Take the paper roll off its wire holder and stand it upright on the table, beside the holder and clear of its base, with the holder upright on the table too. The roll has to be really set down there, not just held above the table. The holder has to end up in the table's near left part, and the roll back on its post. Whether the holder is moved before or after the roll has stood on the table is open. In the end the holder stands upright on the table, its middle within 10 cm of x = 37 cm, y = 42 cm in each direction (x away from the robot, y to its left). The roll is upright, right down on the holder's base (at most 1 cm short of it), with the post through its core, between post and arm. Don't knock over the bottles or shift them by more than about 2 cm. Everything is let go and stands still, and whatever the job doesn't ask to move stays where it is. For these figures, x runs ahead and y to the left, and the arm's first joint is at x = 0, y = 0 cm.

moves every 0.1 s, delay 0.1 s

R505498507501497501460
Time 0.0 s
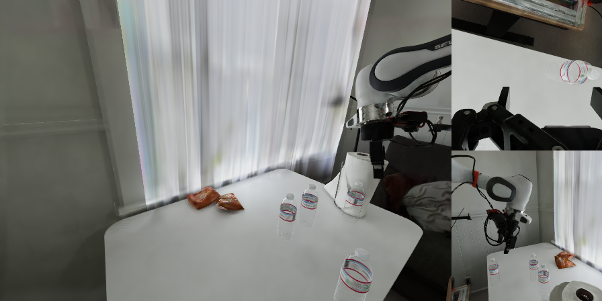C519 R616568369500591458433469433088e671480294

R510496514502493501460
R518493526503487503460
R524489536505483503468
R528487543505481504478
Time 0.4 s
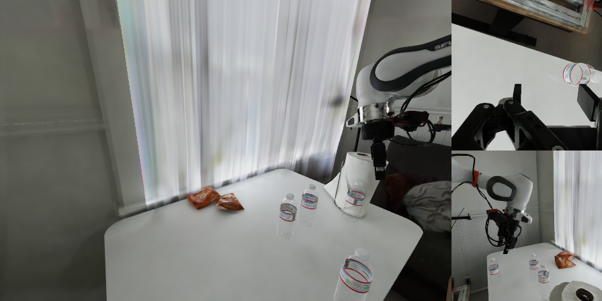C519 R619568372501592460438469428060e671480294

R529487546505479504488
R529488547505478504500
R529489548505478504500
R529489548506478503500
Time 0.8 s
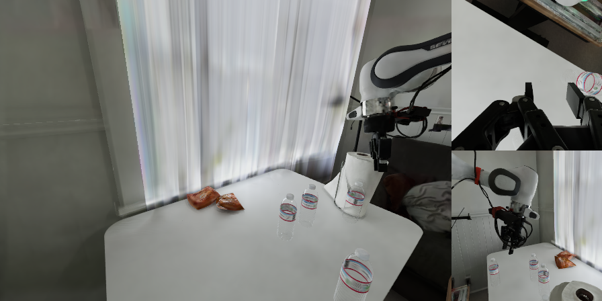C519 R627565383504594466455471415043e670480297

R528490549506478503500
R528491550506478504500
R528491550506477504500
R528492550507477504500
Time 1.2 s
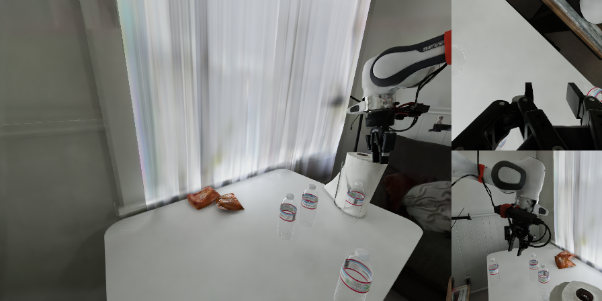C519 R636562395506596472475474407043e669479301

R528493550507477504500
R528493550507478503500
R528494550506478503500
R529494550506477503500
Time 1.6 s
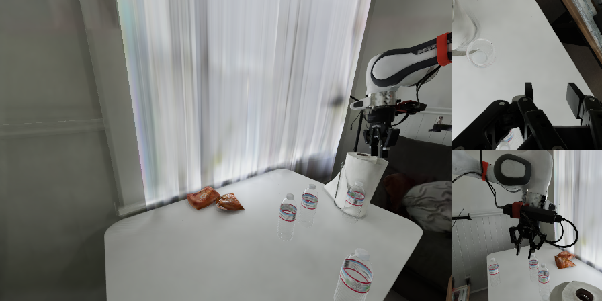C519 R644561407506598479497479402043e668479305

R529495551506477503500
R529496551507477503500
R529496551507478503500
R529497550507478503500
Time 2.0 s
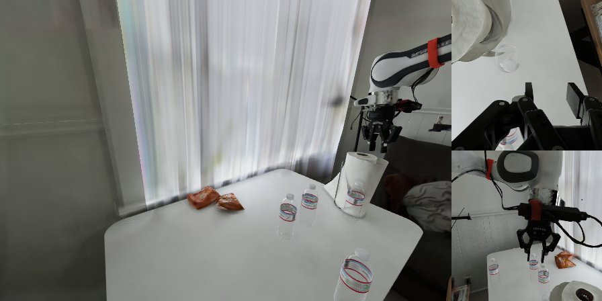C519 R653560419506599486519485403043e666479311

R528497550506478503500
R526498549506479504500
R522498546505481504500
R518498539504484503500
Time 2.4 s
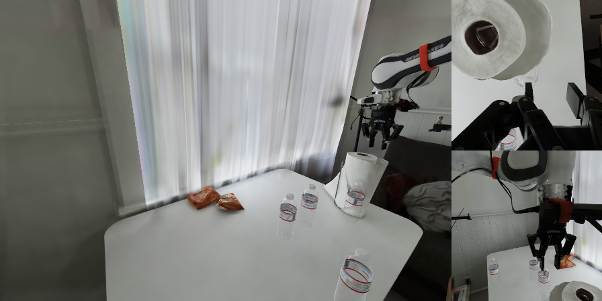C519 R661560431505600493539492408043e663480316

R515498534504486503500
R512498530504488502500
R511497527504490502500
R510497524503492502500
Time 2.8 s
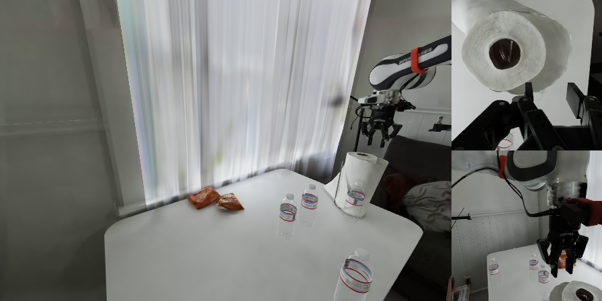C519 R666561439503600496551495414043e661480322

R508497521503494502500
R508497519503494502500
R506497517502495502500
R506497516502496502500
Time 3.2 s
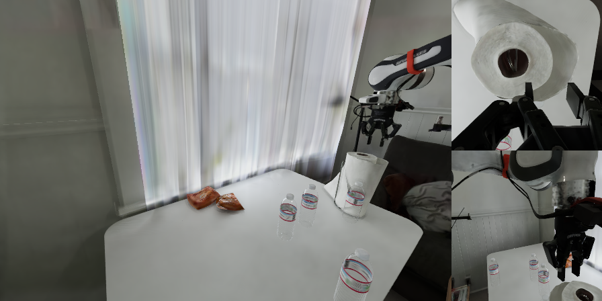C519 R668561442502600498556497417043e659481324

R506497516502496501500
R506497515502496501500
R504497513502497501500
R503497511502498501500
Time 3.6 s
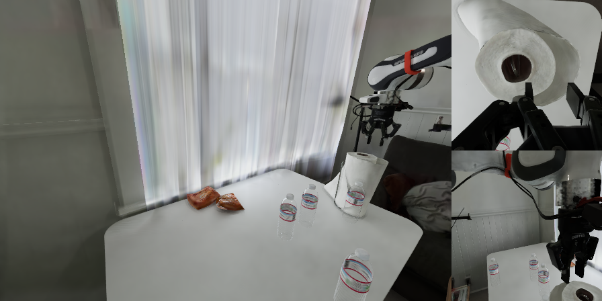C519 R669561444501600498559498419043e658482326

R502497509
R501497509
R501497508
R501497508
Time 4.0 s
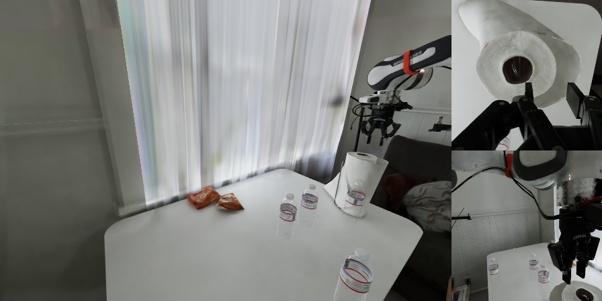C519 R669561445501600499559498420043e658482327

R502498507
R502499505
R501500503
hold
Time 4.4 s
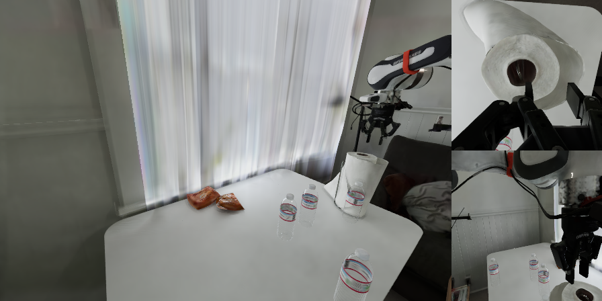C519 R670560447501600500560500420043e658482327

hold
hold
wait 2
R501504499500495500500
R502508499500490500500
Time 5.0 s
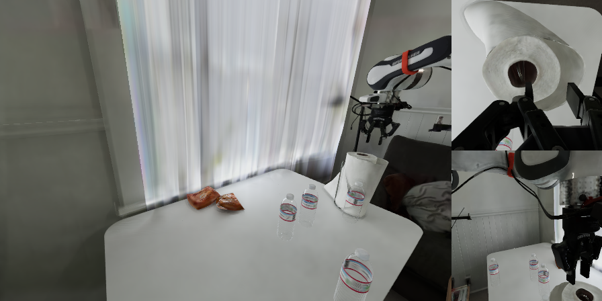C519 R670560447501600500560500420043e657482328

R504515498500483500500
R506522498500478501500
R506527497500481501500
R505528496500487501500
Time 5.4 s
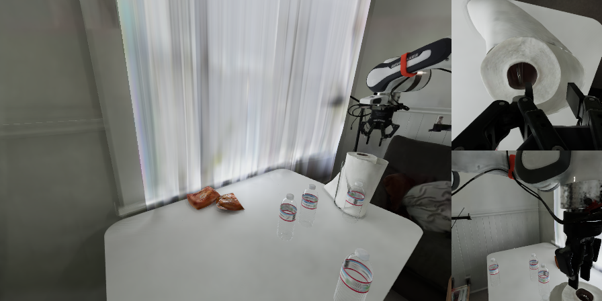C519 R671563448501600500572500431043e657482329

R503526495500492501500
R500522495500494501500
R499516495500496501500
R499513495
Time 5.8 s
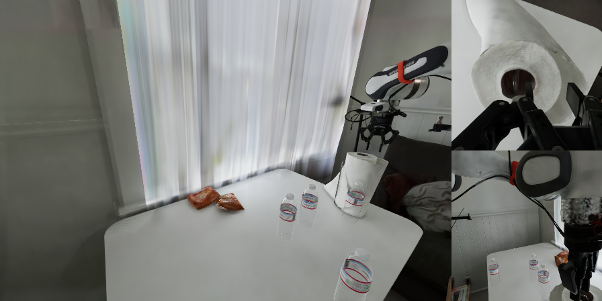C519 R673569448501600500579499438043e656483330

R499512495
R499513495
R498514495
R498514495
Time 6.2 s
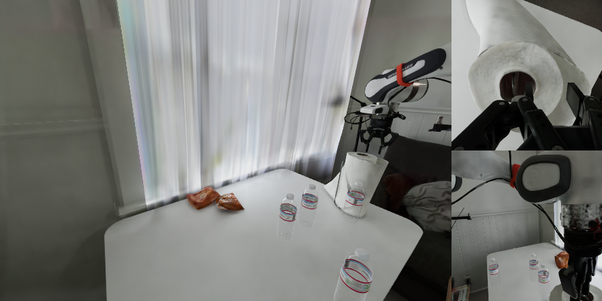C519 R673572448501600500579500439043e656483330

R498511495
R498508495
R498506495
R498504495
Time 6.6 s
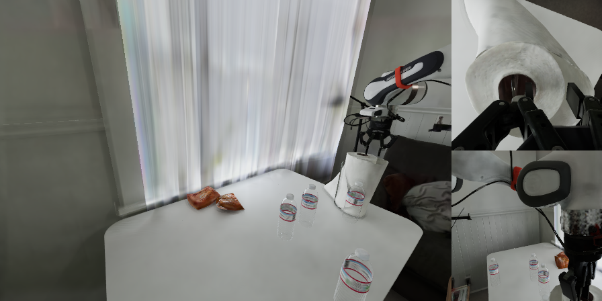C519 R673574448501600500579499439043e656483331

R498503495
R498502496
R498500497
R498498497
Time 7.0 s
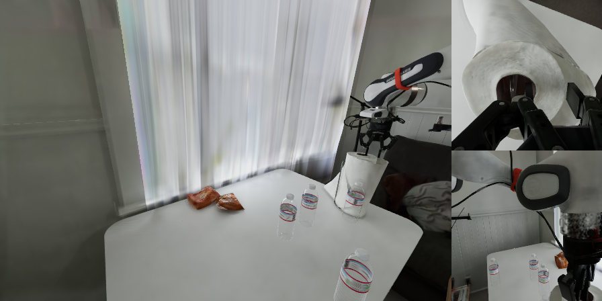C519 R673576447501600500579499439043e656483331

R499497498
R499497498
R499498499
hold
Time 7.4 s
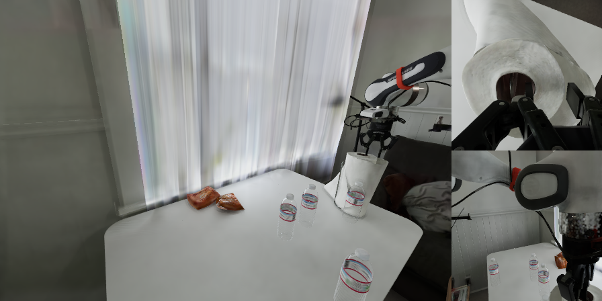C519 R672575447500600501579500439043e656483330

hold
hold
hold
hold
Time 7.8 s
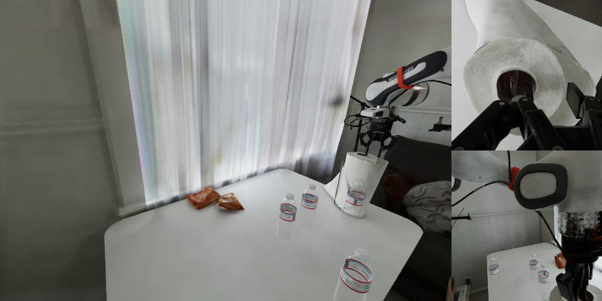C519 R672575446500600501580501439043e657483330

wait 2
R501507501
R501513501
R501521501
R501526502
R501523502
R501518503
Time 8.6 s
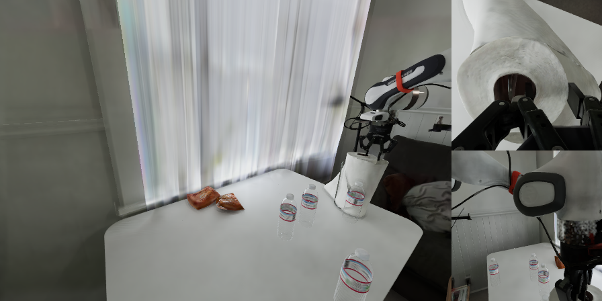C519 R672579446500600501580501439043e656483330

R501511504
R501506504
R501503504
R501503504
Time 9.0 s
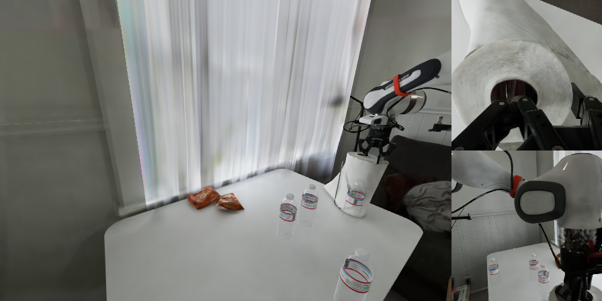C519 R672582446500600500580500439043e656483331

R501503504500500500460
R501503503500500500460
R501503503500500499460
R501503502499500499470
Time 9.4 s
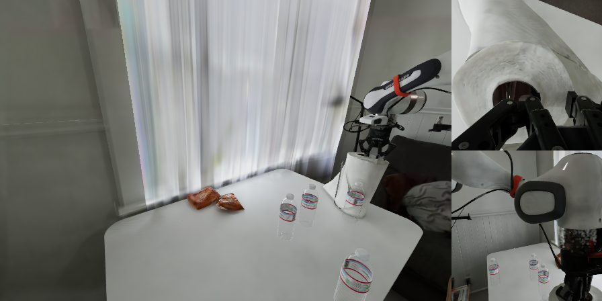C519 R672582446500600501580501439029e656483331

R500502502499500499472
R500502502499500499472
R500501502499500500472
hold
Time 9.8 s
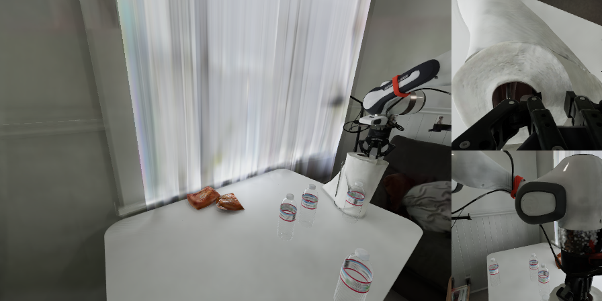C519 R672583446500600501580501440028e655483332

hold
hold
hold
R501492498
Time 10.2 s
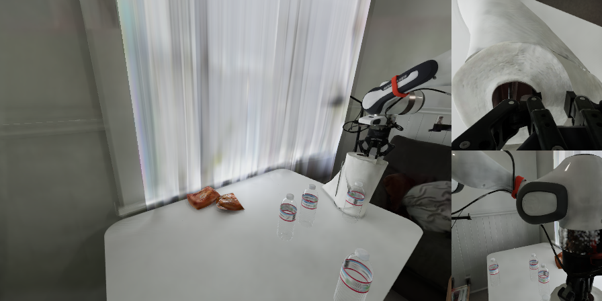C519 R672583447500600501580500440028e655484332

R502484497
R502465496
R503447496
R503430496
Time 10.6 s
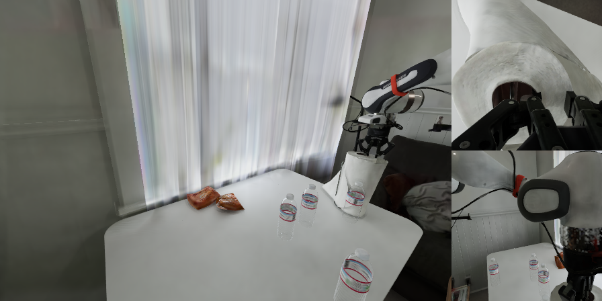C519 R672581447500600500580500440028e655484332

R504419496
R504414494
R505413492
R506414491
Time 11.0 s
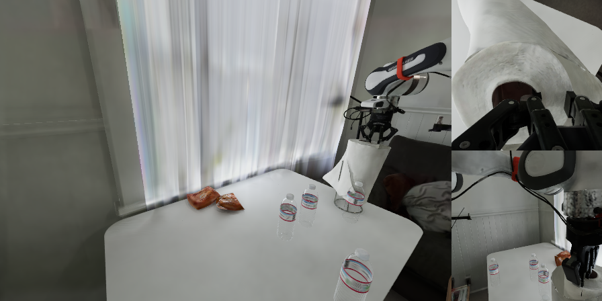C519 R671563448499600499581500441028e656483331

R506416491501503498490
R506418492501503498490
R506419492501503498490
R506419493501503498490
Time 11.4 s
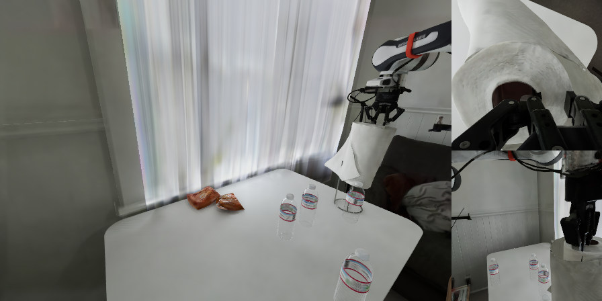C519 R671542448498600500581501442028e657483330

R507420495501503498490
R506421497500503498490
R506422499500503498490
R510424495500503497490
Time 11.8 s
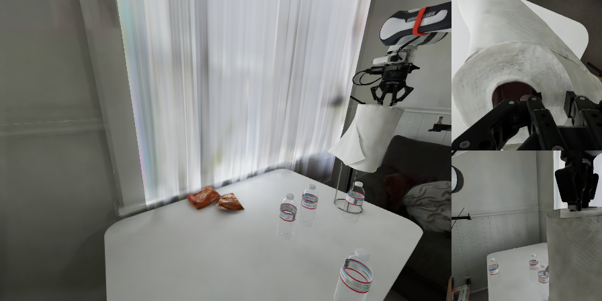C519 R671521446498600500581502441028e656484333

R515425491501504497490
R523441480501505496490
R530456471501507496490
R533475463501508496490
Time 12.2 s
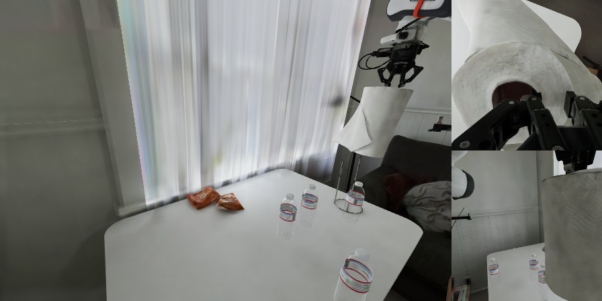C519 R673505443498600499579501439028e656488341

R535487455501509497490
R533498449501509499490
R529506447502510501490
R525516449503509503490
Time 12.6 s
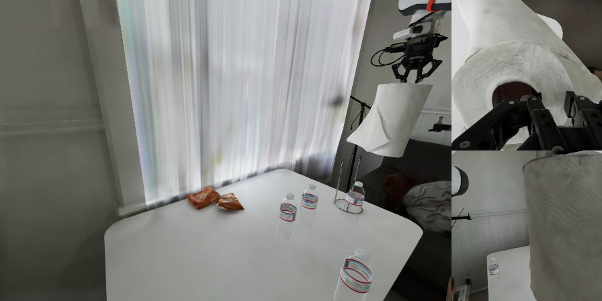C519 R682502435503600497576496435028e658485335

R522525452504509503490
R516534457504507503490
R512541462504506502490
R507546469504505502490e526495433
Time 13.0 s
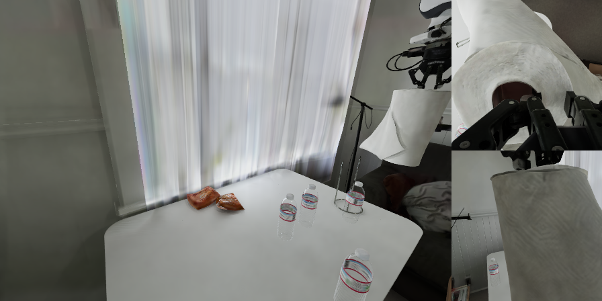C519 R690509425502600496571496430028e664480320

R504548475505504501490e522498440
R504548479505504500490
R505548480505504499490
R505547481505504499490
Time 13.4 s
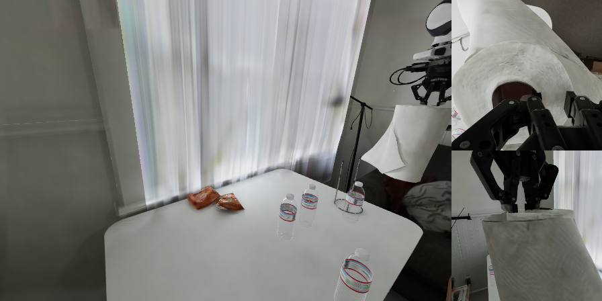C519 R691524420500600495570497428028e668479309

R505545481505504499490
R505544482506504499490
R505544482506504499490
R505543483506503499490
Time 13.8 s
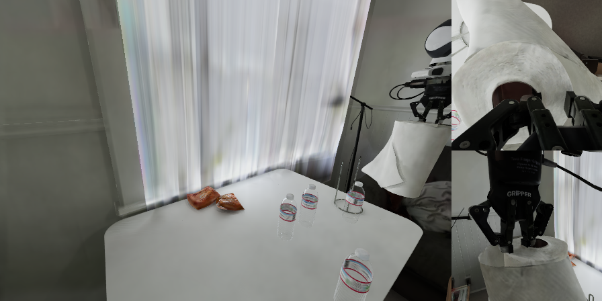C519 R693539417500600495568497427028e670479304

R505543483506503499490
R504543484505503499490
R504543485505503499490
R504543487505503499490
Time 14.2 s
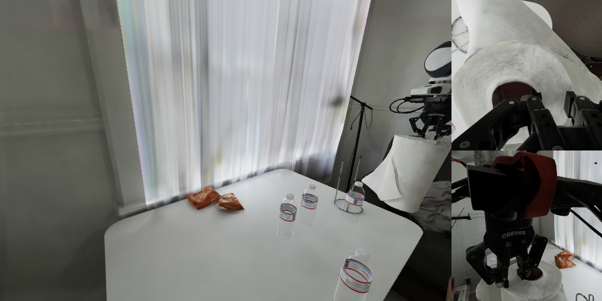C519 R694554415500600495567497426028e671480300

R504543488506503499490
R503542489506503499490
R502528491506502499490
R501524493505502499490
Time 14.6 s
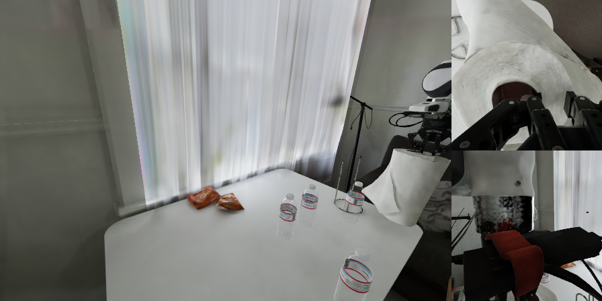C519 R695568412500600495566497425028e672480300

R500520495505502499490
R501520497505502499490
R501519497505502499490
R501516498505502498490
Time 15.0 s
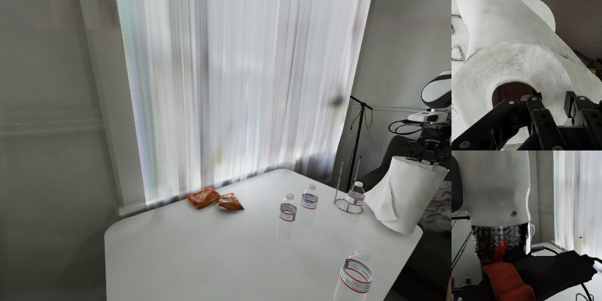C519 R695576411499600496566498425028e672480300

R501513499504501498490
R501506500504501498490
R501504500504501498490
R502504500504501498490
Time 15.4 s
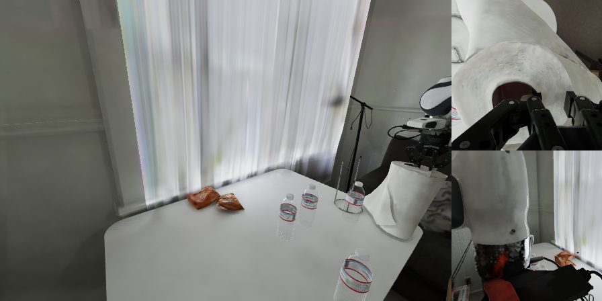C519 R695581411499600496566498425028e672480301

R502505500504501498490
R501505500504501498490
R501504500504501498490
R501504500504501499490
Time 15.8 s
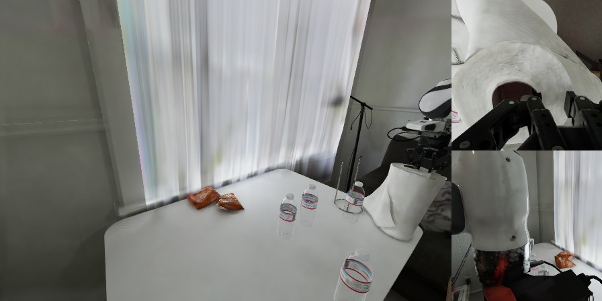C519 R695583411499600496566498425028e672480301

R501503500504501499490
R501503500504501499490
R500503500504501499490
R500503500504501499490
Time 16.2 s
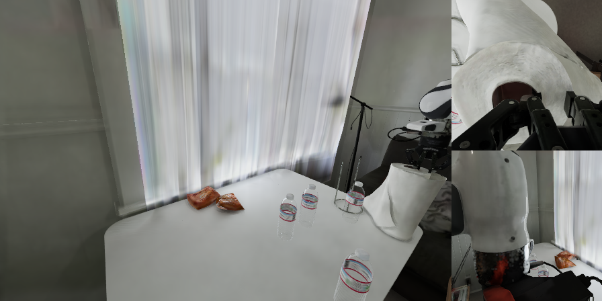C519 R696583411499600497565498424028e672480301

R500502500504501498490
R500502500503501498490
R499502499503500499490
R498502498
R498502498
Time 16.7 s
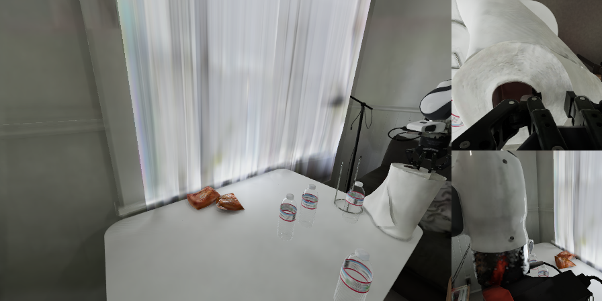C519 R696583411500600499565499424028e672480300

R498501498
R498501499
R498501500
R498501501
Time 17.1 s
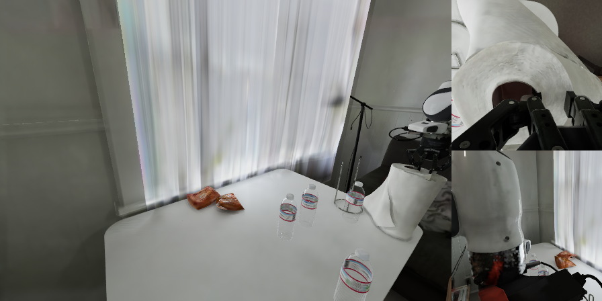C519 R696584410500600500565500424028e673480298

hold
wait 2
R499500500499500500530
R499500500499500500530
R499500500499500500530
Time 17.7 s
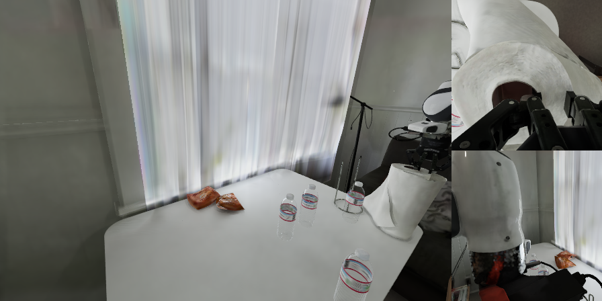C519 R696584411500600500565500424032e673480298

R500499501499501500522
R502497502500501500513
R503496502
R503496502
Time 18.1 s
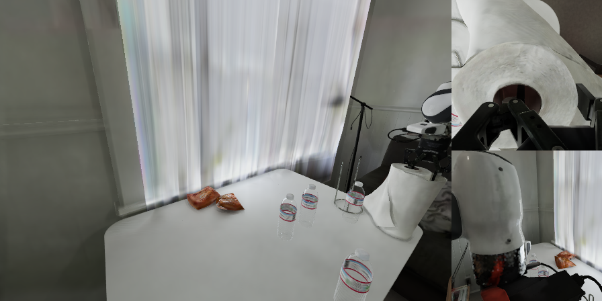C519 R695585410500600500565500424058e673480299

R503496502
R503496502
R502497501
hold
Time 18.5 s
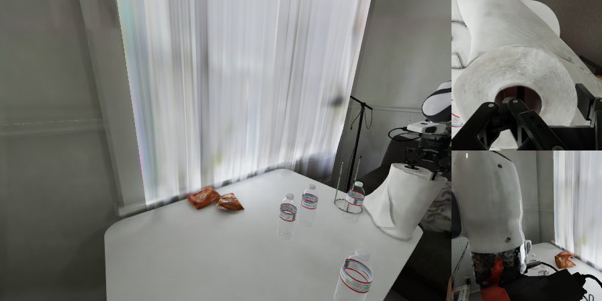C519 R695584411500600501565500424058e673480299

hold
R500501498
R500492498
R499483498
R498464499
R497448499
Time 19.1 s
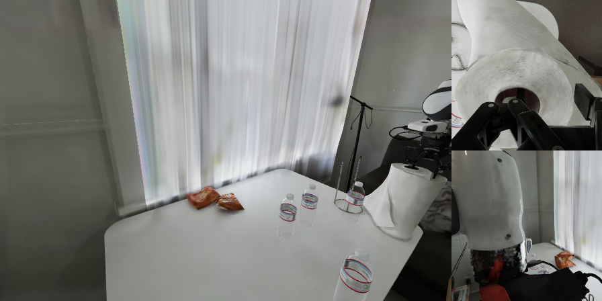C519 R696582411501600500565500424058e673480299

R489445508
R481448516
R473464525
R468479531
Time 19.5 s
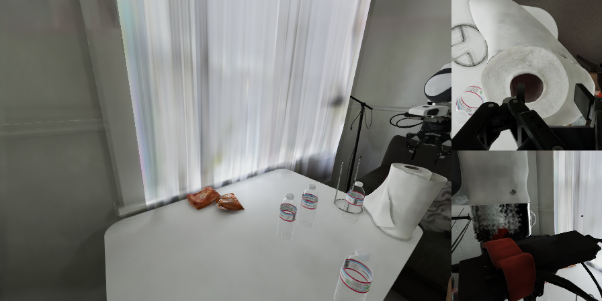C519 R695568415501600501565501424058e673480298

R467492536
R468500539497500499500
R469504541497500499500
R470504543497500499500
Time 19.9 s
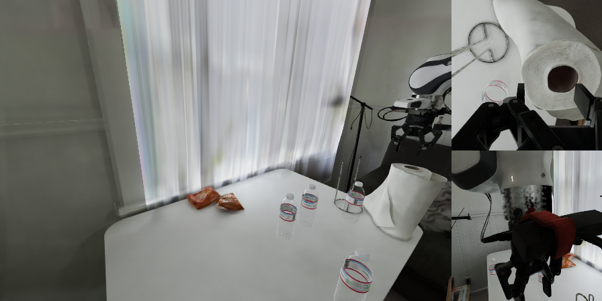C519 R685564424499600502565502424058e670479305

R470503544
R471502544
R472502542
R474501538
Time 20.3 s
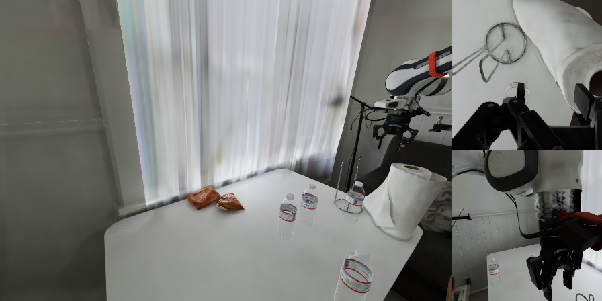C519 R676565437499600501565501424058e664480317

R477501533
R481500527
R485499521
R488498517
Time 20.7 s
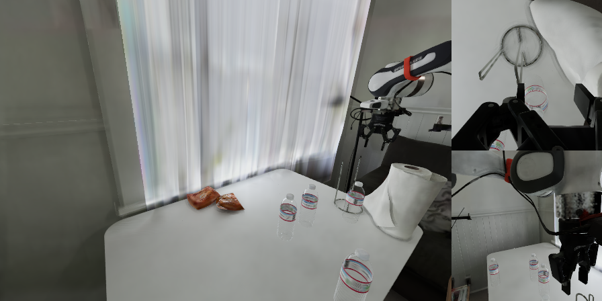C519 R670566446500600501565501424058e658482327

R489498513
R490498510
R490498509
R491498508
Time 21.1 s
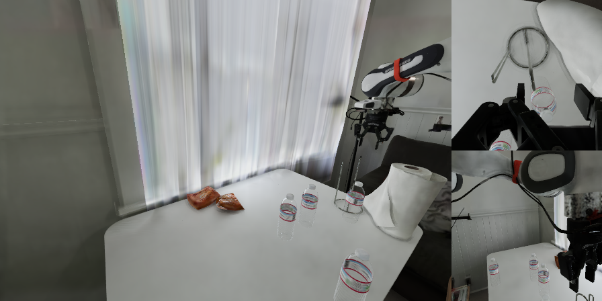C519 R667567451500600501565501424058e656483331

R491498507
R491498506
R493498504
R495498502
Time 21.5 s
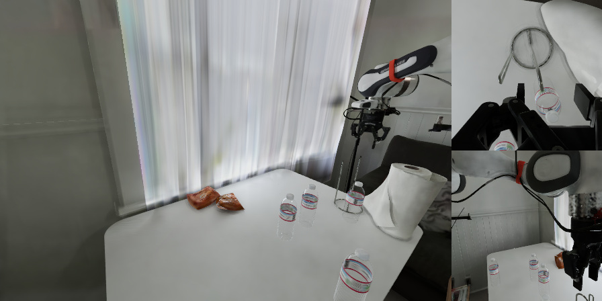C519 R666567453500600501565500424058e654484333

R496498500
R496498499
R496498499
R497498499
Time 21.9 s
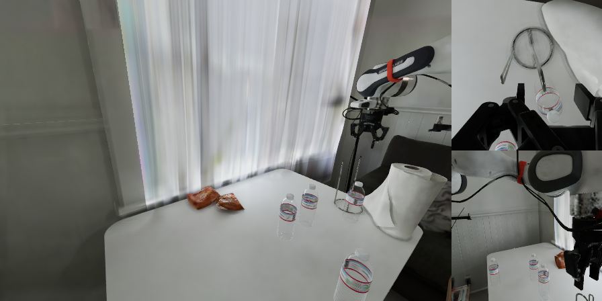C519 R665566453500600500565500424058e654484334

R498499499
hold
hold
hold
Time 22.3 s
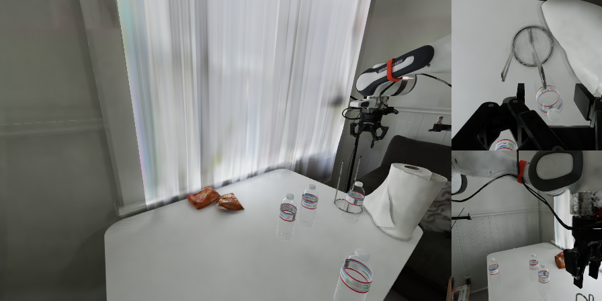C519 R664566453500600500565500424058e654485334

hold
R498507498500495500482
R496513495500491499482
R494524492500484499485
R495532489501480500495
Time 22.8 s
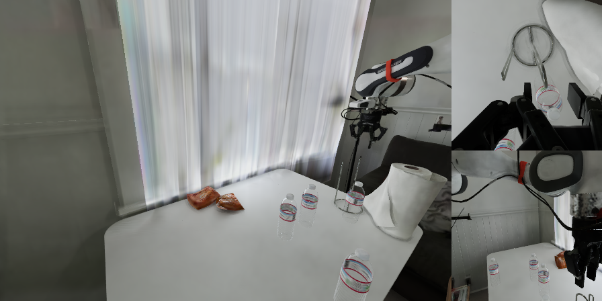C519 R663567453500600499567499426043e653485335

R498529491502483500500
R501529493503488499500
R502525496503492499500
R503523497503494499500
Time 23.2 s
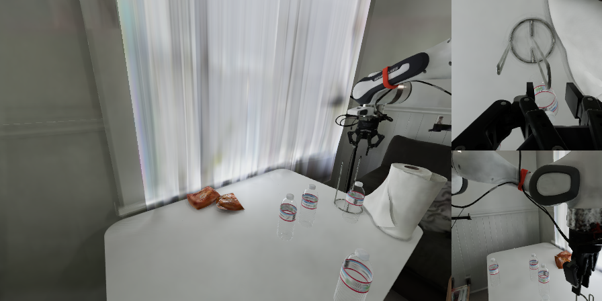C519 R662575450500600497576498434040e653485335

R503520498503495499500
R503518499503495500500
R503516500503496500500
R502515500503496500500
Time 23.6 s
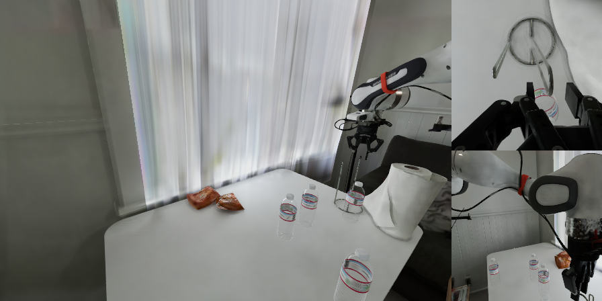C519 R662580450501600497576498436040e653485335

R502514501503496500500
R502514501503496500500
R501512501503496501500
R501510501504496501500
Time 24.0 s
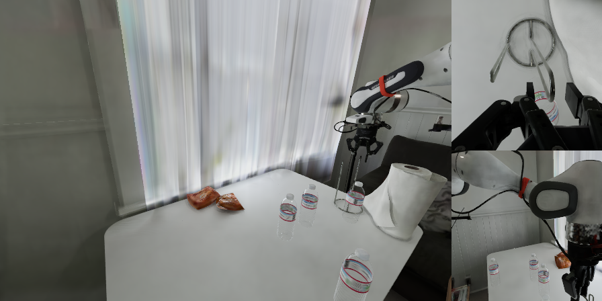C519 R662583450501600497577497436040e652485336

R501507500504496501500
R501505500503496501500
R501504500503496501500
R501504500503496501500
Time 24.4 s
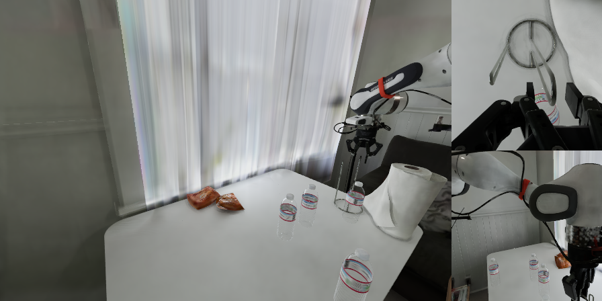C519 R662584450501600498577497436040e652485336

R501503499503497501500
R500502497
R500499497
R499497497
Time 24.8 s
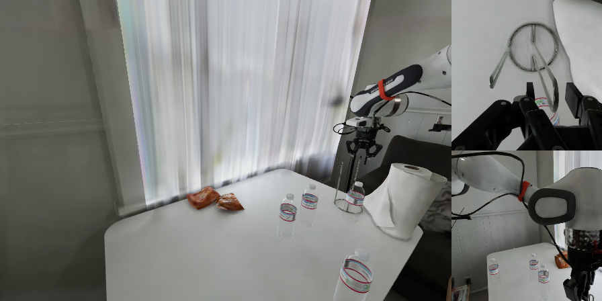C519 R662586451501600500579499438040e652485336

R499496498
R499497498
hold
hold
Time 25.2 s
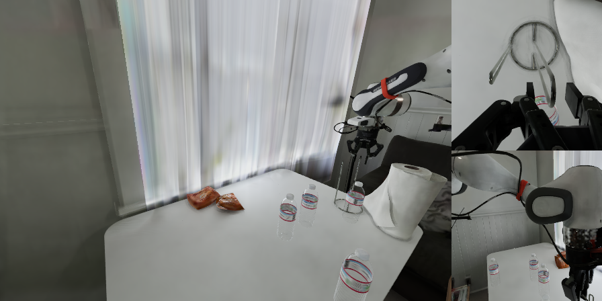C519 R662585450500600501579500439040e653485335

hold
R501502501
R501501502
R502501502
R502501502
R501501502500501499460
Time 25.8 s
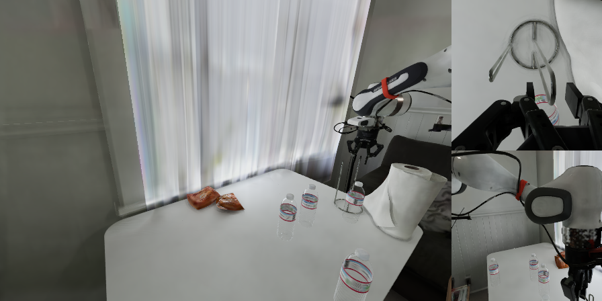C519 R662585449500600501579500439040e653484334

R501501502500501499460
R501501502500501499463
R501501502499501499473
R501501502499501499483
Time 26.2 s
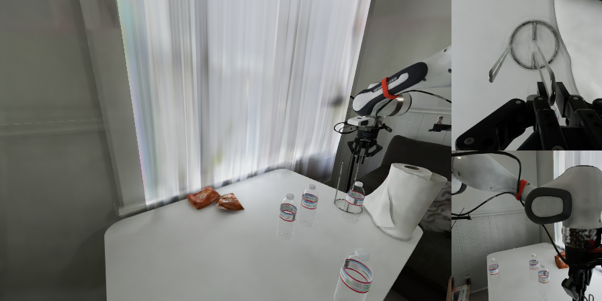C519 R662585449500600501579500439012e653484334

R501501502499501499493
R501501502499501499494
R501501502499501499494
R501501501499500499494
hold
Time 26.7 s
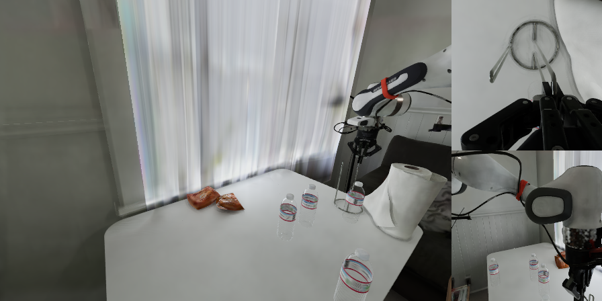C519 R662585450500600501579500438006e653485334

hold
hold
R501500498
R502492499
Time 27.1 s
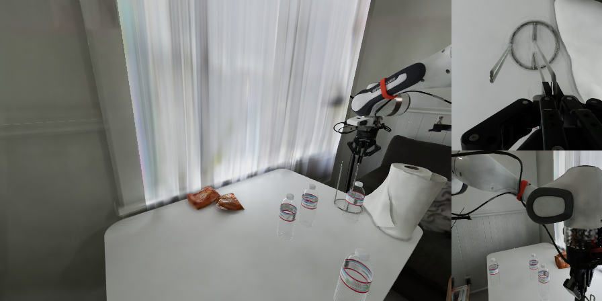C519 R662585450501600501579500438006e653485335

R503484500
R503462501
R503441503
R501420503
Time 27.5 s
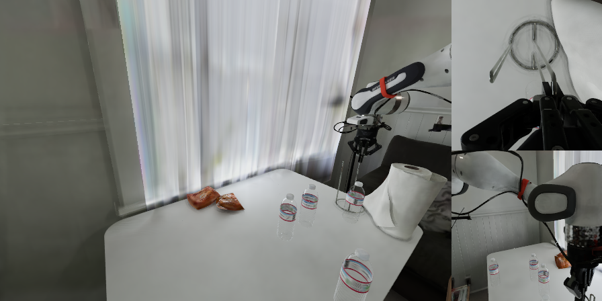C519 R663582450502600499579498438006e653485335

R499408501
R499427498
R499426496502500502494
R499425495
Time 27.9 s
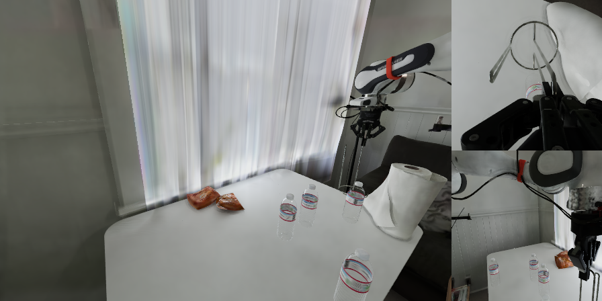C519 R663562452502600499579498439006e654484334

R498417494
R496410494
R487419487
R479432480
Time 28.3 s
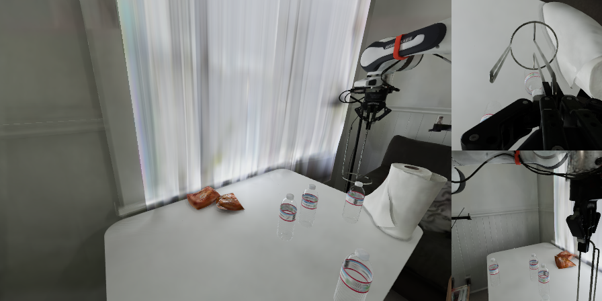C519 R662541451501600498579498439006e654484333

R470455473
R464472466
R461482462
R460489458
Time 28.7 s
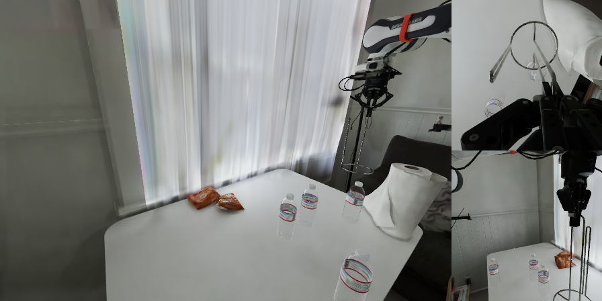C519 R655529446502600499579497438006e655483330

R461493454
R462494452502500503494
R462495451502500503494
R462495452503499503494
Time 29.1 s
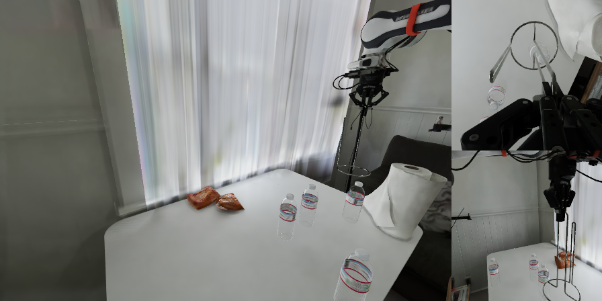C519 R643528437503600498578496438006e656481322

R463496453503499503494
R463497454503499503494
R463498455503499503494
R464498457503499503494
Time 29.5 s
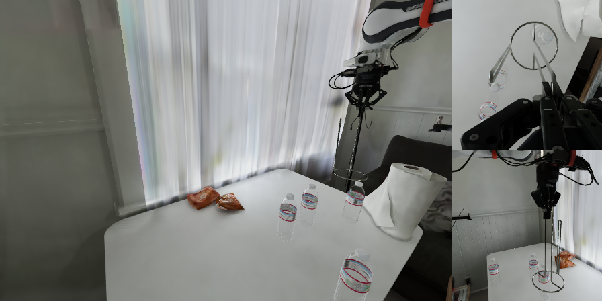C519 R632527426503600497578496437006e659479314

R464498457504499503494
R464497458504499503494
R464497458504499503494
R464497459504499503494
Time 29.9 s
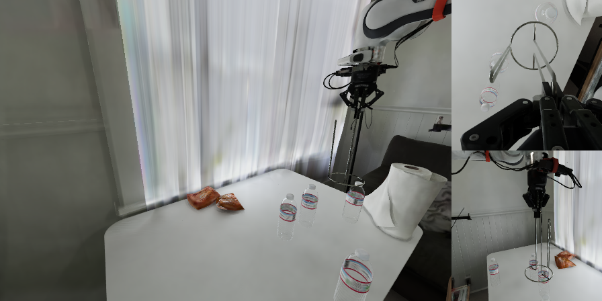C519 R620527416503600497578496437006e661479308

R465498460504499503494
R465498460504499503494
R464498460504499503494
R464498460503499504494
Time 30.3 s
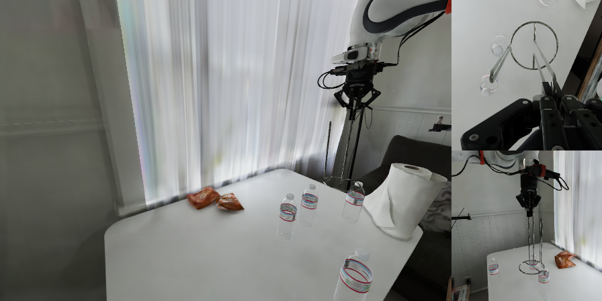C519 R610527406504600497578495438006e663478304

R463497460503499504494
R463497460503499505494
R462497459502500505494
R462497459502500506494
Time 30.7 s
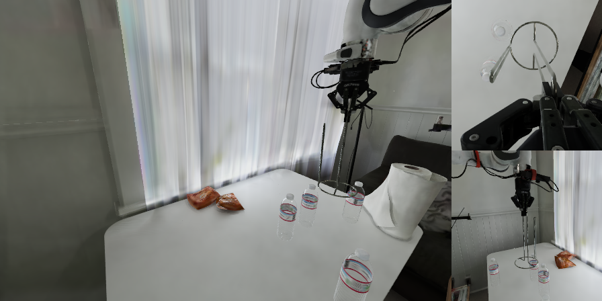C519 R599528396505600498578495438006e663479301

R462497459502500506494
R462497459502499506494
R463497460502499505494
R462497460502500505494
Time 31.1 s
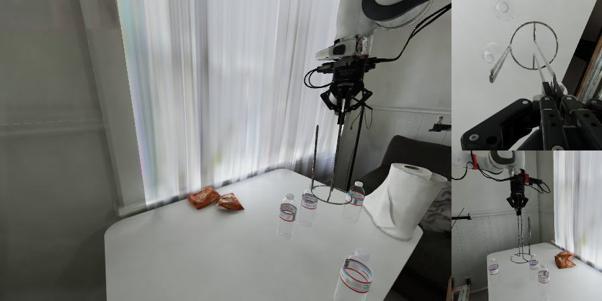C519 R588528386505600498578495438006e663479299

R462498461502500505494
R462498461502500506494
R462502462502500506494
R462506464501500506494
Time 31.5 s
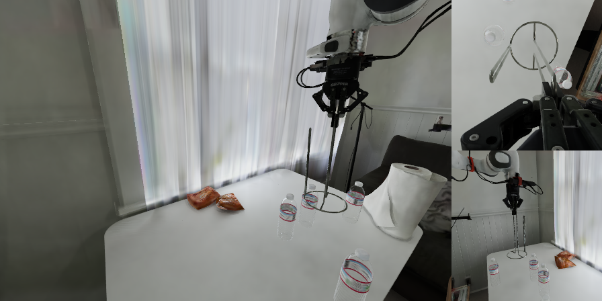C519 R577528375505600499578495438006e662479298

R462510464501500505494
R463515466501500505494
R463519467501500505494
R464522468501500505494
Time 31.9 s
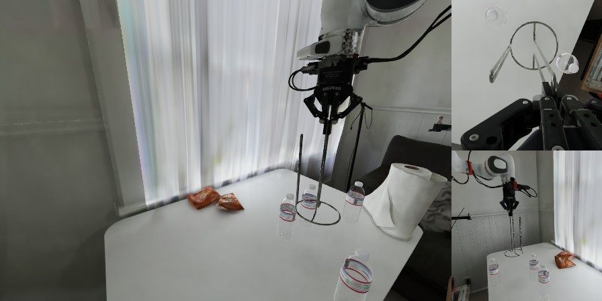C519 R567532366505600500578496438006e661479298

R465523468501500505494
R465524469500500505494
R466524469500500505494
R466524469500500505494
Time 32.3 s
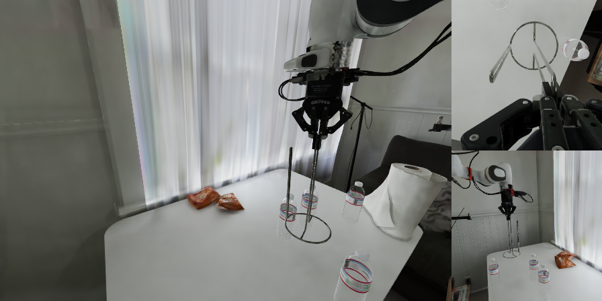C519 R557539357505600500579496438006e658478298

R466524469501500505494
R466524468501500505494
R466524468500500505494
R466524468500500505494
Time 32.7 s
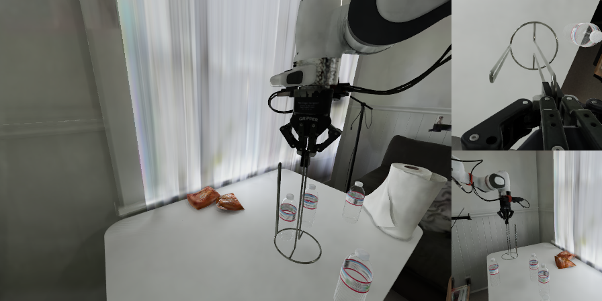C519 R548548349505600500579497439006e655478300

R466523469500500504494
R466523469500501504494
R466523469500501504494
R466523469501500504494
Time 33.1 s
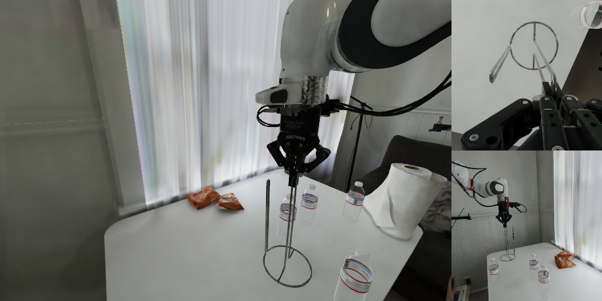C519 R539556341504600500579496438006e650479302

R467525471501500504494
R469527474501500504494
R470529477502500504494
R476533483502500504494
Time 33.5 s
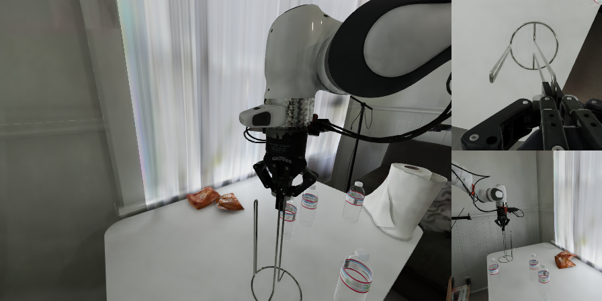C519 R530566332504600498579496438006e644479305

R483533488502500504494
R489530492502500503494
R493524495503500503494
R494516496503500503494
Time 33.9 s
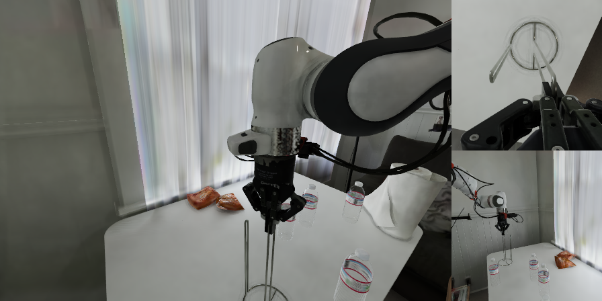C519 R525577328504600497578495438006e638481308

R495511496503500504494
R497508497503500504494
R498506498503499504494
R499506498504499504494
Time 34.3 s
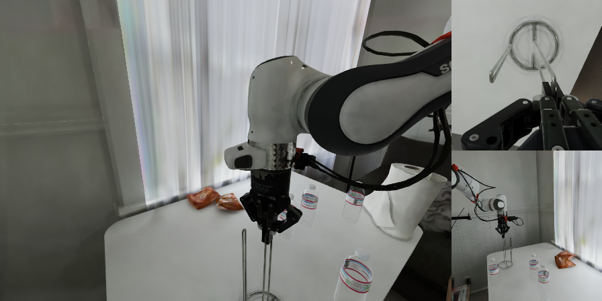C519 R524582328504600497578495438006e635481309

R499504498504499504494
R499504498503499504494
R500506498503500503494
R500506498503500503494
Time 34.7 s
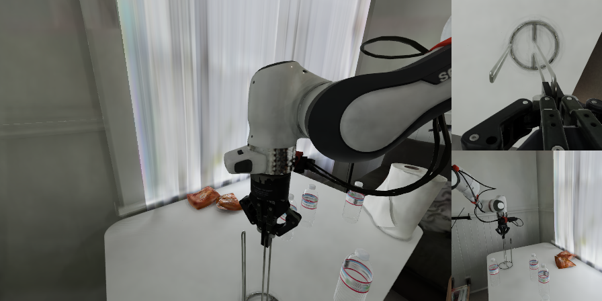C519 R524584328503600498578496438006e635482310

R500506498503500503494
R501506499503499503494
R501506499503499503494
R501506499503499503494
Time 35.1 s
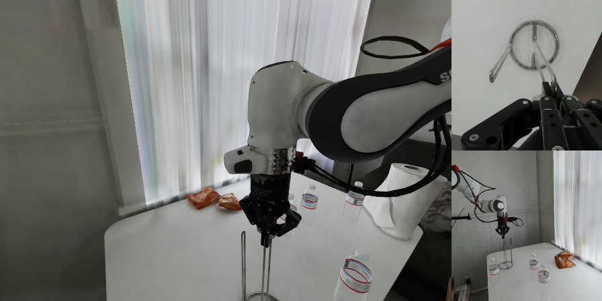C519 R523584327503600498578496438006e635482309

R502506499502500503494
R504506500
R504506502
R504505502
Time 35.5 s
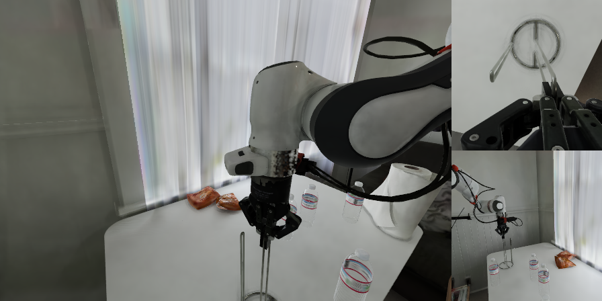C519 R523584327501600499579499438006e636481309

R504505502
R504505502
R504505502
R504505502
R504505502
R504505502501500500540
R504505502501500500540
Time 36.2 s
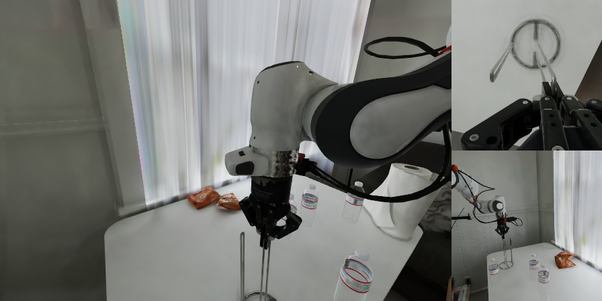C519 R523584327501600500579499438007e636481309

R503505502501500500540
R500500501500500501530
R498494500500500501521
R498492499500500501512
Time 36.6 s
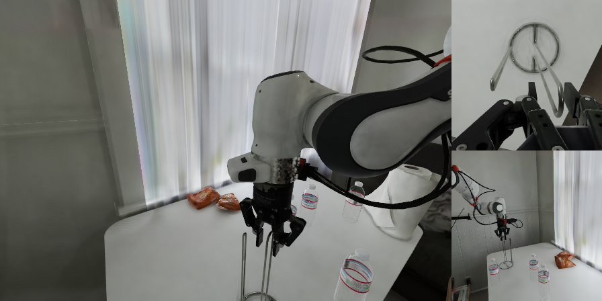C519 R524587328501600500579499438041e636481309

R498492499
R499493499
R499494500
R500496500
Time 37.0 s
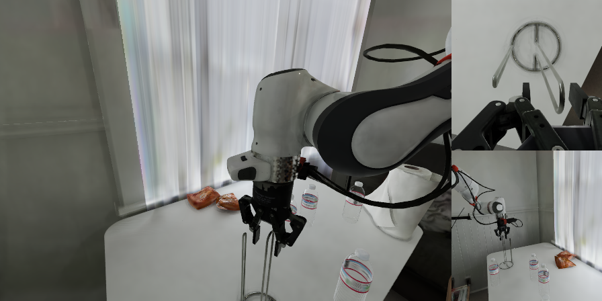C519 R524586327500600500579500438048e636481309

R501498499
hold
R502500499
R502500499
R502492499
R502483499
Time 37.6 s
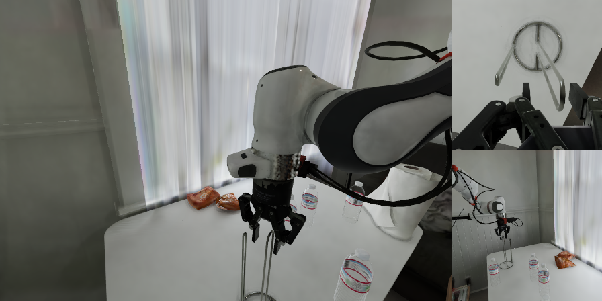C519 R523585328500600501579500438048e637481308

R501463499
R501446499
R511441504
R522443509
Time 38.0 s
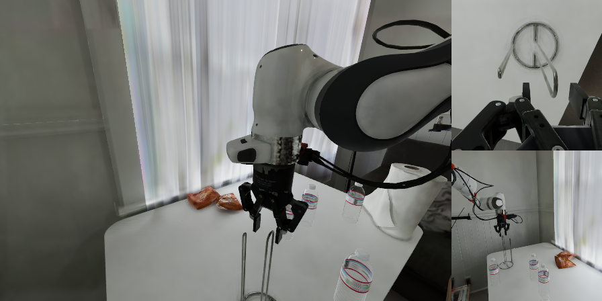C519 R524576328501600500578500437048e639480307

R533459514500499500516
R541473518499499500516
R545488520499499500513
R549498522
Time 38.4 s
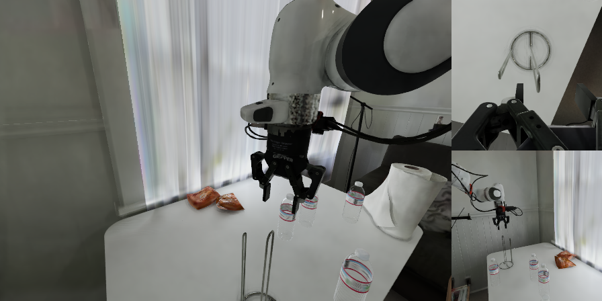C519 R531561331501600501577500436062e647479303

R552504522500499500500
R554506522
R554506521500499500500
R554506520
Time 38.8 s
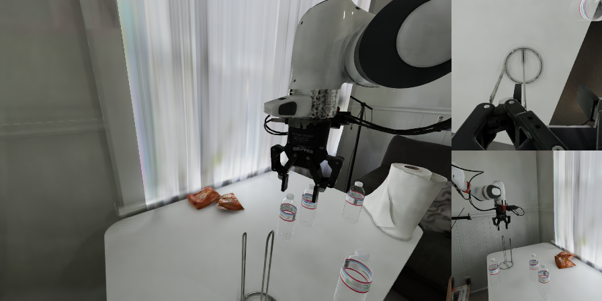C519 R544561338501600500576499435064e656478299

R553506520500499501500
R552506520
R552506520500500501500
R552506520
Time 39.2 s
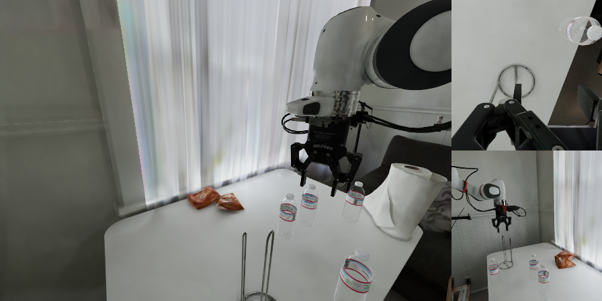C519 R557561345501600500575499434064e665479294

R552506520
R552506520500499501500
R552506521
R552506521502499500500
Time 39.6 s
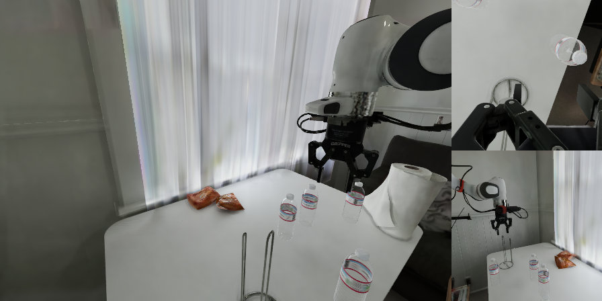C519 R571562351501600499574498432064e673481290

R552505522
R552505523503499500500
R552505523
R553505524502499500500
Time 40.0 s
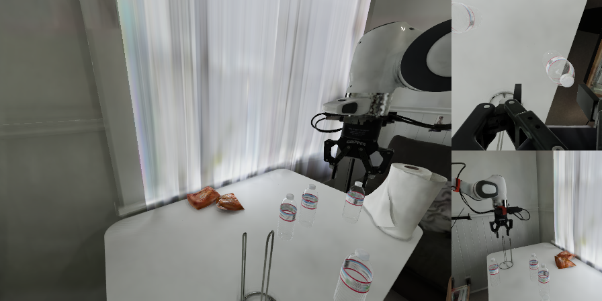C519 R584562357500600498573499431064e679484285

R553505523
R552505523502499499500
R551505523
R551505523
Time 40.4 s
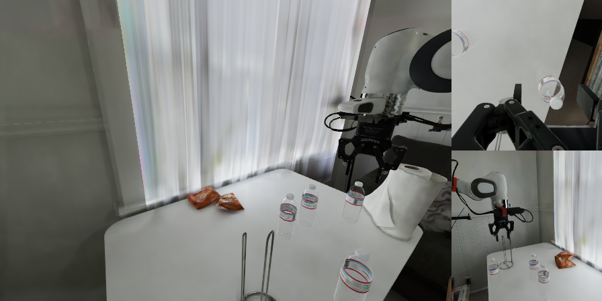C519 R598562364499600498571499430064e684486281

R551505522502499499500e513510485
R551505522e512510486
R551505522
R550504522502499499500
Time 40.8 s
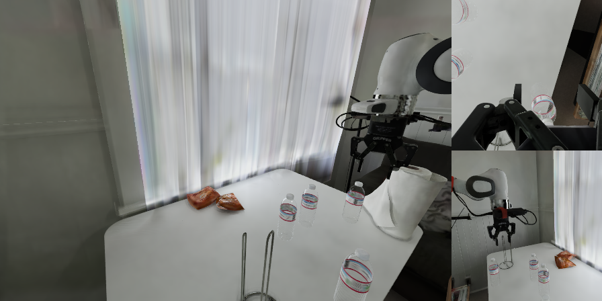C519 R611563370500600498570499429064e687488278

R550504522
R550504522
R550504521502499499500
R550504521
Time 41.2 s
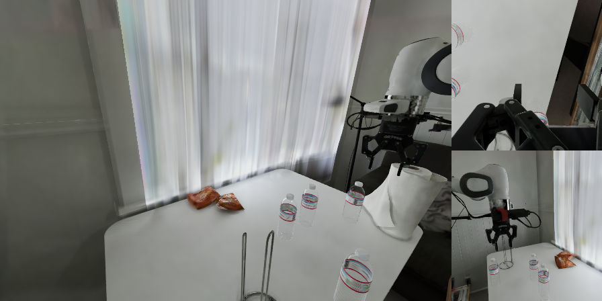C519 R625564377499600498569499428064e689490276

R550504521
R550503522502499498500
R549502523
R549500524
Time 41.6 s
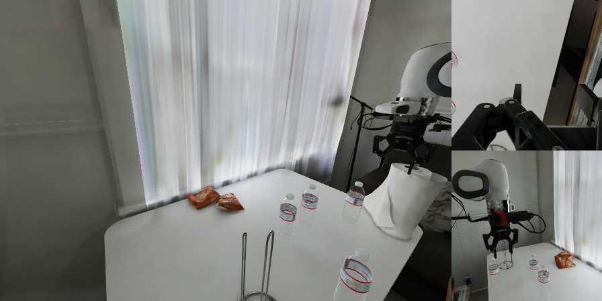C519 R639565383499600498568499427064e689491274

R548499526502499499500
R548499528
R549499530
R549500531502499497500
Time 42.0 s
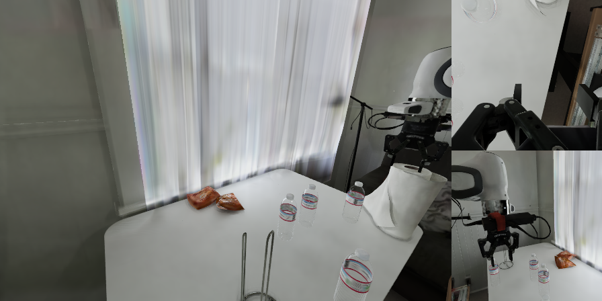C519 R652565387498600499567500426064e689491274

R549501532502499497500
R549501533502499497500
R549501534502499497500
R550501535502499497500
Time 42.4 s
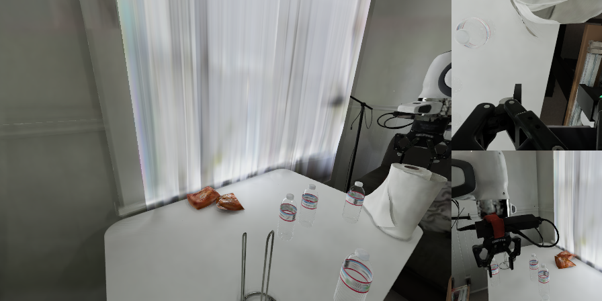C519 R665566393498600499566500425064e689490276

R551501535502499497500
R551501535502499497500
R549501533502499496500
R544501531502499496500
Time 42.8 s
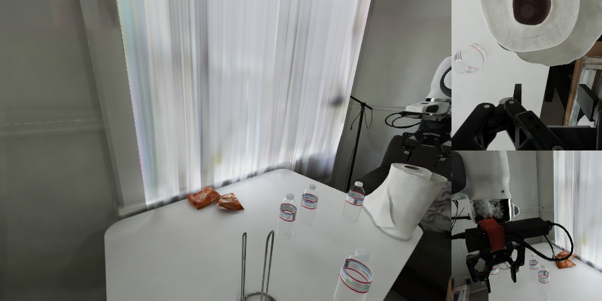C519 R678566400497600499565501424064e688488281

R538500528502498496500e492491525
R532500525502498496500e493492523
R527500523502498496500
R522499521502498497500
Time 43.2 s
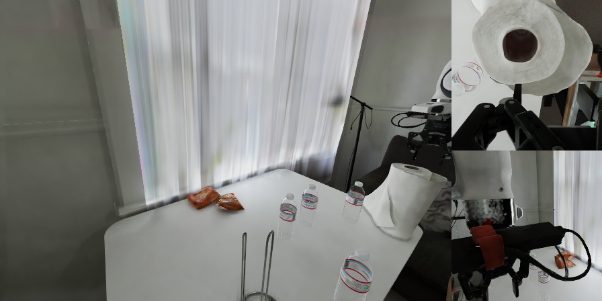C519 R688567404498600499563501423064e686486286

R516499518502497497500
R514499517502497497500
R513499516502497497500
R513499516502497497500
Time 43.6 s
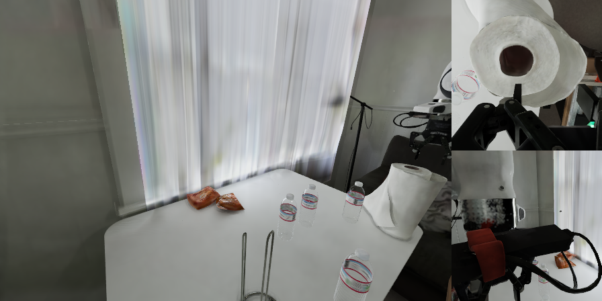C519 R691567406498600498563500422064e686485288

R514499517502497497500
R513499517502497497500
R511498515502497498500
R508498514503497498500
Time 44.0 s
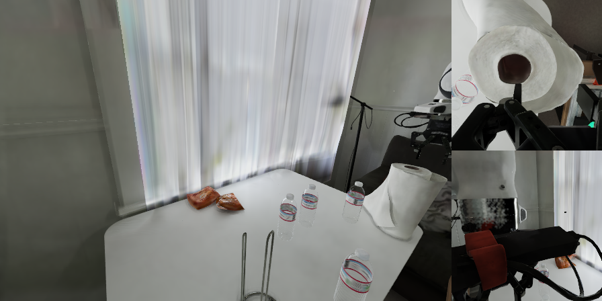C519 R694567407499600498563499422064e685485290

R506498513503497498500
R504499512503497498500
R504499511502497498500
R504499511502497498500
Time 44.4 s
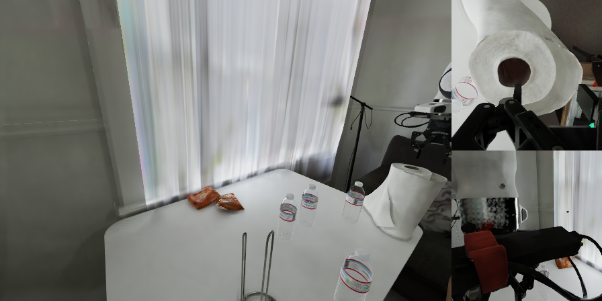C519 R695567408499600498563499423064e685484291

R504499509502498498500
R503499507
R502500504
hold
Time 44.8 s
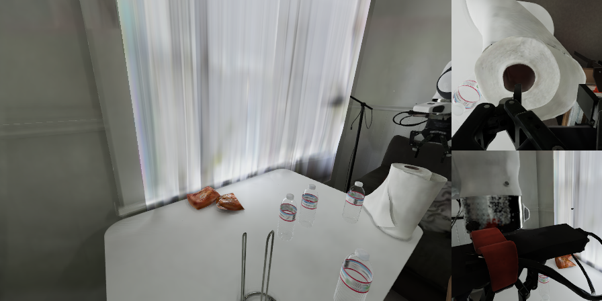C519 R695567411500600500565500424064e684484292

hold
hold
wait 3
R500507497500496500500
R501514496500492501500
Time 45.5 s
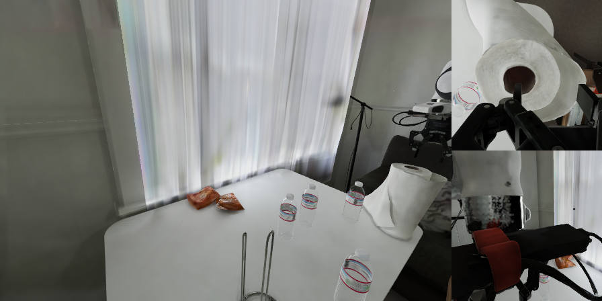C519 R696567411501600500565499424064e684484292

R500526496500492501500
R499536496500495501500
R497543496
R496545496
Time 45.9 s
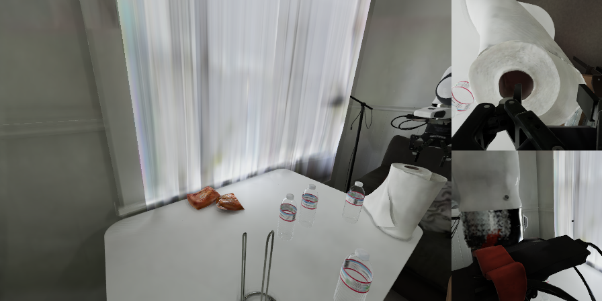C519 R697572411500600500569500428064e685484293

R496538497
R496530497
R497518498
R497510498
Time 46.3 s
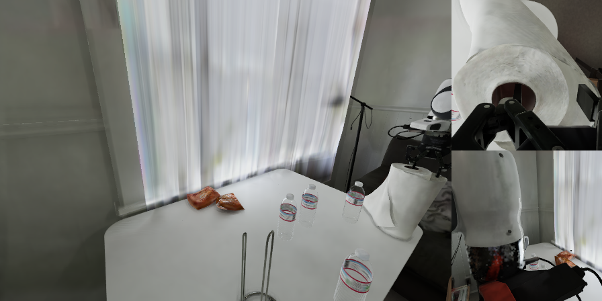C519 R697582410500600500570500428064e684483295

R498506498500499500460
R497505498500499500460
R497504498500499500460
R497504498500500500460
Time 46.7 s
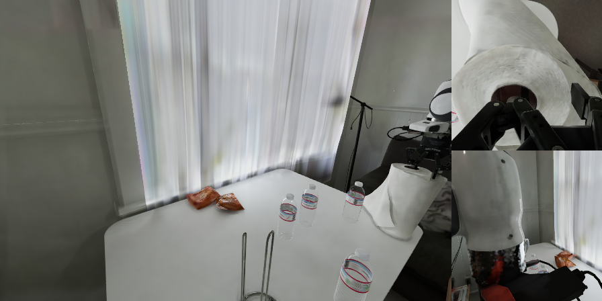C519 R697583410501600500570499429046e684483296

R498504498500500500460
R498504497500500500468
R498504496500500500472
R498504496500500500472
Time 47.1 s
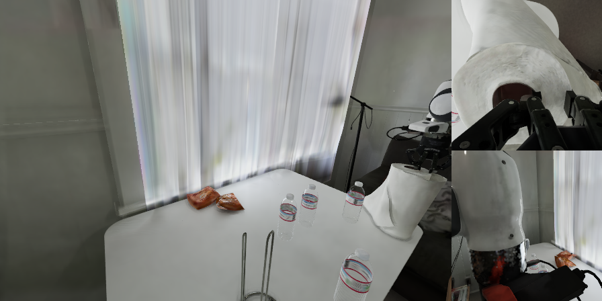C519 R696583411501600500570500429028e684483296

R498504496500500500472
R498503496
R498503496
R499503497
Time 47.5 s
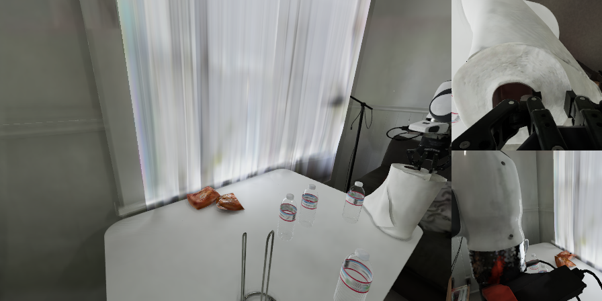C519 R696583411501600501571500429028e684483296

R499503497
R499495497
R499486497
R498464496
R497443495
R494420494
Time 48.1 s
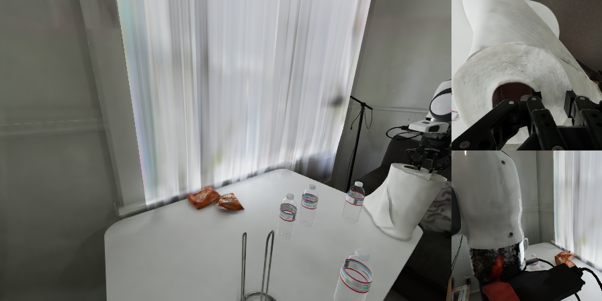C519 R696582410501600500571499430028e684484295

R496429496
R493423494501503502490
R488421490500503502490
R482412487499503502490
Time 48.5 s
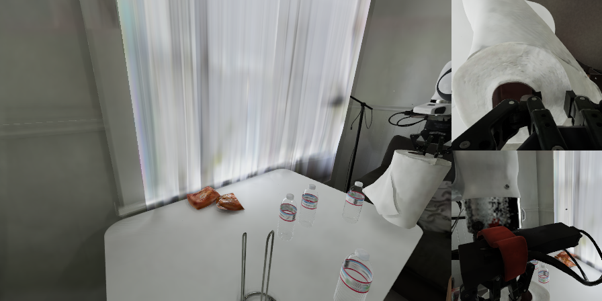C519 R694565409502600501572499431028e686485290

R483429490500503502490
R479426489500502502490
R477425486499502502490
R468424481499502502490
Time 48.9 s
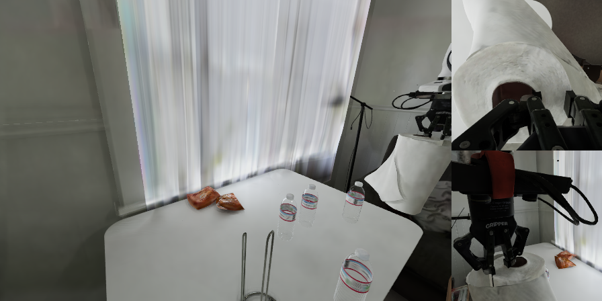C519 R690547407503600501572499431028e686485286

R460425478499502503490
R454439476499502503490
R453452474499502503490
R452465472499501503490
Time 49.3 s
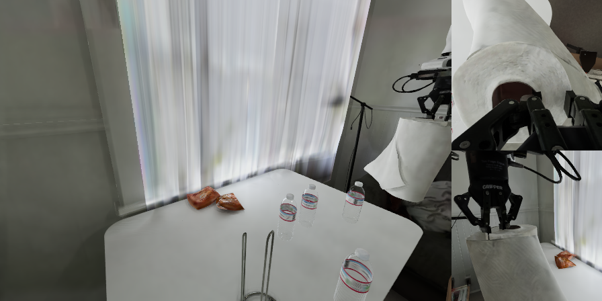C519 R680531402503600501572499431028e685486284

R451473471
R451476470
R450479469
R450481467
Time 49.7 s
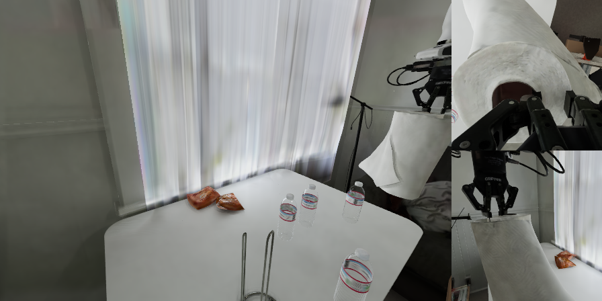C519 R668525396503600501573499431028e684486282

R450482466499500503490
R450483466
R450483466
R450483466
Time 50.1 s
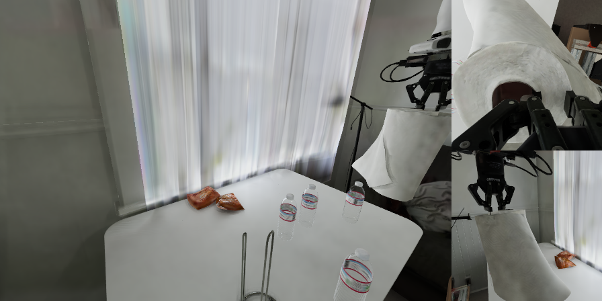C519 R655522389502600501573499432028e684487279

R450482466
R451482465499500502490
R451482465e503502499
R452483465e503501501
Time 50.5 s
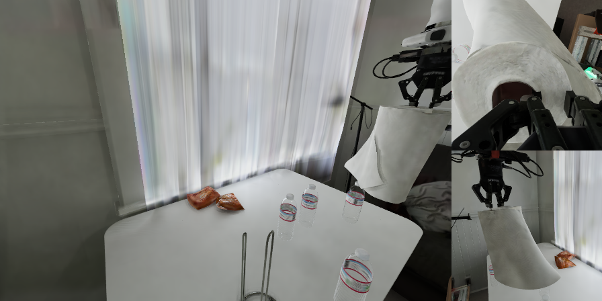C519 R642520382502600501574499432028e684487277

R451483465
R452483465498500502490
R453482465498500502490
R453481466497500502490
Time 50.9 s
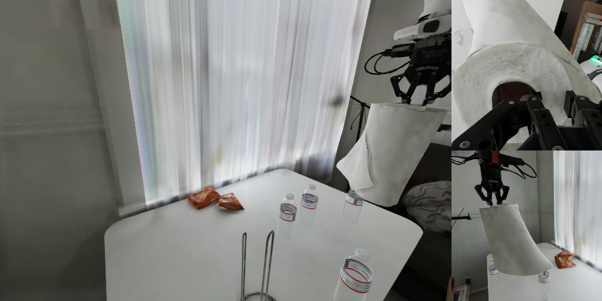C519 R629518375502600502574500433028e685488277

R453480466497500502490
R452479467497500501490
R451478468
R451477469
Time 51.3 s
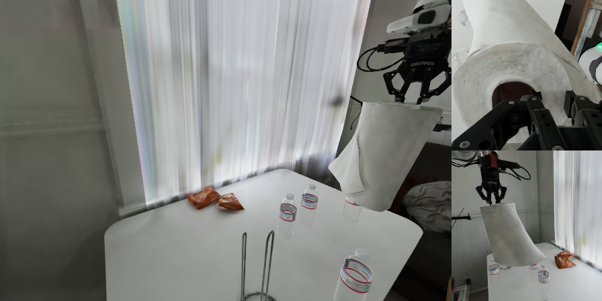C519 R617516367501600502575501434028e684487277

R450477469497500501490
R450477469497500501490
R450477469497500501490
R450477469496500500490
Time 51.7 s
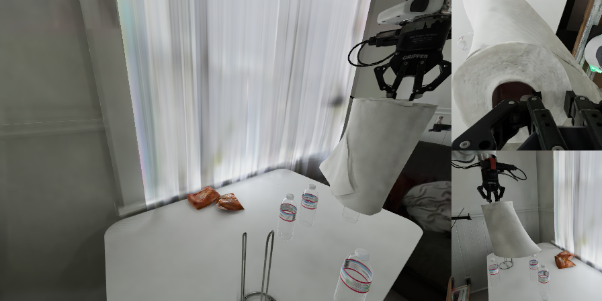C519 R604514360501600503576501434028e681486278

R449477469496499500490
R450478469496499500490
R449478469496499500490
R449478468496500500490
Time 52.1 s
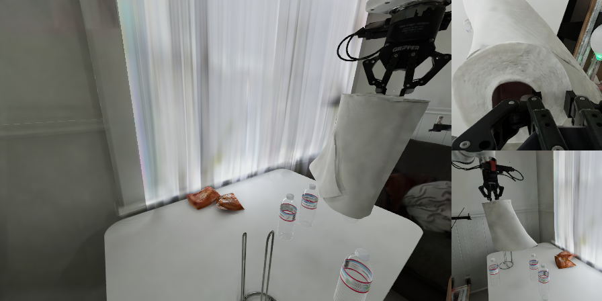C519 R591511353500600503576502435028e677484281

R450477468496500500490
R450477468496499500490
R450477468496499499490
R450478467496499499490
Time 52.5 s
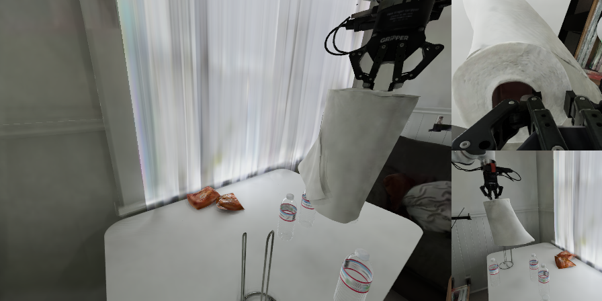C519 R578509346500600503577502436028e672482284

R449479467495499499490
R449481467495499500490
R450481467495499500490
R450483467495499500490
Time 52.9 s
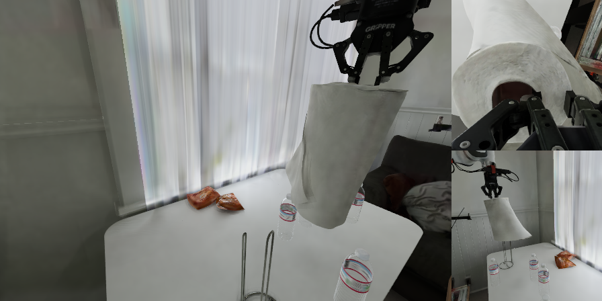C519 R565507339500600504577502437028e665480289

R449484466495499499490
R449485466495499499490
R450486467495499499490
R452487469496499499490
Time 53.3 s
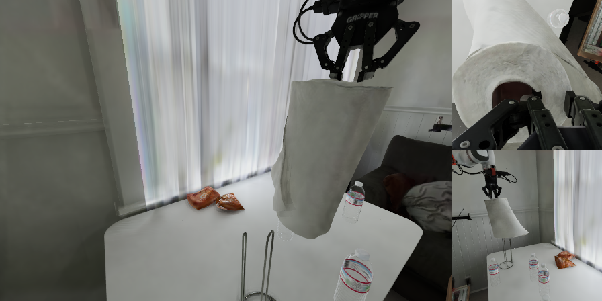C519 R552506331500600503578502438028e657479294

R465488477496500499490
R470490480497500499490
R474491483497500499490
R475491483
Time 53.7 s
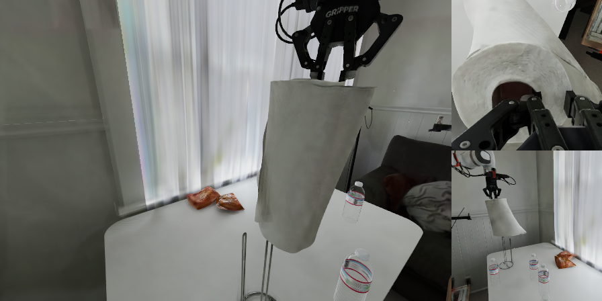C519 R541506326500600501578501438028e650479299

R478491484
R483494486
R488497489
R491498491
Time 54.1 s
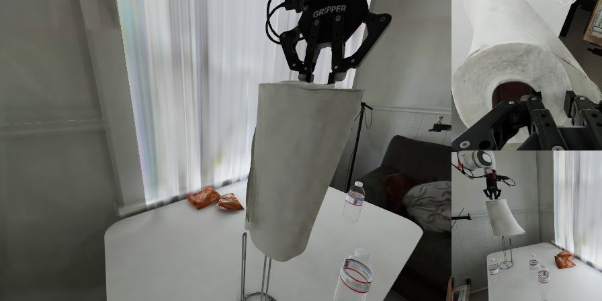C519 R536507323500600501579500438028e646479302

R492499492
R492499492
R492501492
R492502492
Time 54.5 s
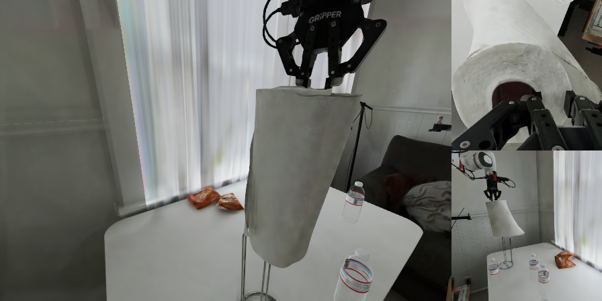C519 R535509322502600500579499438028e645479302

R493500493
R494498493
R495496494
R495495494
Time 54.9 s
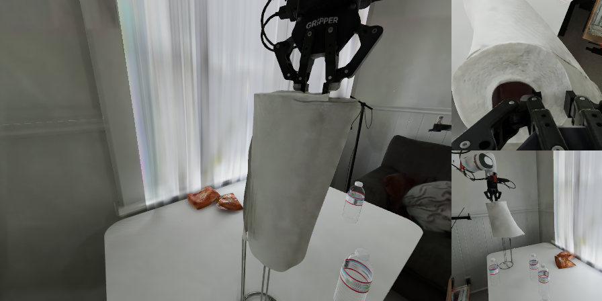C519 R535511322502600500579498438028e644479302

R495495494
R496495494
R497495495
R497495497
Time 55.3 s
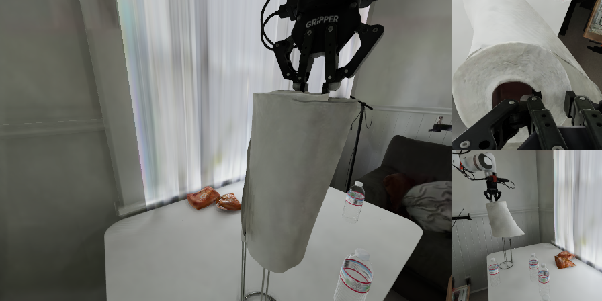C519 R534510321501600500578499438028e644479302

R498496499
R498497499
hold
hold
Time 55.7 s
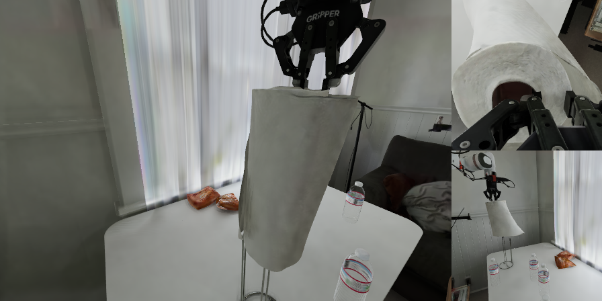C519 R533509320500600500578500438028e644479302

hold
R502500499
R502500499
R503500498
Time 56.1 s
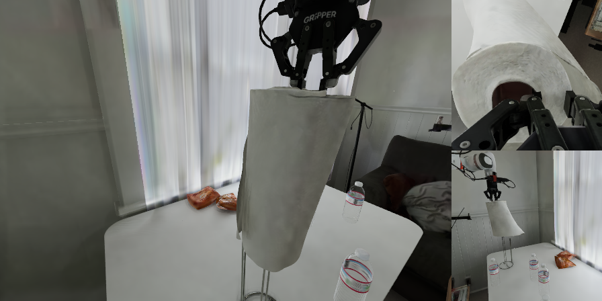C519 R533509321500600500578500438028e643479303

R503500498
R503500499
R503500499
R502499500
hold
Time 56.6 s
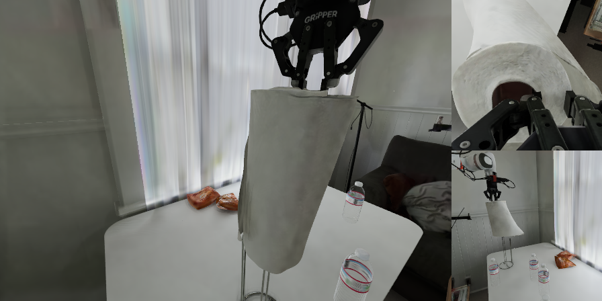C519 R533509320501600499579499438028e643479303

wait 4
R502508500
R503515500
R503525500
R503533501
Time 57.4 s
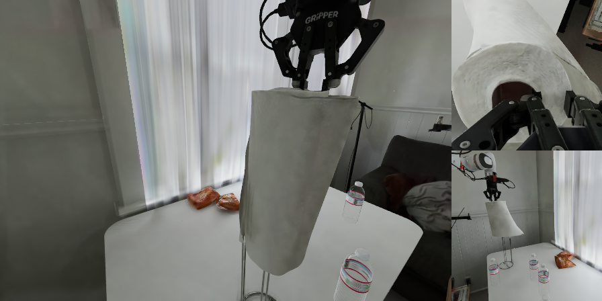C519 R533510320501600498579498438028e644479303

R502538502
R503540503
R504541502
R504541503502499503490
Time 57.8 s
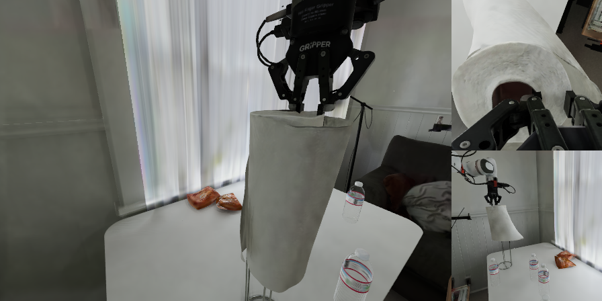C519 R533519319503600498578496437028e645479302

R504545503502498503490
R505550504502498503490
R505553504502498503490
R506555504502498503490
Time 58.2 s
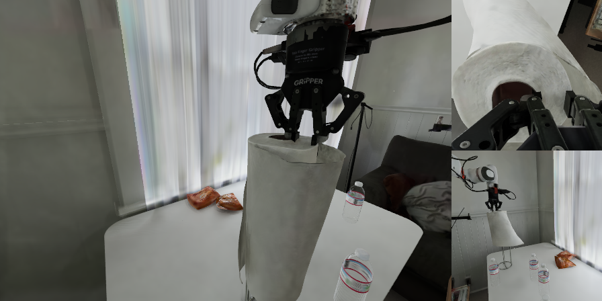C519 R532531319504600498577496437028e647479300

R506556504502497503490
R507555504502497503490
R507554504502497504490
R507554504502497504490
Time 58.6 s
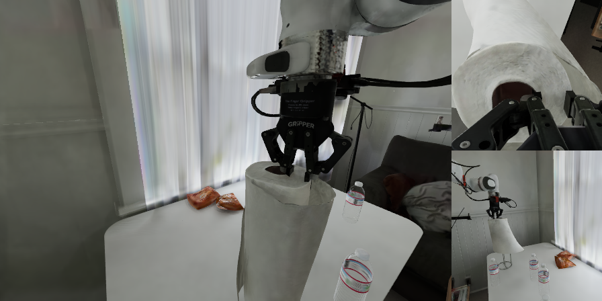C519 R532547319504600498577495437028e648479299

R507553504502497504490
R507553504502497503490
R507551504502497503490
R506546504502497503490
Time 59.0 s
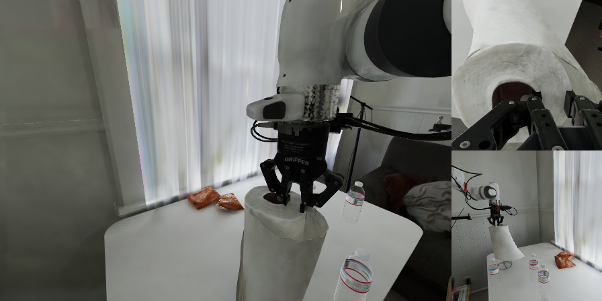C519 R533561319503600498577496436028e648479299

R504539503502497503490
R503534503501497503490
R502529502501497503490
R502525502502497502490
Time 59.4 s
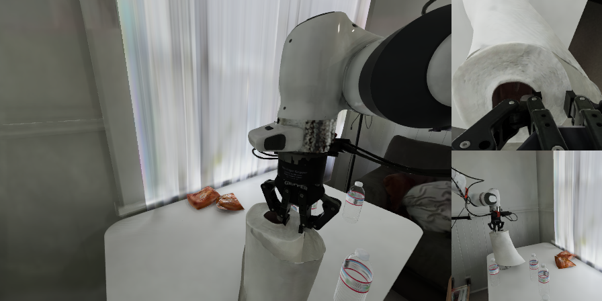C519 R534572320503600498577496436028e648479299

R501522502502496502490
R501518502502496502490
R501516503502497502490
R501516504502497502490
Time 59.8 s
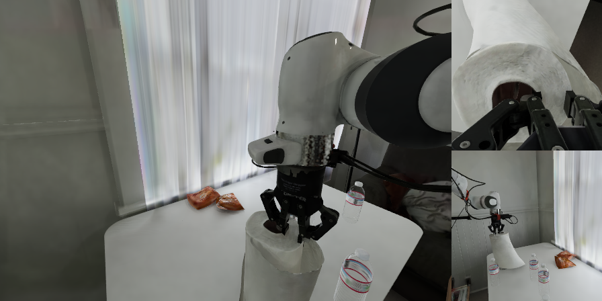C519 R534576319503600497577496436028e647479300

R501516504502497503490
R501516504502497503490
R502513504502497502490
R502510503502497502490
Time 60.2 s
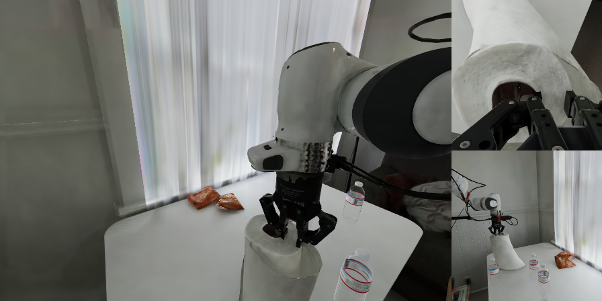C519 R534579319502600497577496436028e646479300

R502508503503497502490
R501507503503497502490
R502506503503497502490
R502506504503497502490
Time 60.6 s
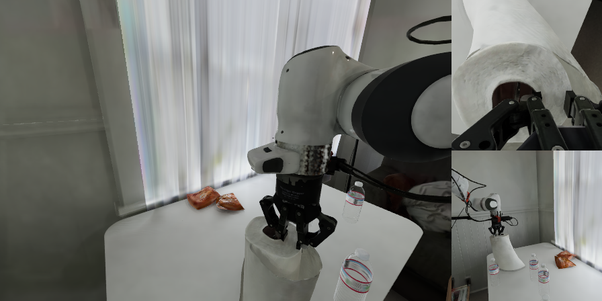C519 R534580319502600497577496436028e646479301

R502505504503497502490
R503503503502497501490
R503502503
R503501503
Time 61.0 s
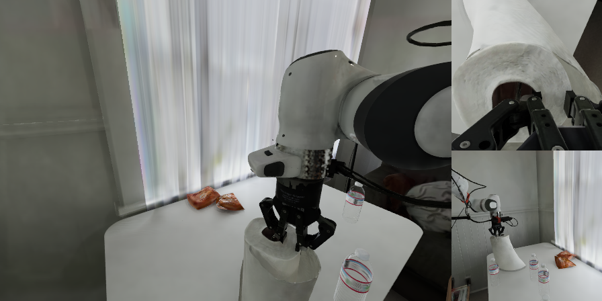C519 R533581320501600498578498438028e646479300

R502500502
R502500502
R502500502
hold
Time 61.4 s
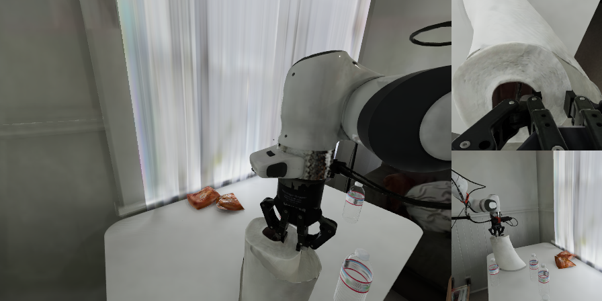C519 R534582320501600499579499439028e647479300

hold
hold
R501500501500500500515
R501500501500500500515
R501500501500500500515
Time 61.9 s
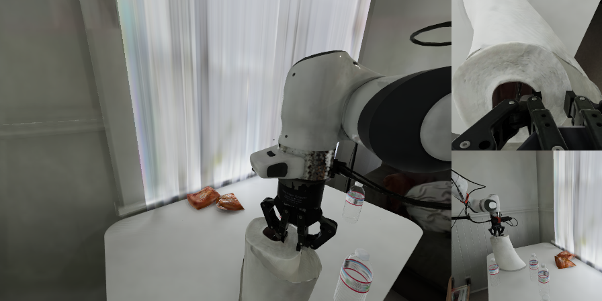C519 R534582320501600499579499439031e647479300

R500500500500500500508
hold
hold
hold
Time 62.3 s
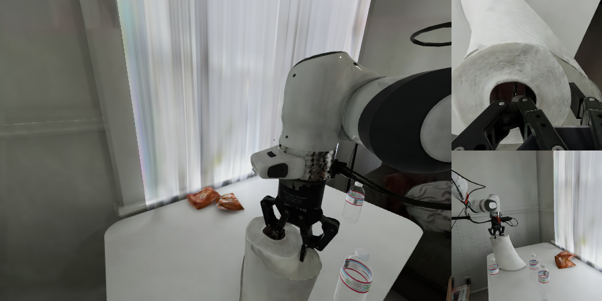C519 R534582320501600500579499439043e647479300

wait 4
R499490500
R499482500
R499463499
R500447499
R501440498
R502439497498501498500
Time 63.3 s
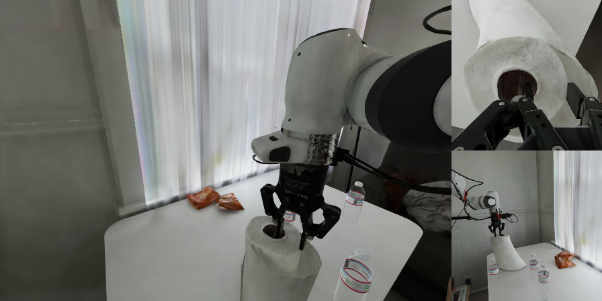C519 R533573321499600502579502439043e649479298

R503456495497501498500
R503473494496500497500
R503488493496500497500
R502497493495500497500
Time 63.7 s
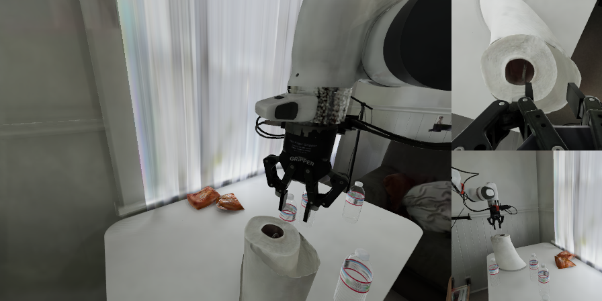C519 R533559322498600503579504439043e653479296

R502499493495500497500
R502500493495500497500
R502500493496500497500
R502500493496500497500
R500499495496500498500
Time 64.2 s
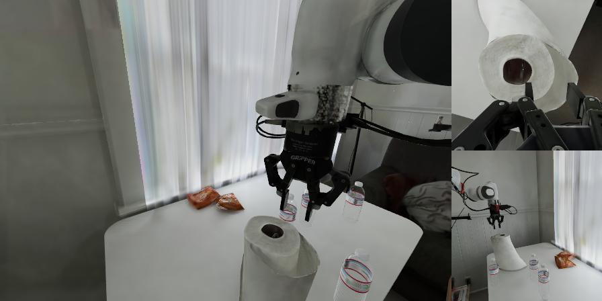C519 R534559321499600502579502439043e653479296

R498499496497500498500
R497500498
R497501499
R498502500
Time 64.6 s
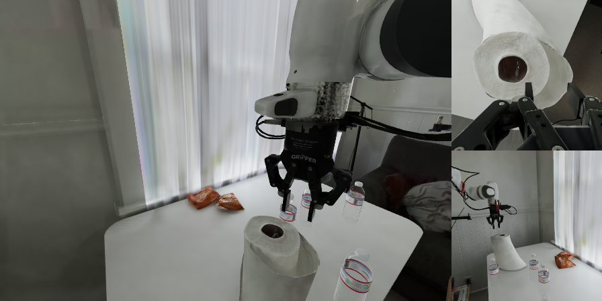C519 R534559320501600499579499439043e652479296

hold
hold
hold
hold
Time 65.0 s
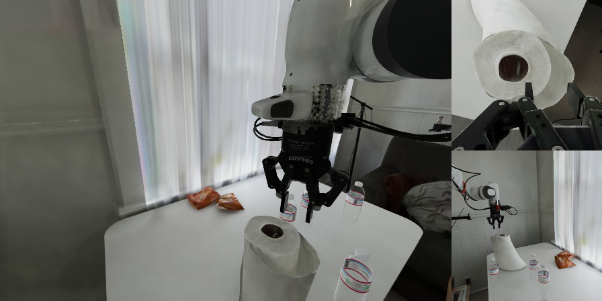C519 R534559320501600499579498439043e651479297

hold
hold
hold
hold
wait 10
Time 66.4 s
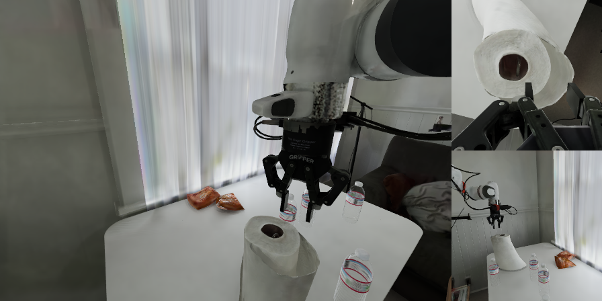C519 R534559320501600499579499439043e651479297

hold
hold
hold
hold
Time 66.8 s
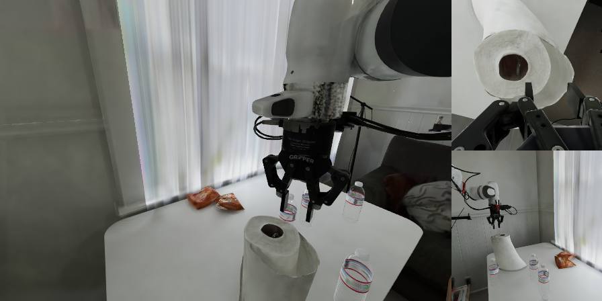C519 R534559320501600499579499439043e651479297

done
